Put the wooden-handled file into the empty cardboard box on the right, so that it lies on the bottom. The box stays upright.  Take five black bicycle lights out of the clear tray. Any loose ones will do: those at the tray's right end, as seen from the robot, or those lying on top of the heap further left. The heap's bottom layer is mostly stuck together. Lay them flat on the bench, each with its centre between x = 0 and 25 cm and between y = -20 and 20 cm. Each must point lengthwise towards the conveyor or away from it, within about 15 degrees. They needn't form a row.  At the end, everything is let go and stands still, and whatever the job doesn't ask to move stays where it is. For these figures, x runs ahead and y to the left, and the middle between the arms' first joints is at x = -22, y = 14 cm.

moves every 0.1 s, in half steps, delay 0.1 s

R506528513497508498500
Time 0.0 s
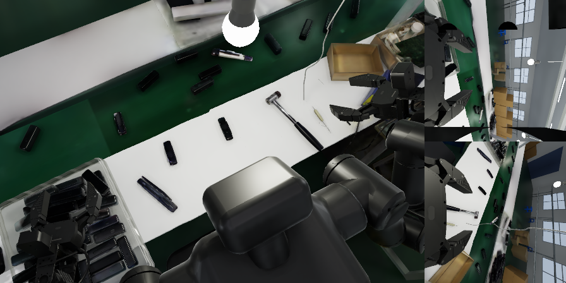C568 R588693365438560550563500578108e621705271 L405694301483526595598497519108e468711184

R510556525494516494500
R514586530486522492489
R517604534483524489489e501498484
R519612530481526488474e499498490
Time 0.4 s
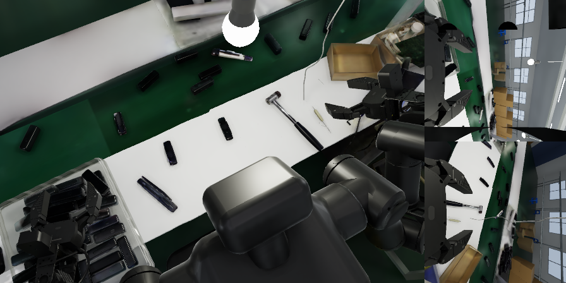C568 R593708372451567556575500566102e620705270 L405694301483526595598497519108e468711184

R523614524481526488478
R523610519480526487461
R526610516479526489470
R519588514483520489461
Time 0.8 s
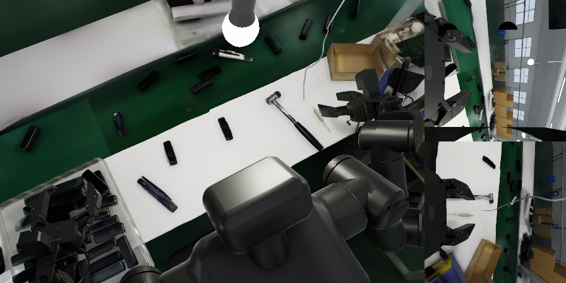C568 R599731377470578554587500549062e619706271 L405694301483526595598497519108e468711184

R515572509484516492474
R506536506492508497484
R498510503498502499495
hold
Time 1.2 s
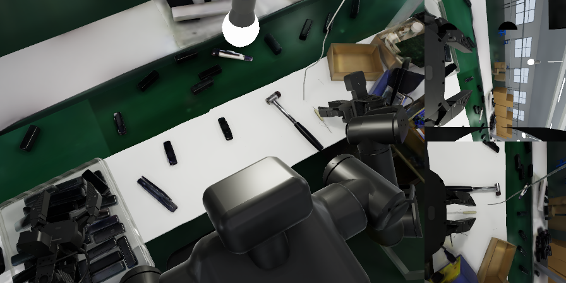C568 R602740378476583550590500543038e618707274 L405694301483526595598497519108e468711184

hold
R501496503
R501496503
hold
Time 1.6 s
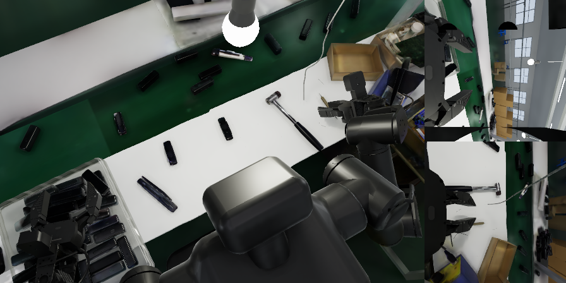C568 R601740378476583550590500543038e617707274 L405694301483526595598497519108e468711184

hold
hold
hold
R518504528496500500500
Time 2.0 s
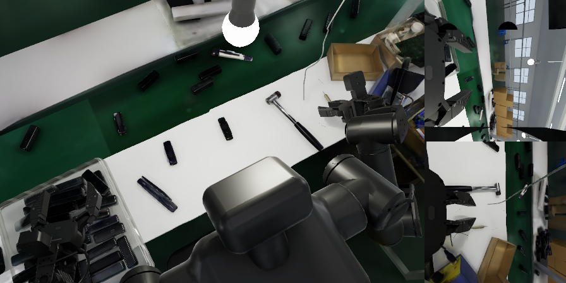C568 R601740378477583550590500543038e618707277 L405694301483526595598497519108e468711184

R536508553490502496500
R550514571487504494504
R553520578485502493500
R538536556489502495500
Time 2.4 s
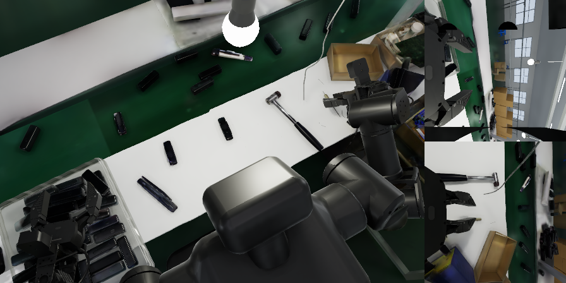C568 R611742391480588544591500541040e621704287 L405694301483526595598497519108e468711184

R519550533494502499500
R505554510
R498548499
R498538496
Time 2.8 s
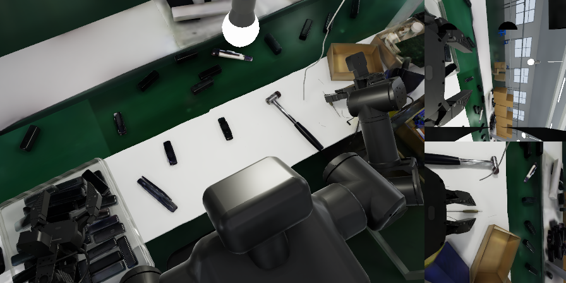C568 R613751396481589542591500541041e621704293 L405694301483526595598497519108e468711184

R499532497
R499518497498500499460
R499510497498500499460
R498504499500500500470
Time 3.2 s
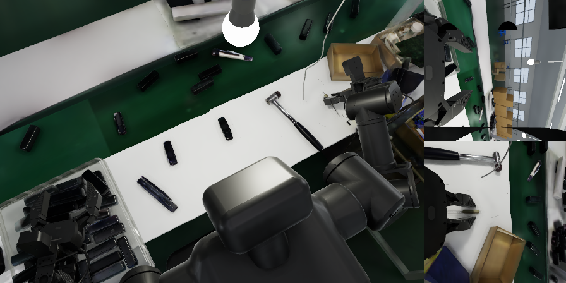C568 R613755395482589542591500541011e619706292 L405694301483526595598497519108e468711184

R498502499500500500490
R499502497500500500490
R501502498500500500490
R501484498
R501466498
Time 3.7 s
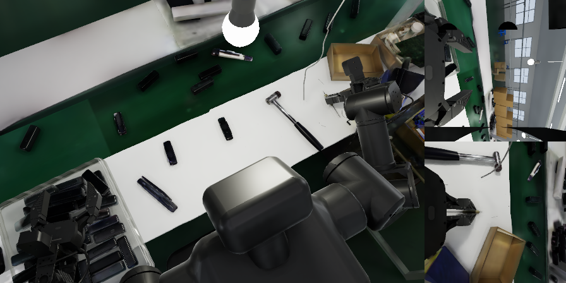C568 R613754395482589541591500541011e620705292 L405694301483526595598497519108e468711184

R502444501
R501436498
R502442501
R502456501
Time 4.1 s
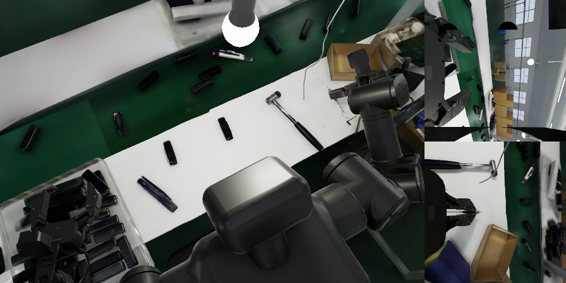C568 R613742395481589542591500541011e623702295 L405694301483526595598497519108e468711184

R500478500
R493498500
R496504500
hold
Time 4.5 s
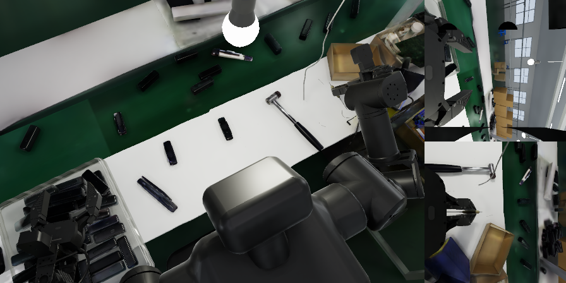C568 R613739395482589542591499541011e622701298 L405694301483526595598497519108e468711184

hold
R514490527498490496490
R529476556497478489490
R548462586499472483490
R554462599500468481490
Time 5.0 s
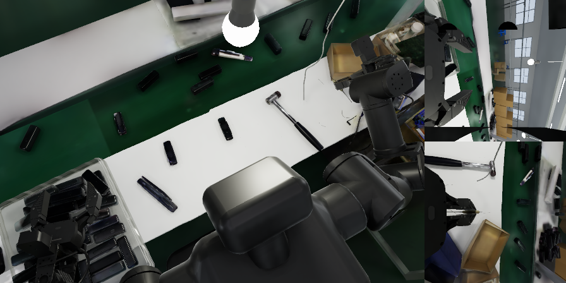C568 R618736405482591538584494553011e625695306 L405694301483526595598497519108e468711184

R560464608500466481490
R562470609500468481490
R563480607501470479490
R561488606502472482490
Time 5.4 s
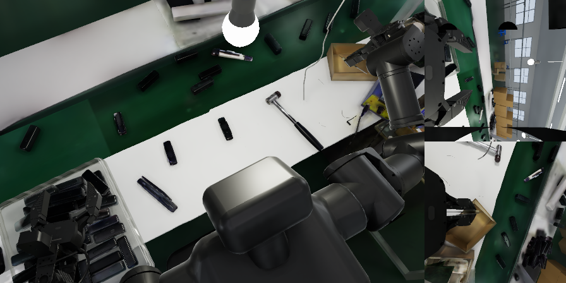C568 R631731430486593534564482575011e627680322 L405694301483526595598497519108e468711184

R543526571500482488490
R527556540501494494490
R506578513
R498578503
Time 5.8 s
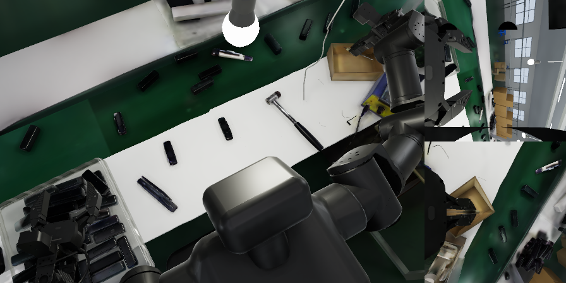C568 R636740438489593534558478578011e623676330 L405694301483526595598497519108e468711184

R498562499
R498546499
R500532500
R500530500
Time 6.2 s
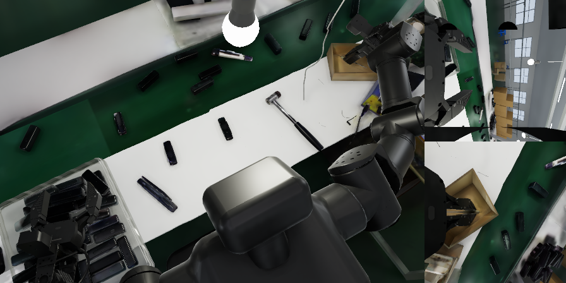C568 R636750438489593534559479578011e620678331 L405694301483526595598497519108e468711184

R500516500500500500517
R500504500500500500517
R499498502500500500514
R499498502500500500506
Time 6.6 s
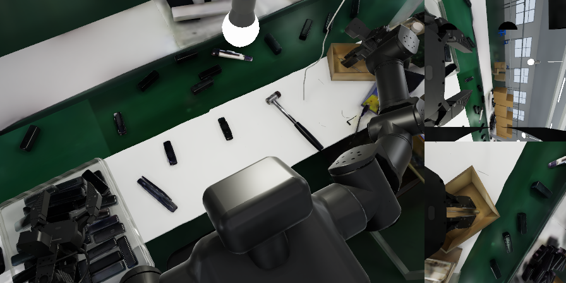C568 R636752438489593534559479578025e619679332 L405694301483526595598497519108e468711184

R502500501
hold
hold
hold
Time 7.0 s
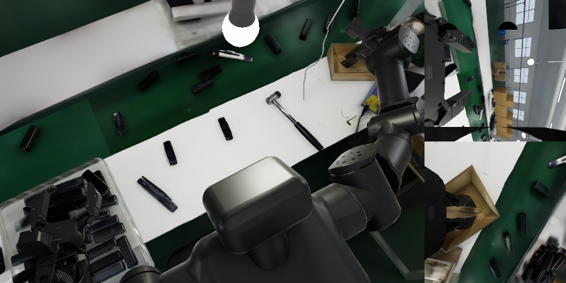C568 R636752438489593534559479578027e619679332 L405694301483526595598497519108e465712187

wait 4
R500490500 L500512504488494493495
R500480500 L500524507474488484495
R500466500 L500526512462482481487
R501462498 L495528509454476479489e322486583
R501476498 L495510511470484488492e358462528
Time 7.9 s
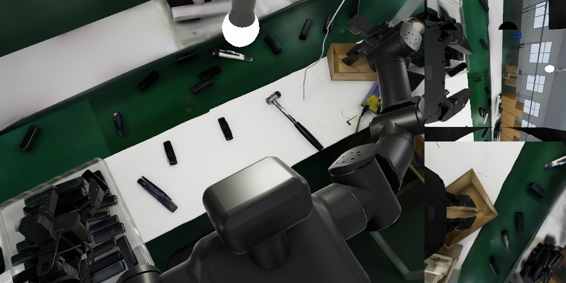C568 R635746438489593534559479578027e620678331 L406701304479545587595488529097e453714194

R501470498 L489538498451478477487e317376443
R499456497 L493550496436470470490e283318432
R502440501 L495574492419462457484e268274458
R503440499 L495602485404454446488e268242503
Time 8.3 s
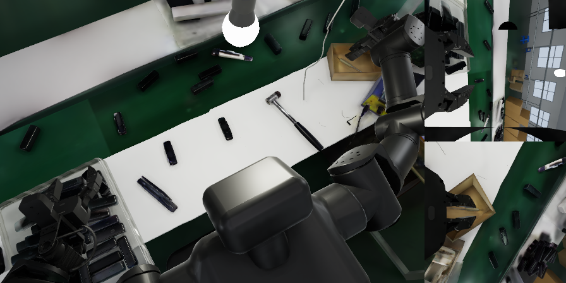C568 R636736438488594533559479578027e623675331 L407701310478561576591484539081e425693194

R503444499 L487626475390448442483e285210551
R502448501 L479636469384446447488e323160600
R500454500 L472620466394450458484e391130654
R499458502 L482598487409458465488e449186704
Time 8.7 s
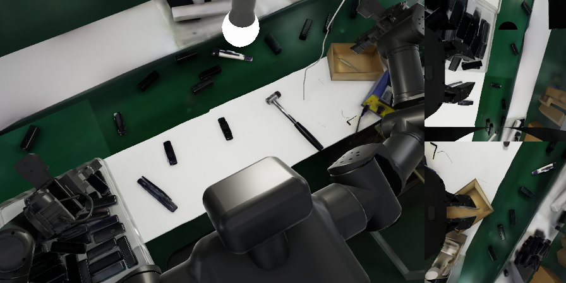C568 R636728438489594533559479578027e625672331 L410715310491593536577483562066e404657203

R499468502 L468574487429462477488e491284685
R501474503 L461548499451468488493e508388646
R499486502 L477524500478488498500
R499494502 L493510496494498499500
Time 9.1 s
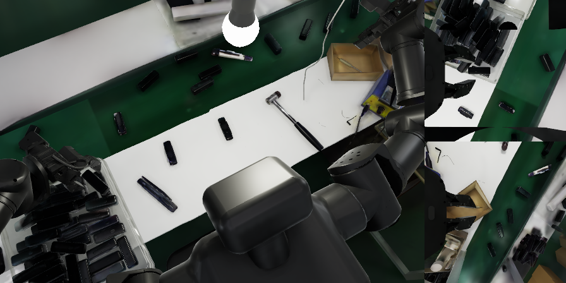C568 R636723438489594534559479578027e625670331 L406725308500600500562500578055e399626227

hold
hold
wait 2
L506528499
L511558497500502500500
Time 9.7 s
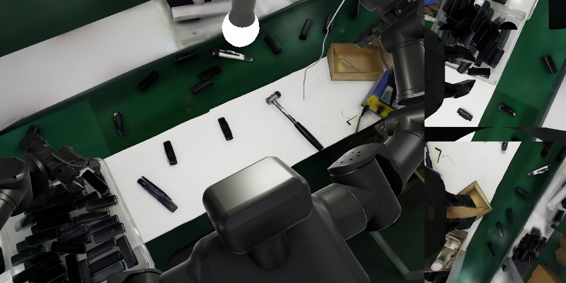C568 R636723438489594534559479578027e625670331 L406727309500600501562499578054e399627229

L513566494
L509562494e492534514
L504550498e491536506
L503540499
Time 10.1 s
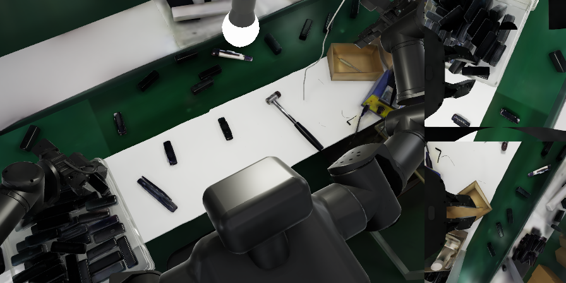C568 R636723438489594534559479578027e625670331 L407739308500600500564500577054e398631231

L499520502500500500460
L500506500499500502460
L499500502502500501460
L499500502500500500470
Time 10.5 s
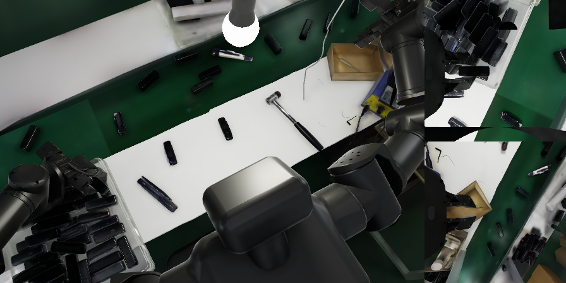C568 R636723438489593534559479578027e625670331 L407742308500600500563500577031e397633232

L502500501500500500470
L502500501500500500470
L500468500
L500438500
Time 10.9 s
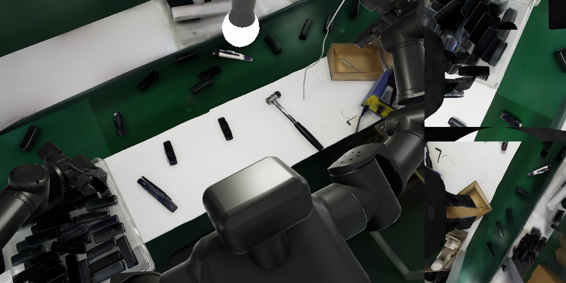C568 R636723438489593534559479578027e625670331 L407740307500600499563501577031e398633231

L500426504
L500430504e498504468
L500458504e496512479
L503486507
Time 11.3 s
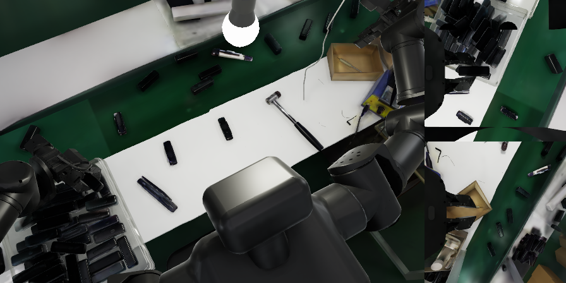C568 R636723438489593534559479578027e625670331 L407727308500600500563500578031e398632227

hold
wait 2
L528502503500504500490
L552502506500506500490
L590504513500512500490
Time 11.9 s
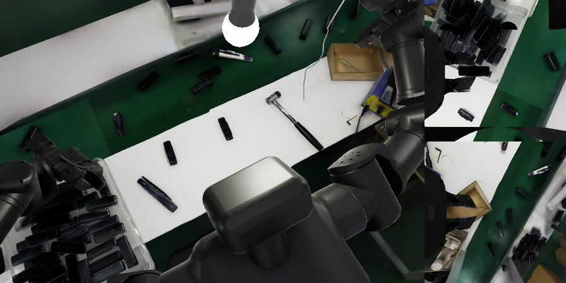C568 R636723438489593534559479578027e625670331 L412727309500600500565500576031e398631229

L615504519500514500490
L633504516500516500490e505500557
L635506517500516500490e507508565
L639508518499518497490
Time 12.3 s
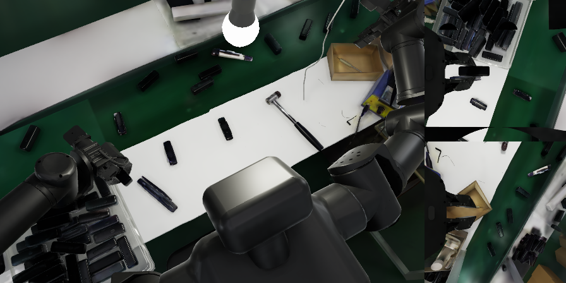C568 R636723438489593534559479578027e625670331 L437728313499600500571500570031e399631240

L637506519500518500490
L637506519500516500490
L640506516499518497490e528552595
L639506518499518497490
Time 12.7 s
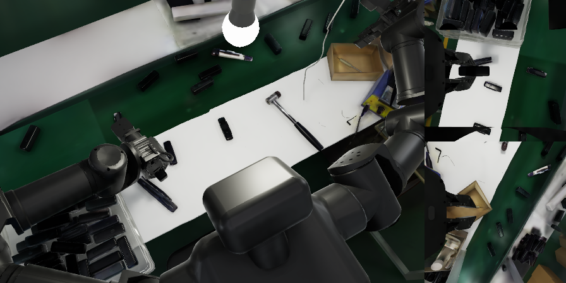C568 R636723438489593534559479578027e625670331 L464729317499600500579501561031e405635259

L639506518499516497490
L637506519501516498490e566546602
L635506522501514498490
L627520519499512497490
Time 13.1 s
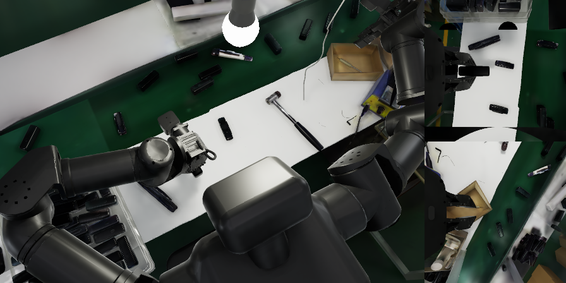C568 R636723438489593534559479578027e625670331 L492731320500600500586500552031e417645278

L615536519500512500490e582564572
L579566513500508500490e560586544
L553588505
L519586500
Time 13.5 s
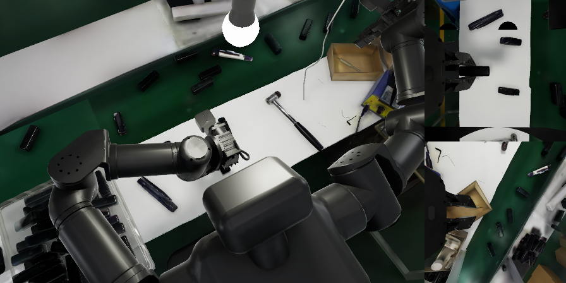C568 R636723438489593534559479578027e625670331 L510742324500600501589499546031e430656289

L504576498499500502490e512560496
L498556499e504554490
L501542491
L498518499498500499514
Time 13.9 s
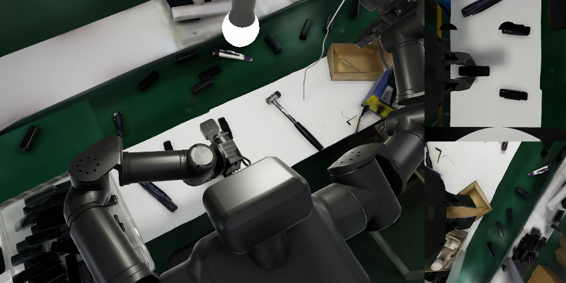C568 R636723438489593534559479578027e625670331 L511753324500600501589500546031e432665289

L498508499500500500514
L499502502500500500512
L499502502500500500505
hold
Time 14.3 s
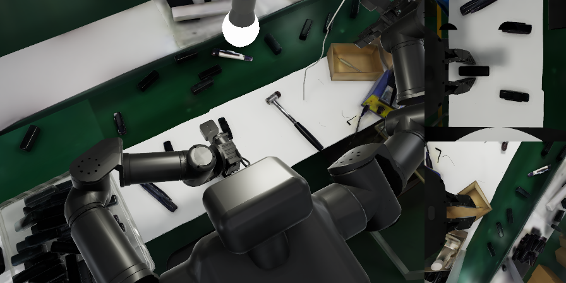C568 R636723438489593534559479578027e625670331 L511754323500600500589500545043e432665289

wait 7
L500468500
L500434500
L487396499501494498500
L469378493501488498500
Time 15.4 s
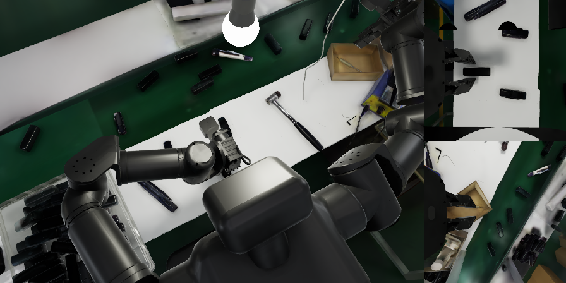C568 R636723438489593534559479578027e625670331 L509743323500600499588501547043e428661287

L432402484503472499500
L402432472503460499500
L383468458500456500500
L380484459502454501500
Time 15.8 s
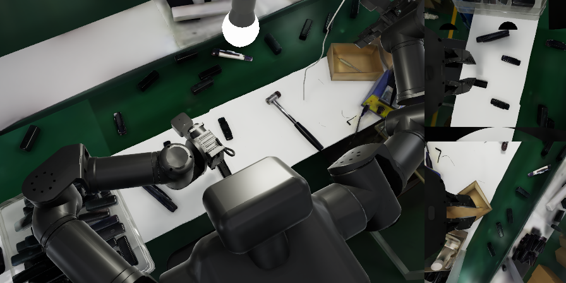C568 R636723438489593534559479578027e625670331 L490729318500600500572500569043e415655276

L376494457500452500505
L377494455500452500505
L376494457500452500505
L376494457500452500500
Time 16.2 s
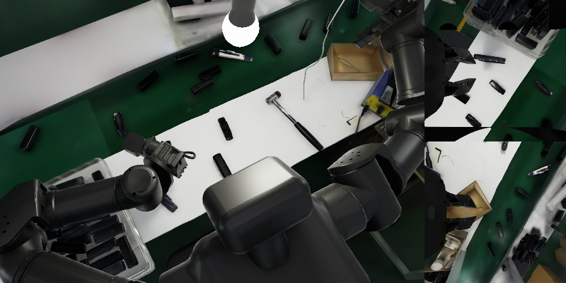C568 R636723438489593534559479578027e625670331 L463727310500600500543500590048e402654254

L375494458500452500500
L378494458500452500500
L375494458500450500500
L376494461500450500500
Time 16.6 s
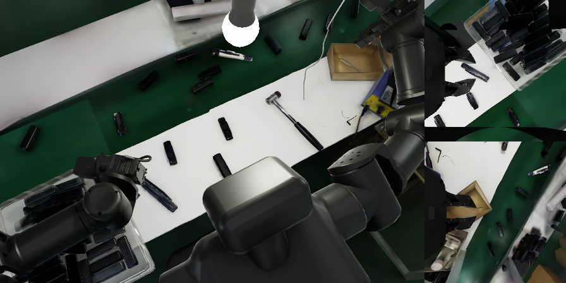C568 R636723438489593534559479578027e625670331 L437727301500600500509500600049e396653231

L380494466500452500500
L386492467500456500500
L416494476502468501505
L443494486502478501505
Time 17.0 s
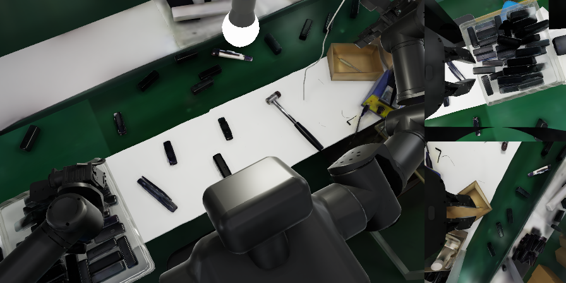C568 R636723438489593534559479578027e625670331 L415726294499600499478501598050e397653216

L475496494501490498500
L491496499
hold
hold
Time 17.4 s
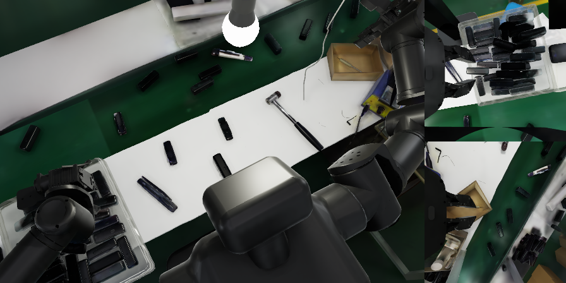C568 R636723438489593534559479578027e625670331 L412726293500600499474501597053e397653212

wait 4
L503528499500504500500
L504558500500506500500
L505570491
L504564493
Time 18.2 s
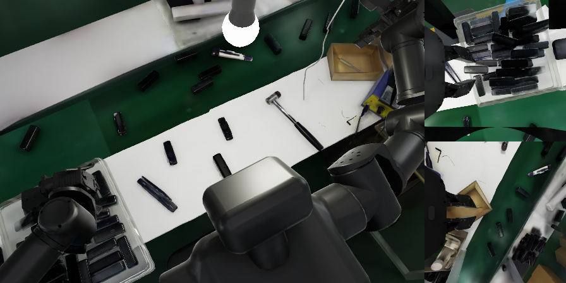C568 R636723438489593534559479578027e625670331 L412734294500600501476499597053e397654213

L503552495
L503542495
L502524497499502502460
L502510497499502502460
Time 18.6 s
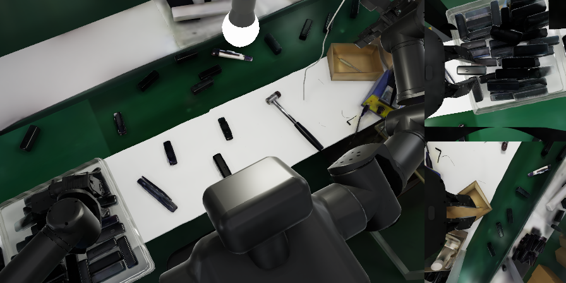C568 R636723438489593534559479578027e625670331 L412742294499600500477499597045e397655214

L504504498498502499460
L504504498498502499470
L504502498500500500469
L503502499500500500470
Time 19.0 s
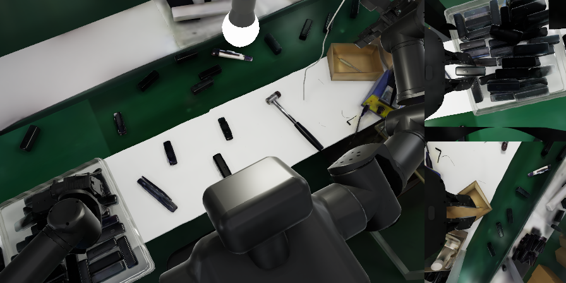C568 R636723438489593534559479578027e625670331 L412742293499600500477499597031e397655214

L501472498
L501440498
L499424506
L499426509
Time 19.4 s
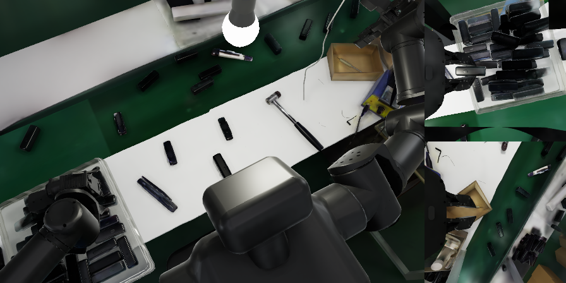C568 R636723438489593534559479578027e625670331 L413733292500600499477501597031e397654213

L499456506
L497482505
L497496501
L499496502
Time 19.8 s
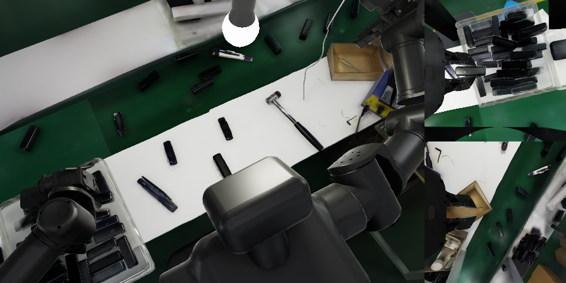C568 R636723438489593534559479578027e625670331 L412728293500600500477500597031e397653212

L499496502
L499496502
L499496502
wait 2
L520500513500510500490
L540502527500518500490
L568504549500534500490
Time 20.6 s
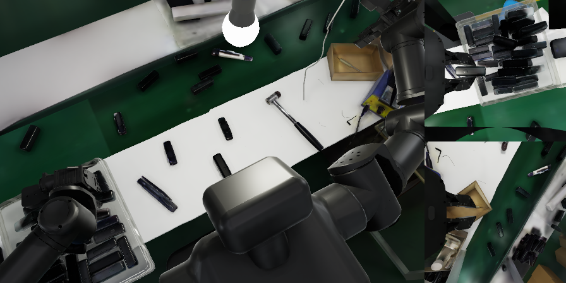C568 R636723438489593534559479578027e625670331 L416727296500600500483500599031e397653217

L587506561500542500490
L597508567498546499490
L600508571497548501490
L601508572499548502490
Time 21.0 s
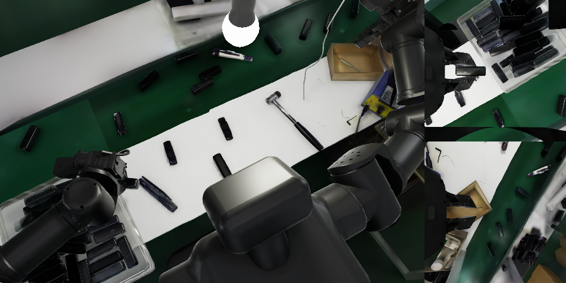C568 R636723438489593534559479578027e625670331 L436728310500600500516500599031e397653235

L600508571500548500490
L600508571500548500490
L599508573500548500490
L599506575500548500490
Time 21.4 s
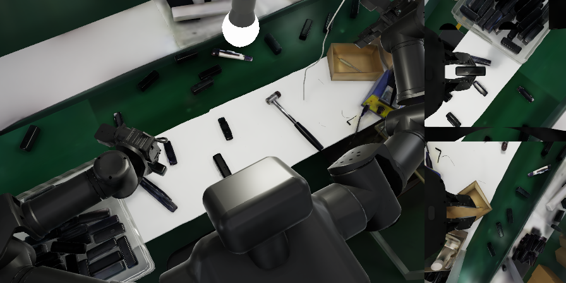C568 R636723438489593534559479578027e625670331 L457729324500600500551500586031e403653257

L598506577500546500490
L598506577500546500490
L599506575500546500490
L589524569500542500490
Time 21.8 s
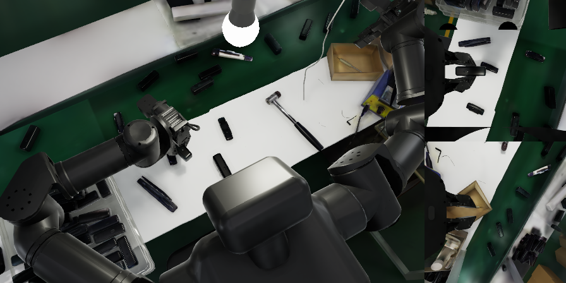C568 R636723438489593534559479578027e625670331 L478730339499600500578500563031e415654276

L580542564500538500490
L550572540500524500490
L526588523500512500490
L507584504
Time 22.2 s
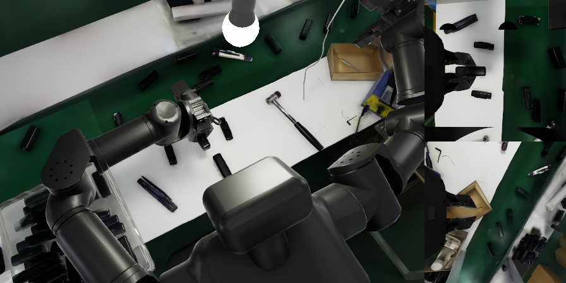C568 R636723438489593534559479578027e625670331 L490742349500600502589499546031e427658287

L504568498e517546503
L499550497e511540497
L503538495
L504516500498500499514
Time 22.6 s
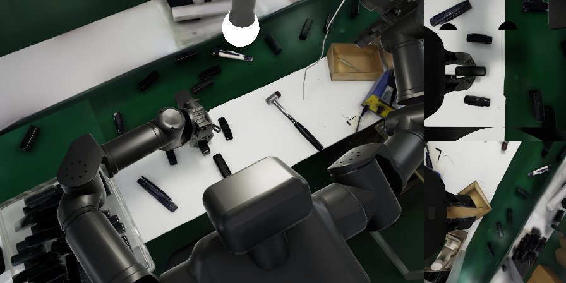C568 R636723438489593534559479578027e625670331 L491753349500600501589500546031e429664287

L502508501498500499513
L501506498500500500512
L501504498500500500505
L501504498
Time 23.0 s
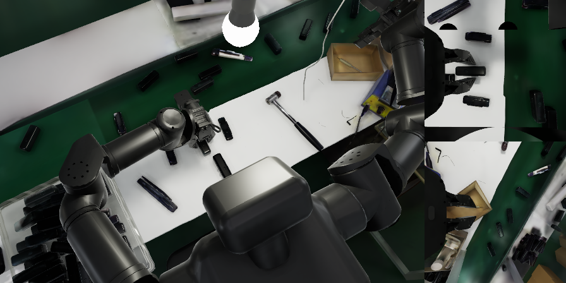C568 R636723438489593534559479578027e625670331 L491753349500600501589500546043e430665288

L501504498
L501504498
hold
hold
hold
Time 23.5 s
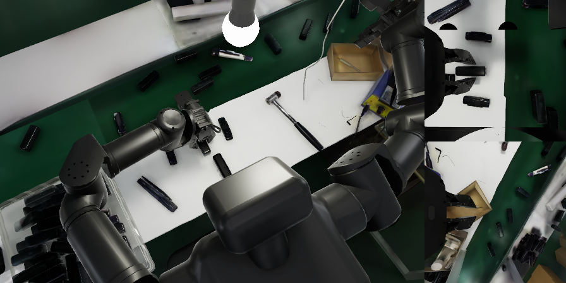C568 R636723438489593534559479578027e625670331 L491754349500600500589500546043e429664287

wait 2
L500466500
L500434500
L485396493502496501500
L470378479502492501500
L444404454503484499500
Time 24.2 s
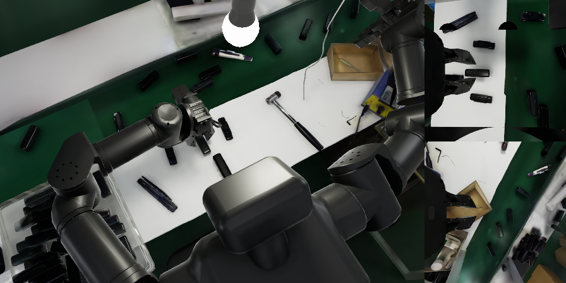C568 R636723438489593534559479578027e625670331 L488736346499600499587501548043e423659283

L421438430503476499500
L407472410500472500500
L410482409503474499500
L408490406502474501500e432480385
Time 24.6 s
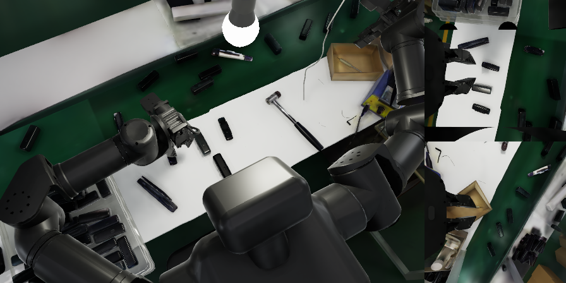C568 R636723438489593534559479578027e625670331 L469728330500600500576500565043e408654266

L406494404500472500500e441478379
L405494406500472500505
L405494406500472500505
L405494406500472500505
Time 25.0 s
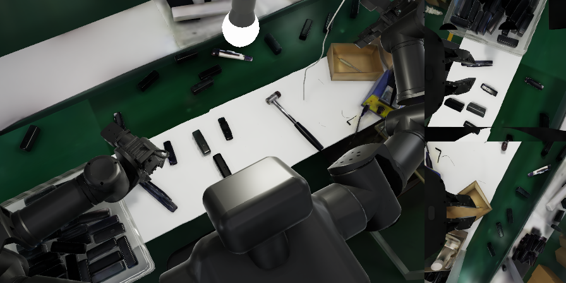C568 R636723438489593534559479578027e625670331 L449727310500600500561500579046e398652239

L405494406500472500500
L407494407500472500500
L407494407500472500500
L404494408500472500500
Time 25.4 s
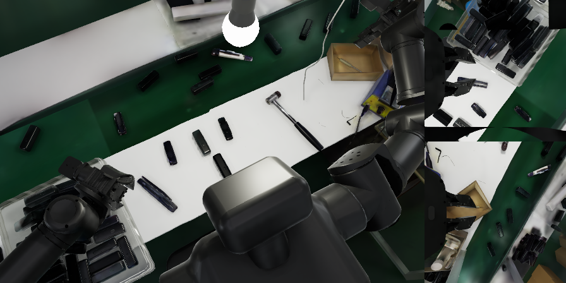C568 R636723438489593534559479578027e625670331 L429727291500600500543500590048e399653208

L404494408500470500500
L402492411500470500500
L399492412501470503500
L407492419501472503505
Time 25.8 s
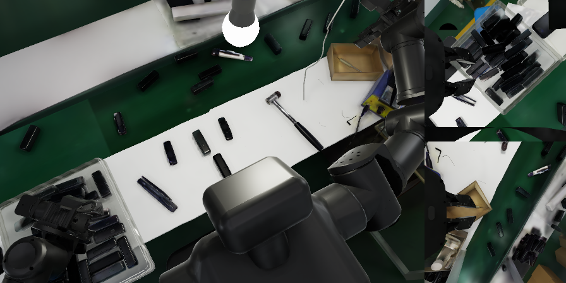C568 R636723438489593534559479578027e625670331 L409726272500600500523500597049e409653184

L415492424502474501505
L438494445502482501500
L457494464500488500500
L481496486
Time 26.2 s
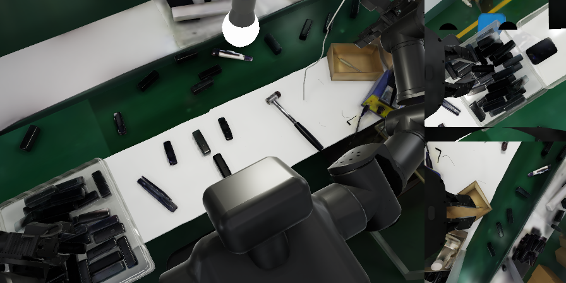C568 R636723438489593534559479578027e625670331 L397725260500600500511500599053e417654174

L490496496
hold
hold
hold
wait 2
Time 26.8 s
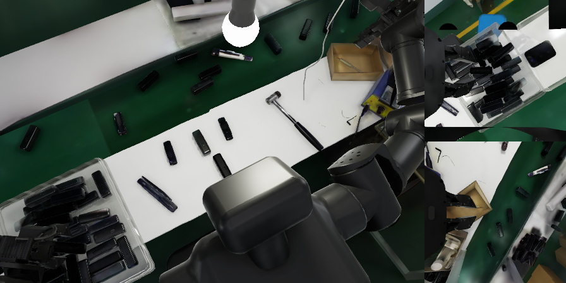C568 R636723438489593534559479578027e625670331 L396725260500600500510500600053e418654173

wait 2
L499530497500498500500
L499558494500496500500
L504568490
L504562493
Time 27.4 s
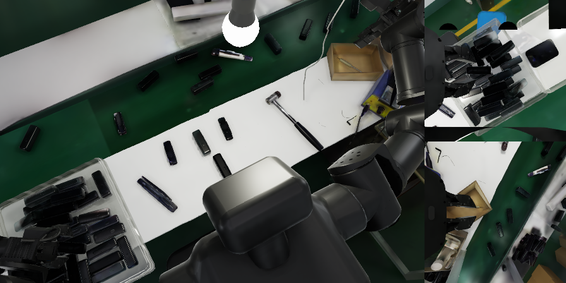C568 R636723438489593534559479578027e625670331 L395733260499600501508499600053e417654174

L503552495
L503542495e489488510
L502524497500498500460e494488506
L500508496499498502460
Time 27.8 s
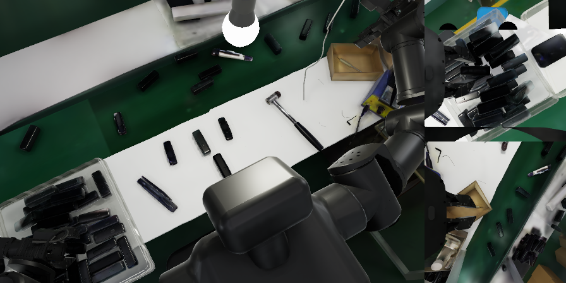C568 R636723438489593534559479578027e625670331 L395741259500600500507500600044e416653175

L501502498500500500460
L500502500500500500470
L500500500500500500470
L500500500500500500470
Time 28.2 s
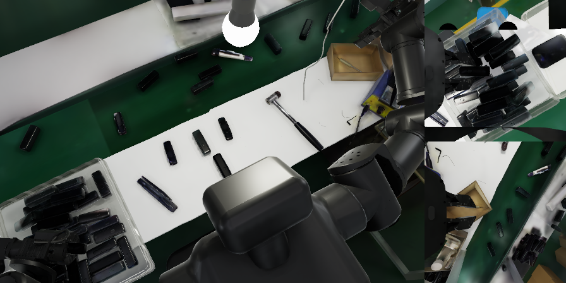C568 R636723438489593534559479578027e625670331 L395741259500600500507500600031e416652175

L500470500
L500438500
L497426505
L497430505
L498460503
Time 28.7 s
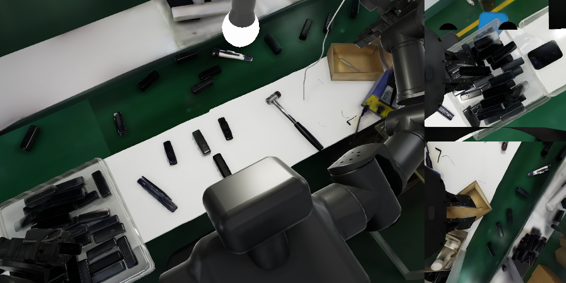C568 R636723438489593534559479578027e625670331 L396729259500600500507500600031e418652173

L498486503
hold
Le496492502
L522500514500506500490
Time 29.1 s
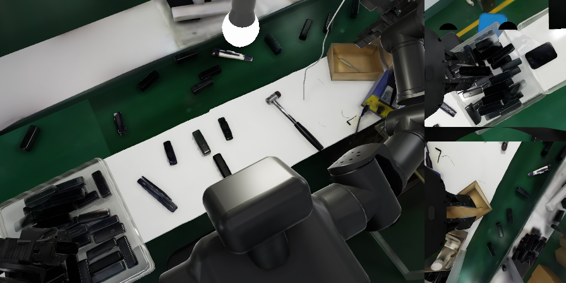C568 R636723438489593534559479578027e625670331 L395727259499600500507500600031e418652173

L544502525500512500490
L577504543500522500490
L600506555498528499490
L617508563498534499490
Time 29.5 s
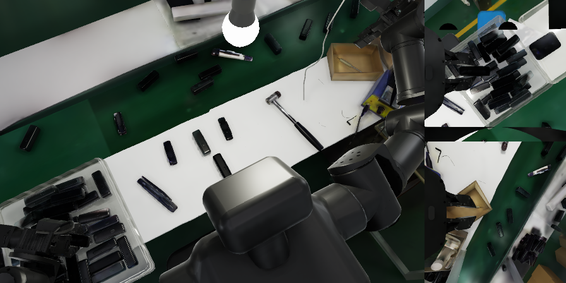C568 R636723438489593534559479578027e625670331 L409727267499600500520500598031e413652179

L618508564498534499490
L622508561498534499490
L622508561500536500490
L622508561499536497490
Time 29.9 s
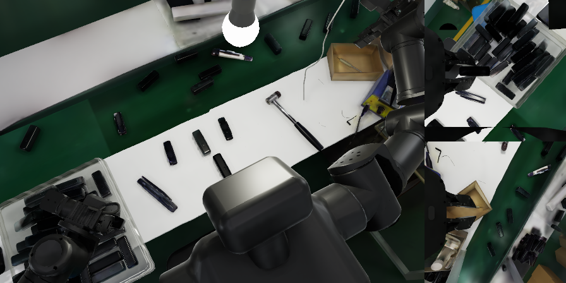C568 R636723438489593534559479578027e625670331 L433728281499600501544500590031e402653199

L620508560499534497490
L618508561498532499490
L620508560498534499490
L618508564498534499490
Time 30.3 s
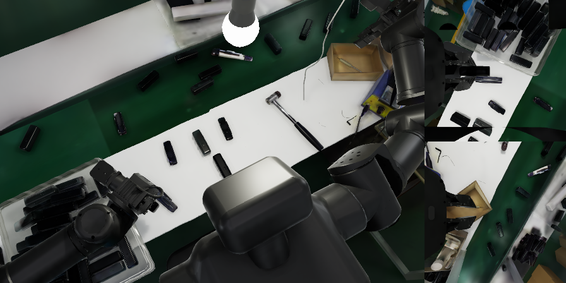C568 R636723438489593534559479578027e625670331 L458729294500600500565500576031e398655231

L615508564500532500490e534488669
L614506566500532500490e552478659
L609506567499532502490
L604522564500528500490
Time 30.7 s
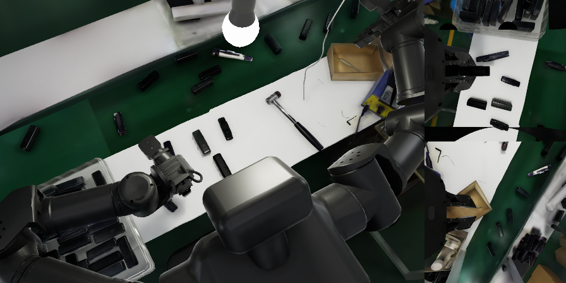C568 R636723438489593534559479578027e625670331 L481730307499600499581501558031e406655262

L601536560501526498490
L570566539501518498490
L542588524500510500490e542526542
L517590503496504500490e527524524
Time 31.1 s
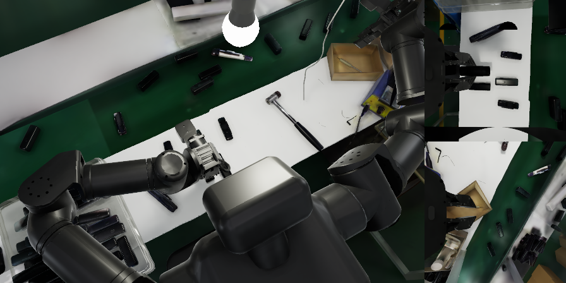C568 R636723438489593534559479578027e625670331 L497742317500600501588500547031e417658278

L504576500
L498556496
L503538495
L504520498500500500514
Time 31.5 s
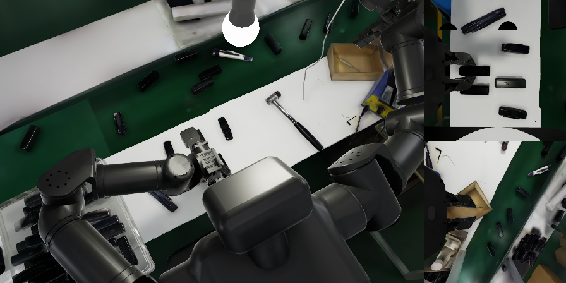C568 R636723438489593534559479578027e625670331 L497753317500600501589500546031e420662281

L504508498500500500514
L506504499498500499512
L506502499498500499505
L506502499
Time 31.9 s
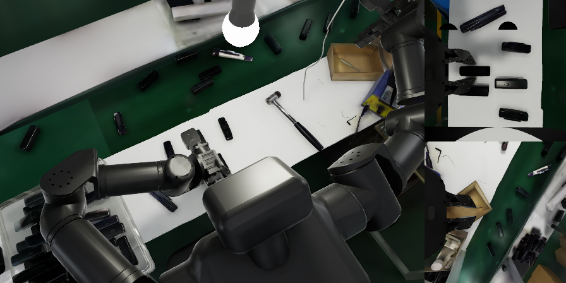C568 R636723438489593534559479578027e625670331 L497754317499600500589501546043e421663281

L506502499
hold
hold
hold
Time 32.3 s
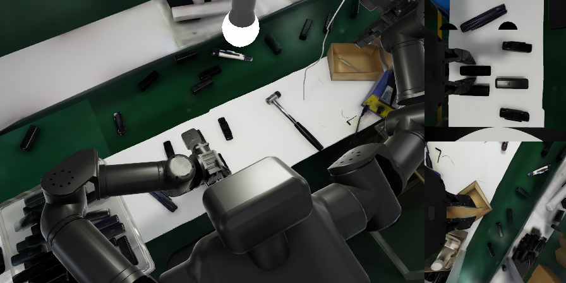C568 R636723438489593534559479578027e625670331 L497754317500600500589500546043e420662281

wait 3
L500466500
L500434500
L484398499503496499500
L468382492503492499500
L431404479503480499500
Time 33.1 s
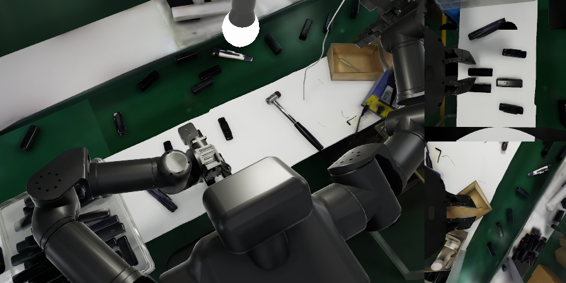C568 R636723438489593534559479578027e625670331 L494737315500600499587501549043e415656275

L400436464503472499500
L382470451500466500500
L381486450502466501500
L377496448499464502500
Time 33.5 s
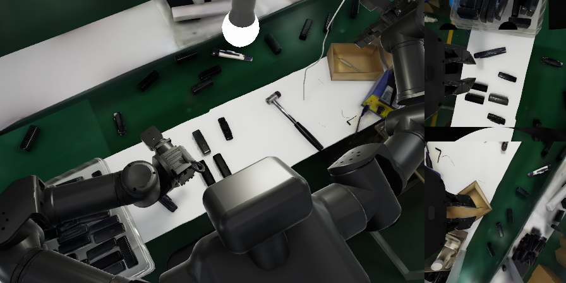C568 R636723438489593534559479578027e625670331 L471728307500600501573499568043e402651254

L378498446497464501500
L378496446500464500505
L380496447500464500505
L380496447500464500500
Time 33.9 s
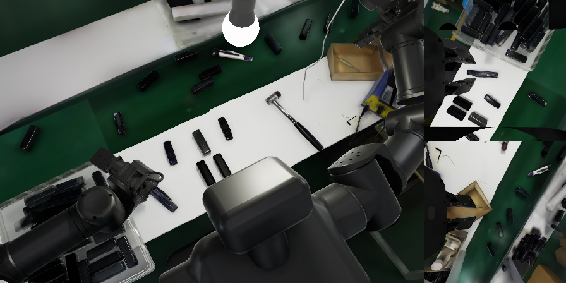C568 R636723438489593534559479578027e625670331 L445727297500600501552500585047e397651225

L378496450500464500500
L375496451497464501500
L375496451499464502500
L374496453502462501500
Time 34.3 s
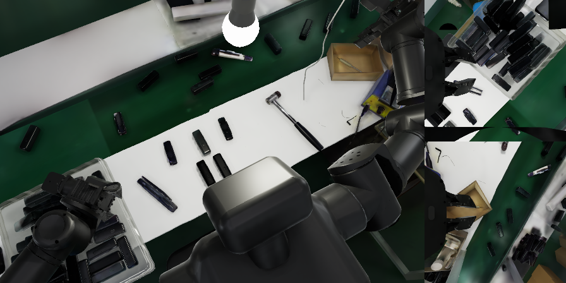C568 R636723438489593534559479578027e625670331 L420727287500600500529500596048e400653201

L373496450500462500500
L373494450500462500500
L372494452500462500500
L373494450500462500505
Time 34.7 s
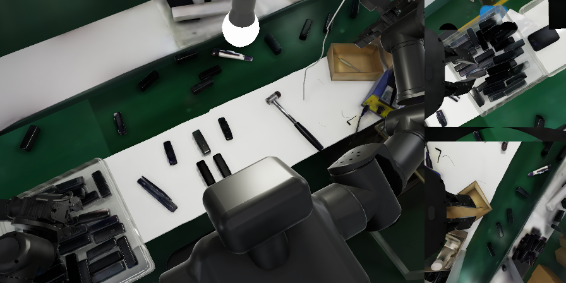C568 R636723438489593534559479578027e625670331 L394726277500600500502500600048e406654189

L373494450500462500505
L386494456500466500505
L396496459500470500500
L429498470500478500500
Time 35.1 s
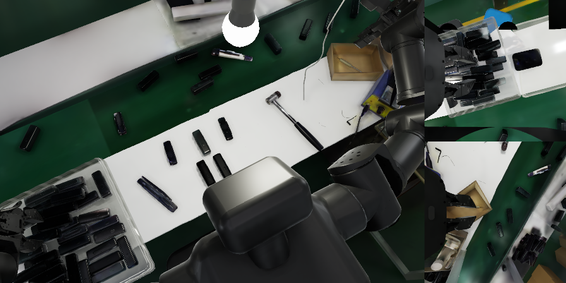C568 R636723438489593534559479578027e625670331 L370725268500600500477500597053e407654186

L453498481500486500500
L481498493
L494498499
hold
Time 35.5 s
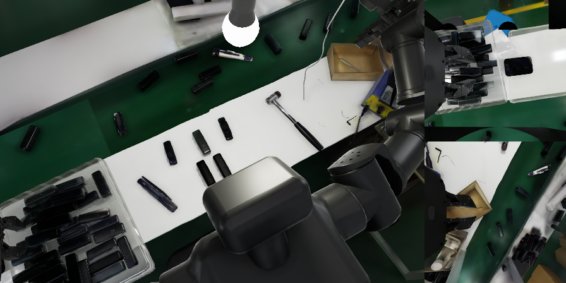C568 R636723438489593534559479578027e625670331 L364725265500600500471500596053e407654187

hold
L503526502
L503556502
L506568494
L505564491
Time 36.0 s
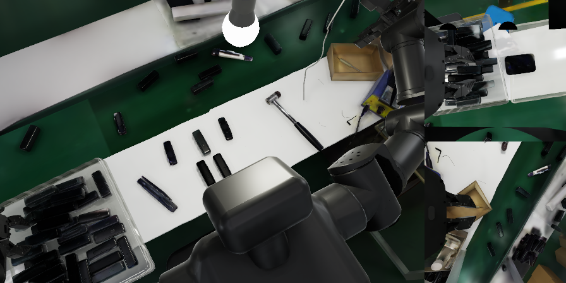C568 R636723438489593534559479578027e625670331 L365733266499600501471499596053e407655188

L503552495
L501542494
L501522494498500499460
L501510494498500499460
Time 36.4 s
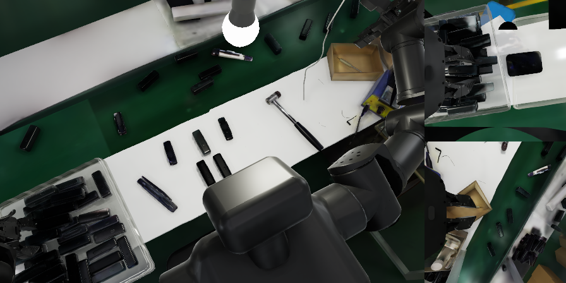C568 R636723438489593534559479578027e625670331 L365741266500600500471500596045e406655189

L500504496500500500460
L502504497500500500469
L502504497500500500469
L502504497500500500469
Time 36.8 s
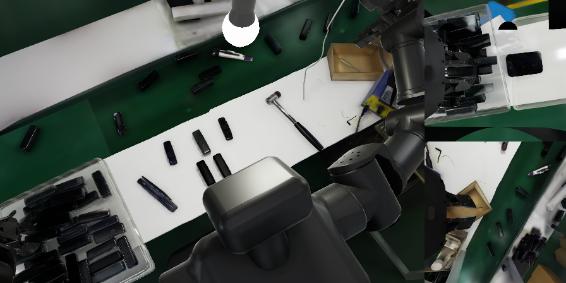C568 R636723438489593534559479578027e625670331 L365741266500600501471499596031e406655188

L502472497
L502440497
L496422510
L496426510
L496456507
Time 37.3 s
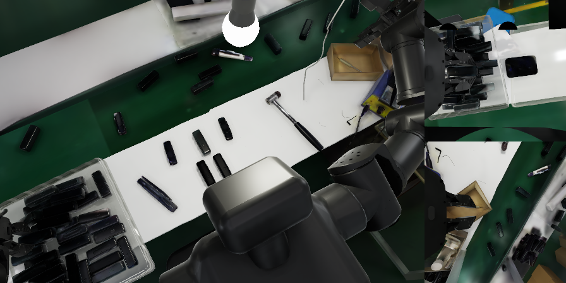C568 R636723438489593534559479578027e625670331 L365729265500600499471501596031e407655187

L496482507
L501496503
L501496503
L501496503
L499496502
hold
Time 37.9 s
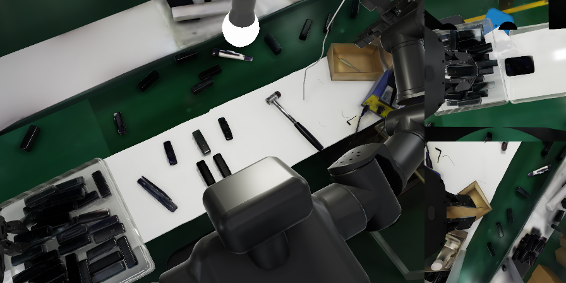C568 R636723438489593534559479578027e625670331 L365727265500600500471500596031e407654186

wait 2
L518500513500506500490
L535500527500512500490
L562502548498524499490
L582506562497530501490
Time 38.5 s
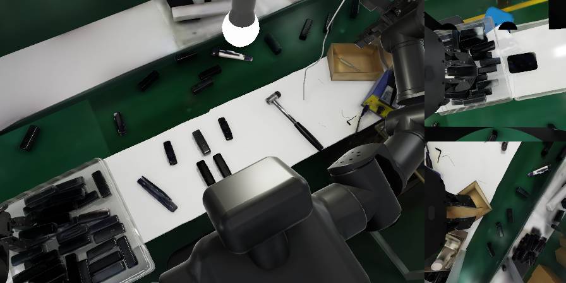C568 R636723438489593534559479578027e625670331 L371727271500600501480499598031e406654189

L600508571499536502490
L605508574500538500490
L606508575498538499490
L605508577498536499490
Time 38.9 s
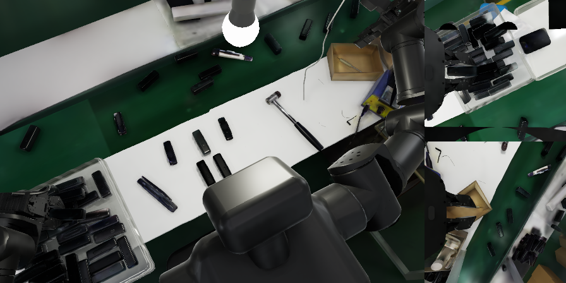C568 R636723438489593534559479578027e625670331 L392727286499600500506500600031e402653198

L606508575498538499490
L605508574500538500490
L605508574500536500490
L605510574498536499490
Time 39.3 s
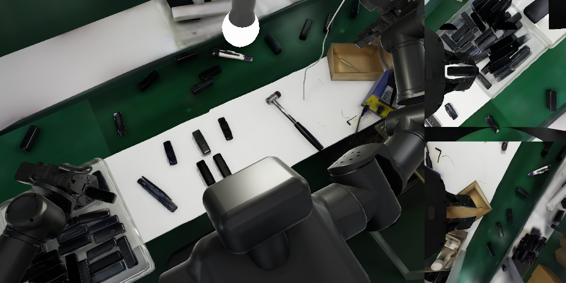C568 R636723438489593534559479578027e625670331 L413728302499600501532500595031e397651215

L605508574498538499490
L602508575500536500490
L601508576500536500490
L601506576500536500490e521482621
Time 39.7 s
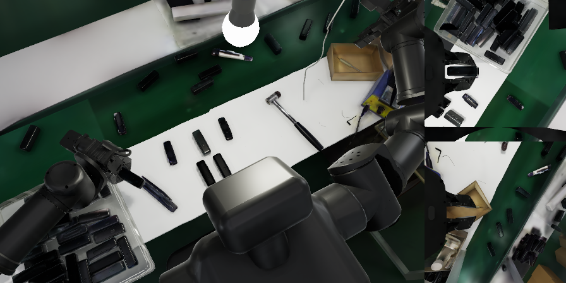C568 R636723438489593534559479578027e625670331 L435729318500600500557500582031e397649238

L600506578500536500490e531484620
L596506576499536502490
L598506577500536500490
L600506578500536500490
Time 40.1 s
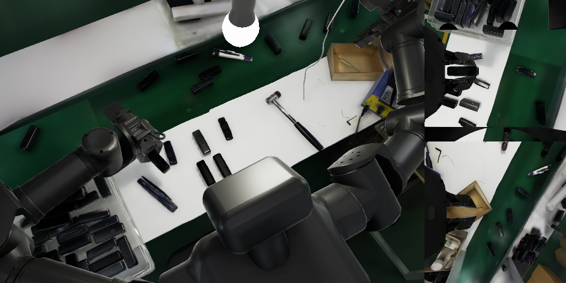C568 R636723438489593534559479578027e625670331 L457730334500600500577500564031e405648262

L590526572500530500490
L581544567500528500490
L552570541498518499490
L529588525498508499490e537558532
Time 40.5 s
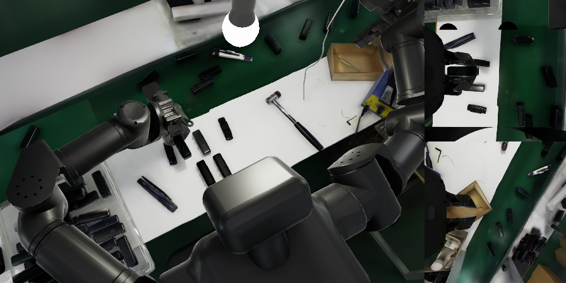C568 R636723438489593534559479578027e625670331 L474737347501600501589499547031e417652279

L506586506e522558514
L508572498
L503550499
L500540496
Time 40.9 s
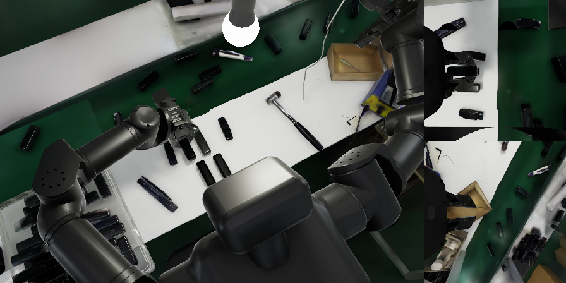C568 R636723438489593534559479578027e625670331 L475752348500600500589500546031e421659282

L501520498499500502514
L499510497499502502513
L500504500500502500512e499510497
L497504501500500500505e499510497
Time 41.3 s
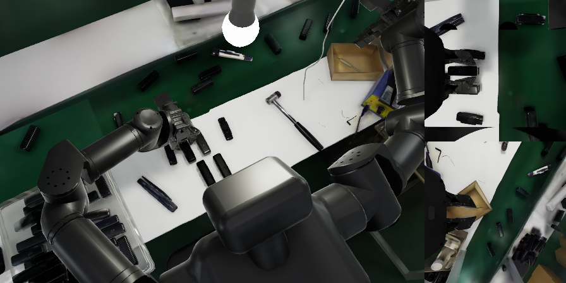C568 R636723438489593534559479578027e625670331 L475754348500600500589500545042e422661282

hold
hold
hold
hold
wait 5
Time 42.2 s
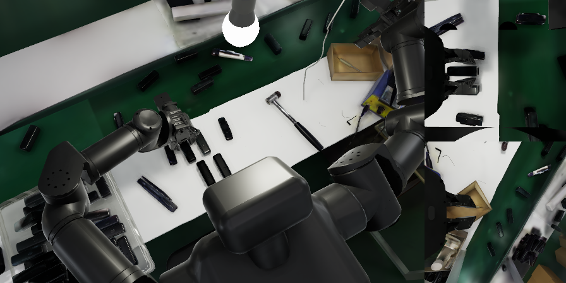C568 R636723438489593534559479578027e625670331 L475754347500600500589500545043e421661281

L502466501
L500432500
L488396493503496499500
L476380478503490499500
L448404451503480499500
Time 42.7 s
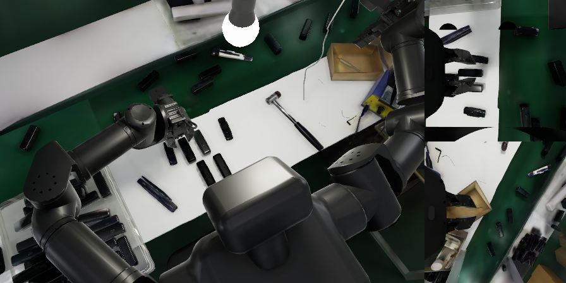C568 R636723438489593534559479578027e625670331 L471736345500600499587501550043e415655276

L426436429502470501500
L413472409500466500500
L414488407501466498500
L410496402500464500500
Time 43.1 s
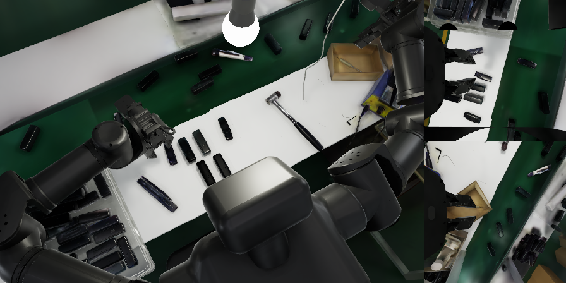C568 R636723438489593534559479578027e625670331 L453728329500600500571499570043e403651256

L410498402499464502500
L410498402500464500500
L409496404500464500500
L409496404498464499505
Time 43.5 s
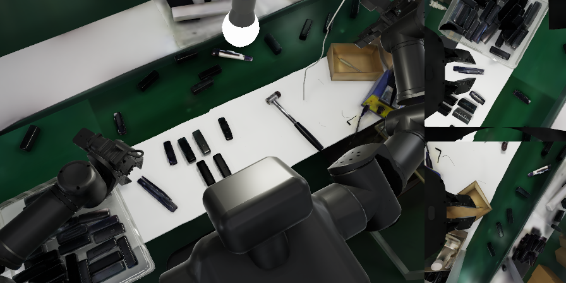C568 R636723438489593534559479578027e625670331 L433728309500600500549500587043e397652229

L411496405498464499505
L408498406500462500505
L410498407500462500500
L411496405500464500500
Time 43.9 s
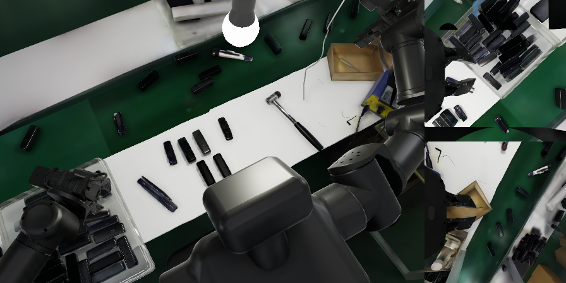C568 R636723438489593534559479578027e625670331 L413727289500600500522500597048e400653202

L409496408500464500500
L406494409500462500500
L403494410500462500500
L403494410500462500500e550516434
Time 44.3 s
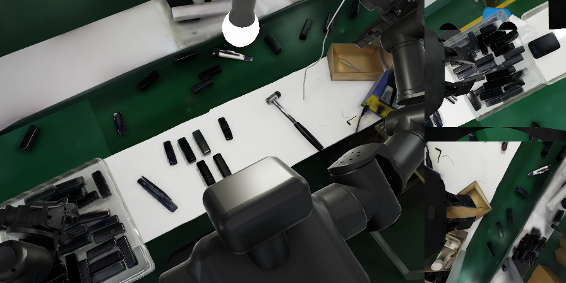C568 R636723438489593534559479578027e625670331 L394726270500600499496501600049e410654183

L403496410502460501500e545514446
L406498409503460499500
L404496408500462500500
L412496418500466500505
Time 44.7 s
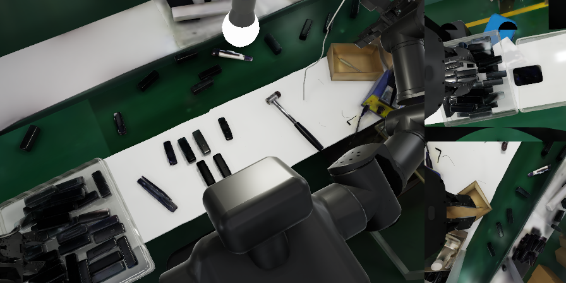C568 R636723438489593534559479578027e625670331 L373726251500600500467500595049e418656174

L422496428500470500505
L446496450500478500500
L468496468500486500500
L487498487e501486498
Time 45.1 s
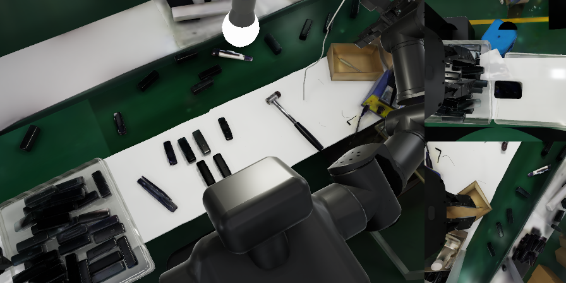C568 R636723438489593534559479578027e625670331 L362725240500600499452501588053e420655172

L498500496e501486498
L500500500
hold
L502500504
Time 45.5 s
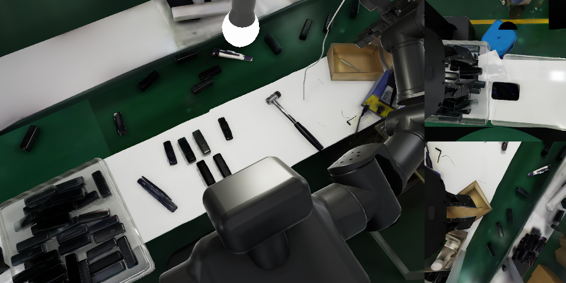C568 R636723438489593534559479578027e625670331 L361725239500600499451500587053e420654172

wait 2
L503528502503504499500
L507558504503508499500
L509568494
L506562494
L502550497
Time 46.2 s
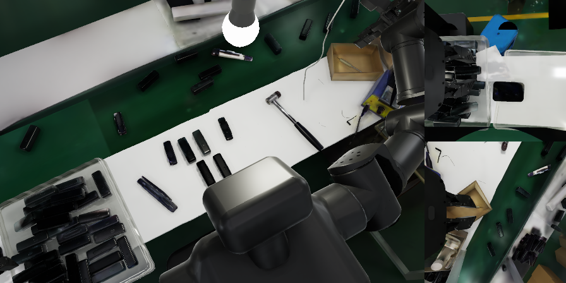C568 R636723438489593534559479578027e625670331 L362736240499600501455499589053e419654172

L502542497
L502522497497500501460
L503508495498500499460
L503502499498500499460
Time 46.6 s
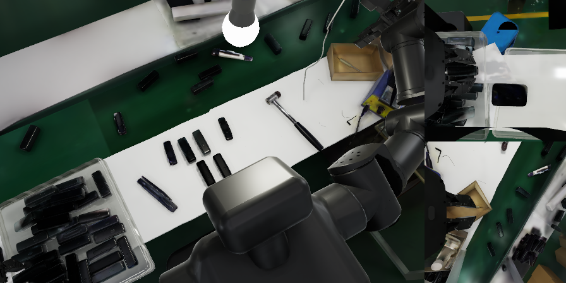C568 R636723438489593534559479578027e625670331 L362741240500600501455499589031e418655173

L501502498498500499470
L501502498500500500470
L501502498500500500470
L501470498
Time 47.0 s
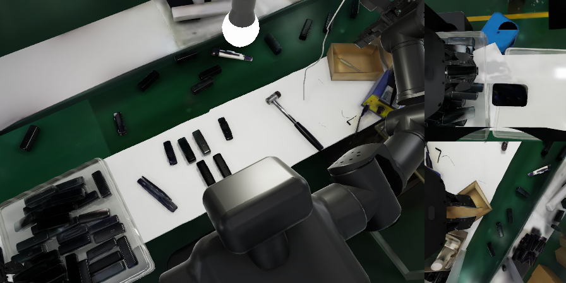C568 R636723438489593534559479578027e625670331 L362741240500600500454500589031e418655173

L501440498
L496424507
L496428507
L497456505
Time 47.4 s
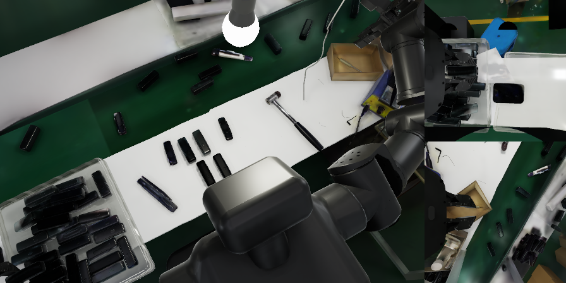C568 R636723438489593534559479578027e625670331 L362729239501600499454501589031e420654172

L497484505
L501496503
L499496502
hold
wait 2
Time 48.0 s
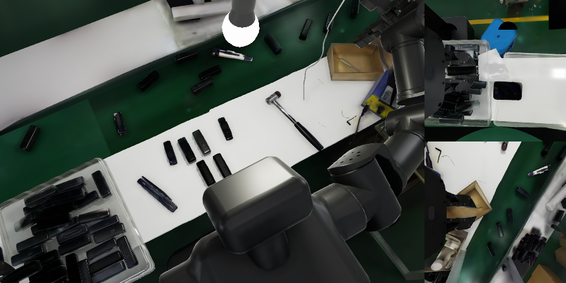C568 R636723438489593534559479578027e625670331 L362727239500600500454500589031e420654171

L518500513500506500490
L536500525500514500490
L566502545500526500490
L589506557500534500490
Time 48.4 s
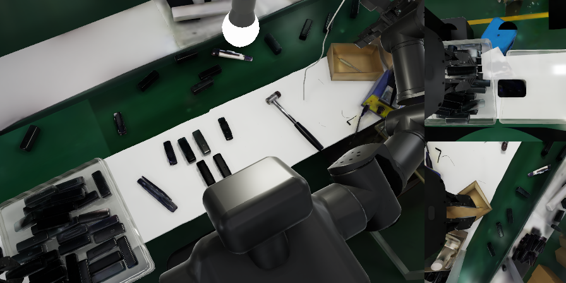C568 R636723438489593534559479578027e625670331 L369727244499600500463499593031e420654171

L608508569500540500490
L610506573500542500490
L613506577498542499490e472486527
L613506577498542499490e464486536
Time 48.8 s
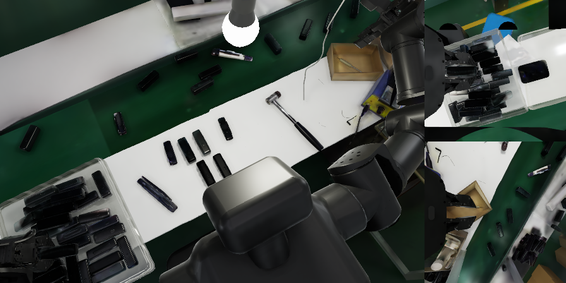C568 R636723438489593534559479578027e625670331 L391728259500600500491500600031e417654174

L612506574500542500490
L612504574500542500490
L613506572498542499490
L613506572500542500490
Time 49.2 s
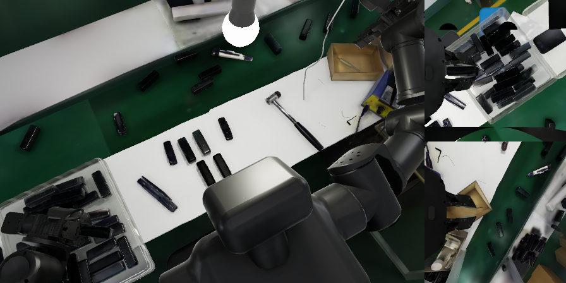C568 R636723438489593534559479578027e625670331 L413728275499600500521500598031e408653187

L611506571500542500490
L614506570498542499490
L611508571498542499490
L610508570500542500490
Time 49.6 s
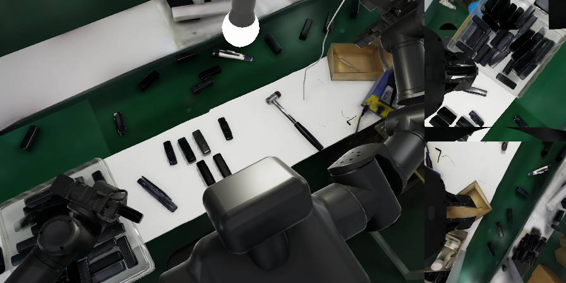C568 R636723438489593534559479578027e625670331 L436729290500600500550500587031e399653211

L610506570500542500490
L609506572498540499490
L606506572500540500490
L604504576500540500490e532480649
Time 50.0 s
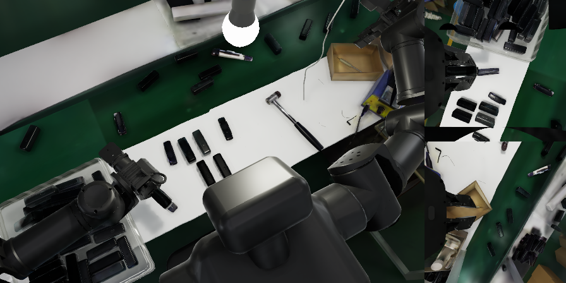C568 R636723438489593534559479578027e625670331 L459730305500600500574500568031e398654241

L600520571500538500490e544480638
L586536567501534503490
L561566542499522502490
L535588527500514500490
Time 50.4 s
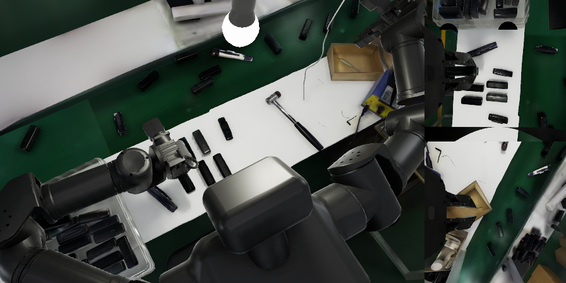C568 R636723438489593534559479578027e625670331 L477736319500600502588499548031e406654264

L513588506497506501490
L504576498
L500554496
L500538496e508506510
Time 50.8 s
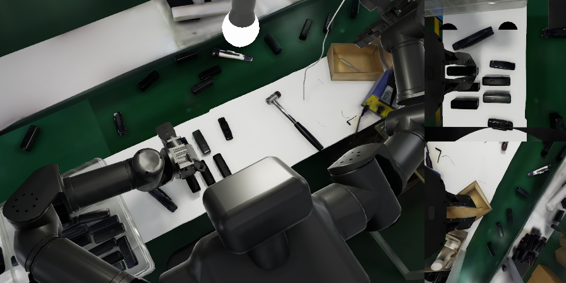C568 R636723438489593534559479578027e625670331 L479751319500600501589500545031e410659269

L501520498498500499514e505498508
L498508499500500500514
L499502502500500500512
L500502500500500500505
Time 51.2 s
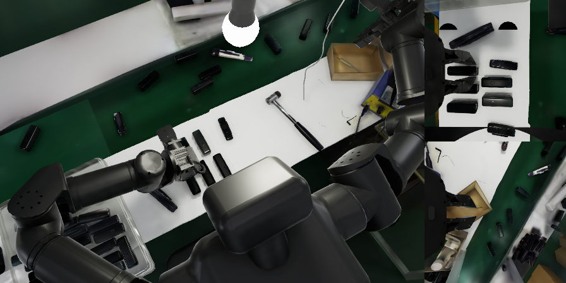C568 R636723438489593534559479578027e625670331 L479753319500600501589500545043e410660270

hold
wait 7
L500472500
L500442500
L500406504
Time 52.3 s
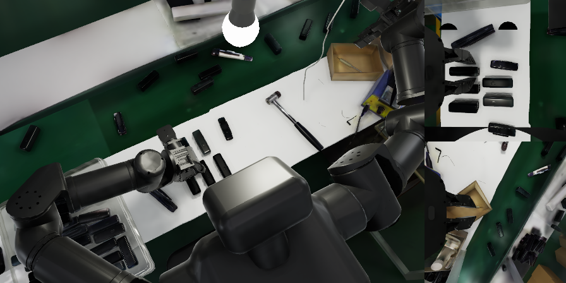C568 R636723438489593534559479578027e625670331 L479749319500600500589500546043e409657269

L500386504
L500400507
L500424507
L502462501
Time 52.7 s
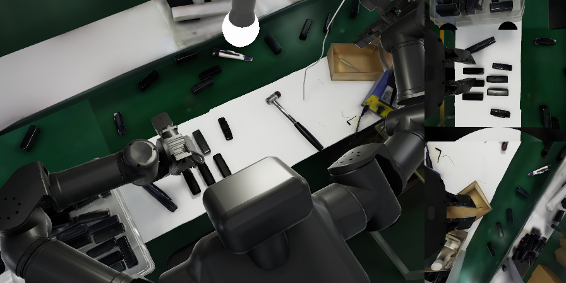C568 R636723438489593534559479578027e625670331 L479730319500600500589500546043e408650267

L501486503
hold
hold
hold
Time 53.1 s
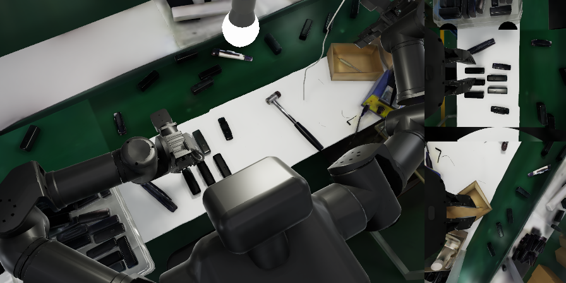C568 R636723438489593534559479578027e625670331 L479728320500600501589499546043e407648267

hold
hold
hold
hold
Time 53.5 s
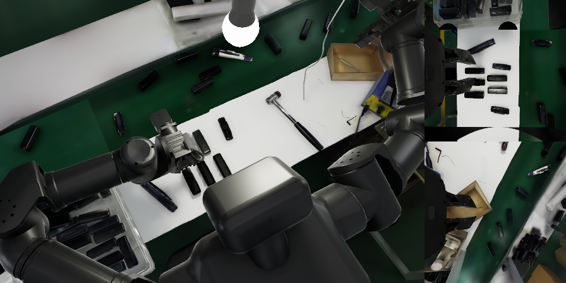C568 R636723438489593534559479578027e625670331 L479728319500600501589500546043e407648267

hold
hold
hold
hold
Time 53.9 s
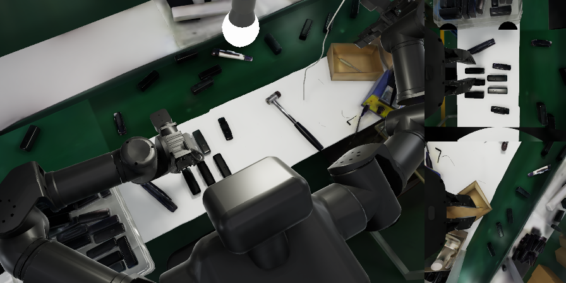C568 R636723438489593534559479578027e625670331 L479728319500600501589500545043e407648267

hold
hold
hold
hold
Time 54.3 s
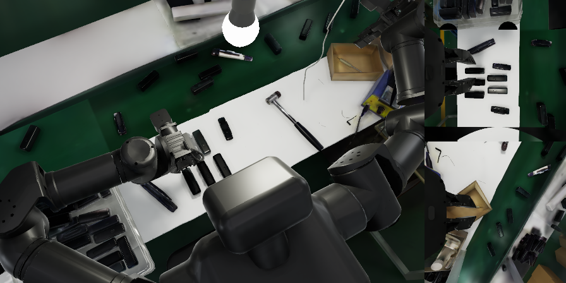C568 R636723438489593534559479578027e625670331 L479728319500600501589500545043e407648267

done
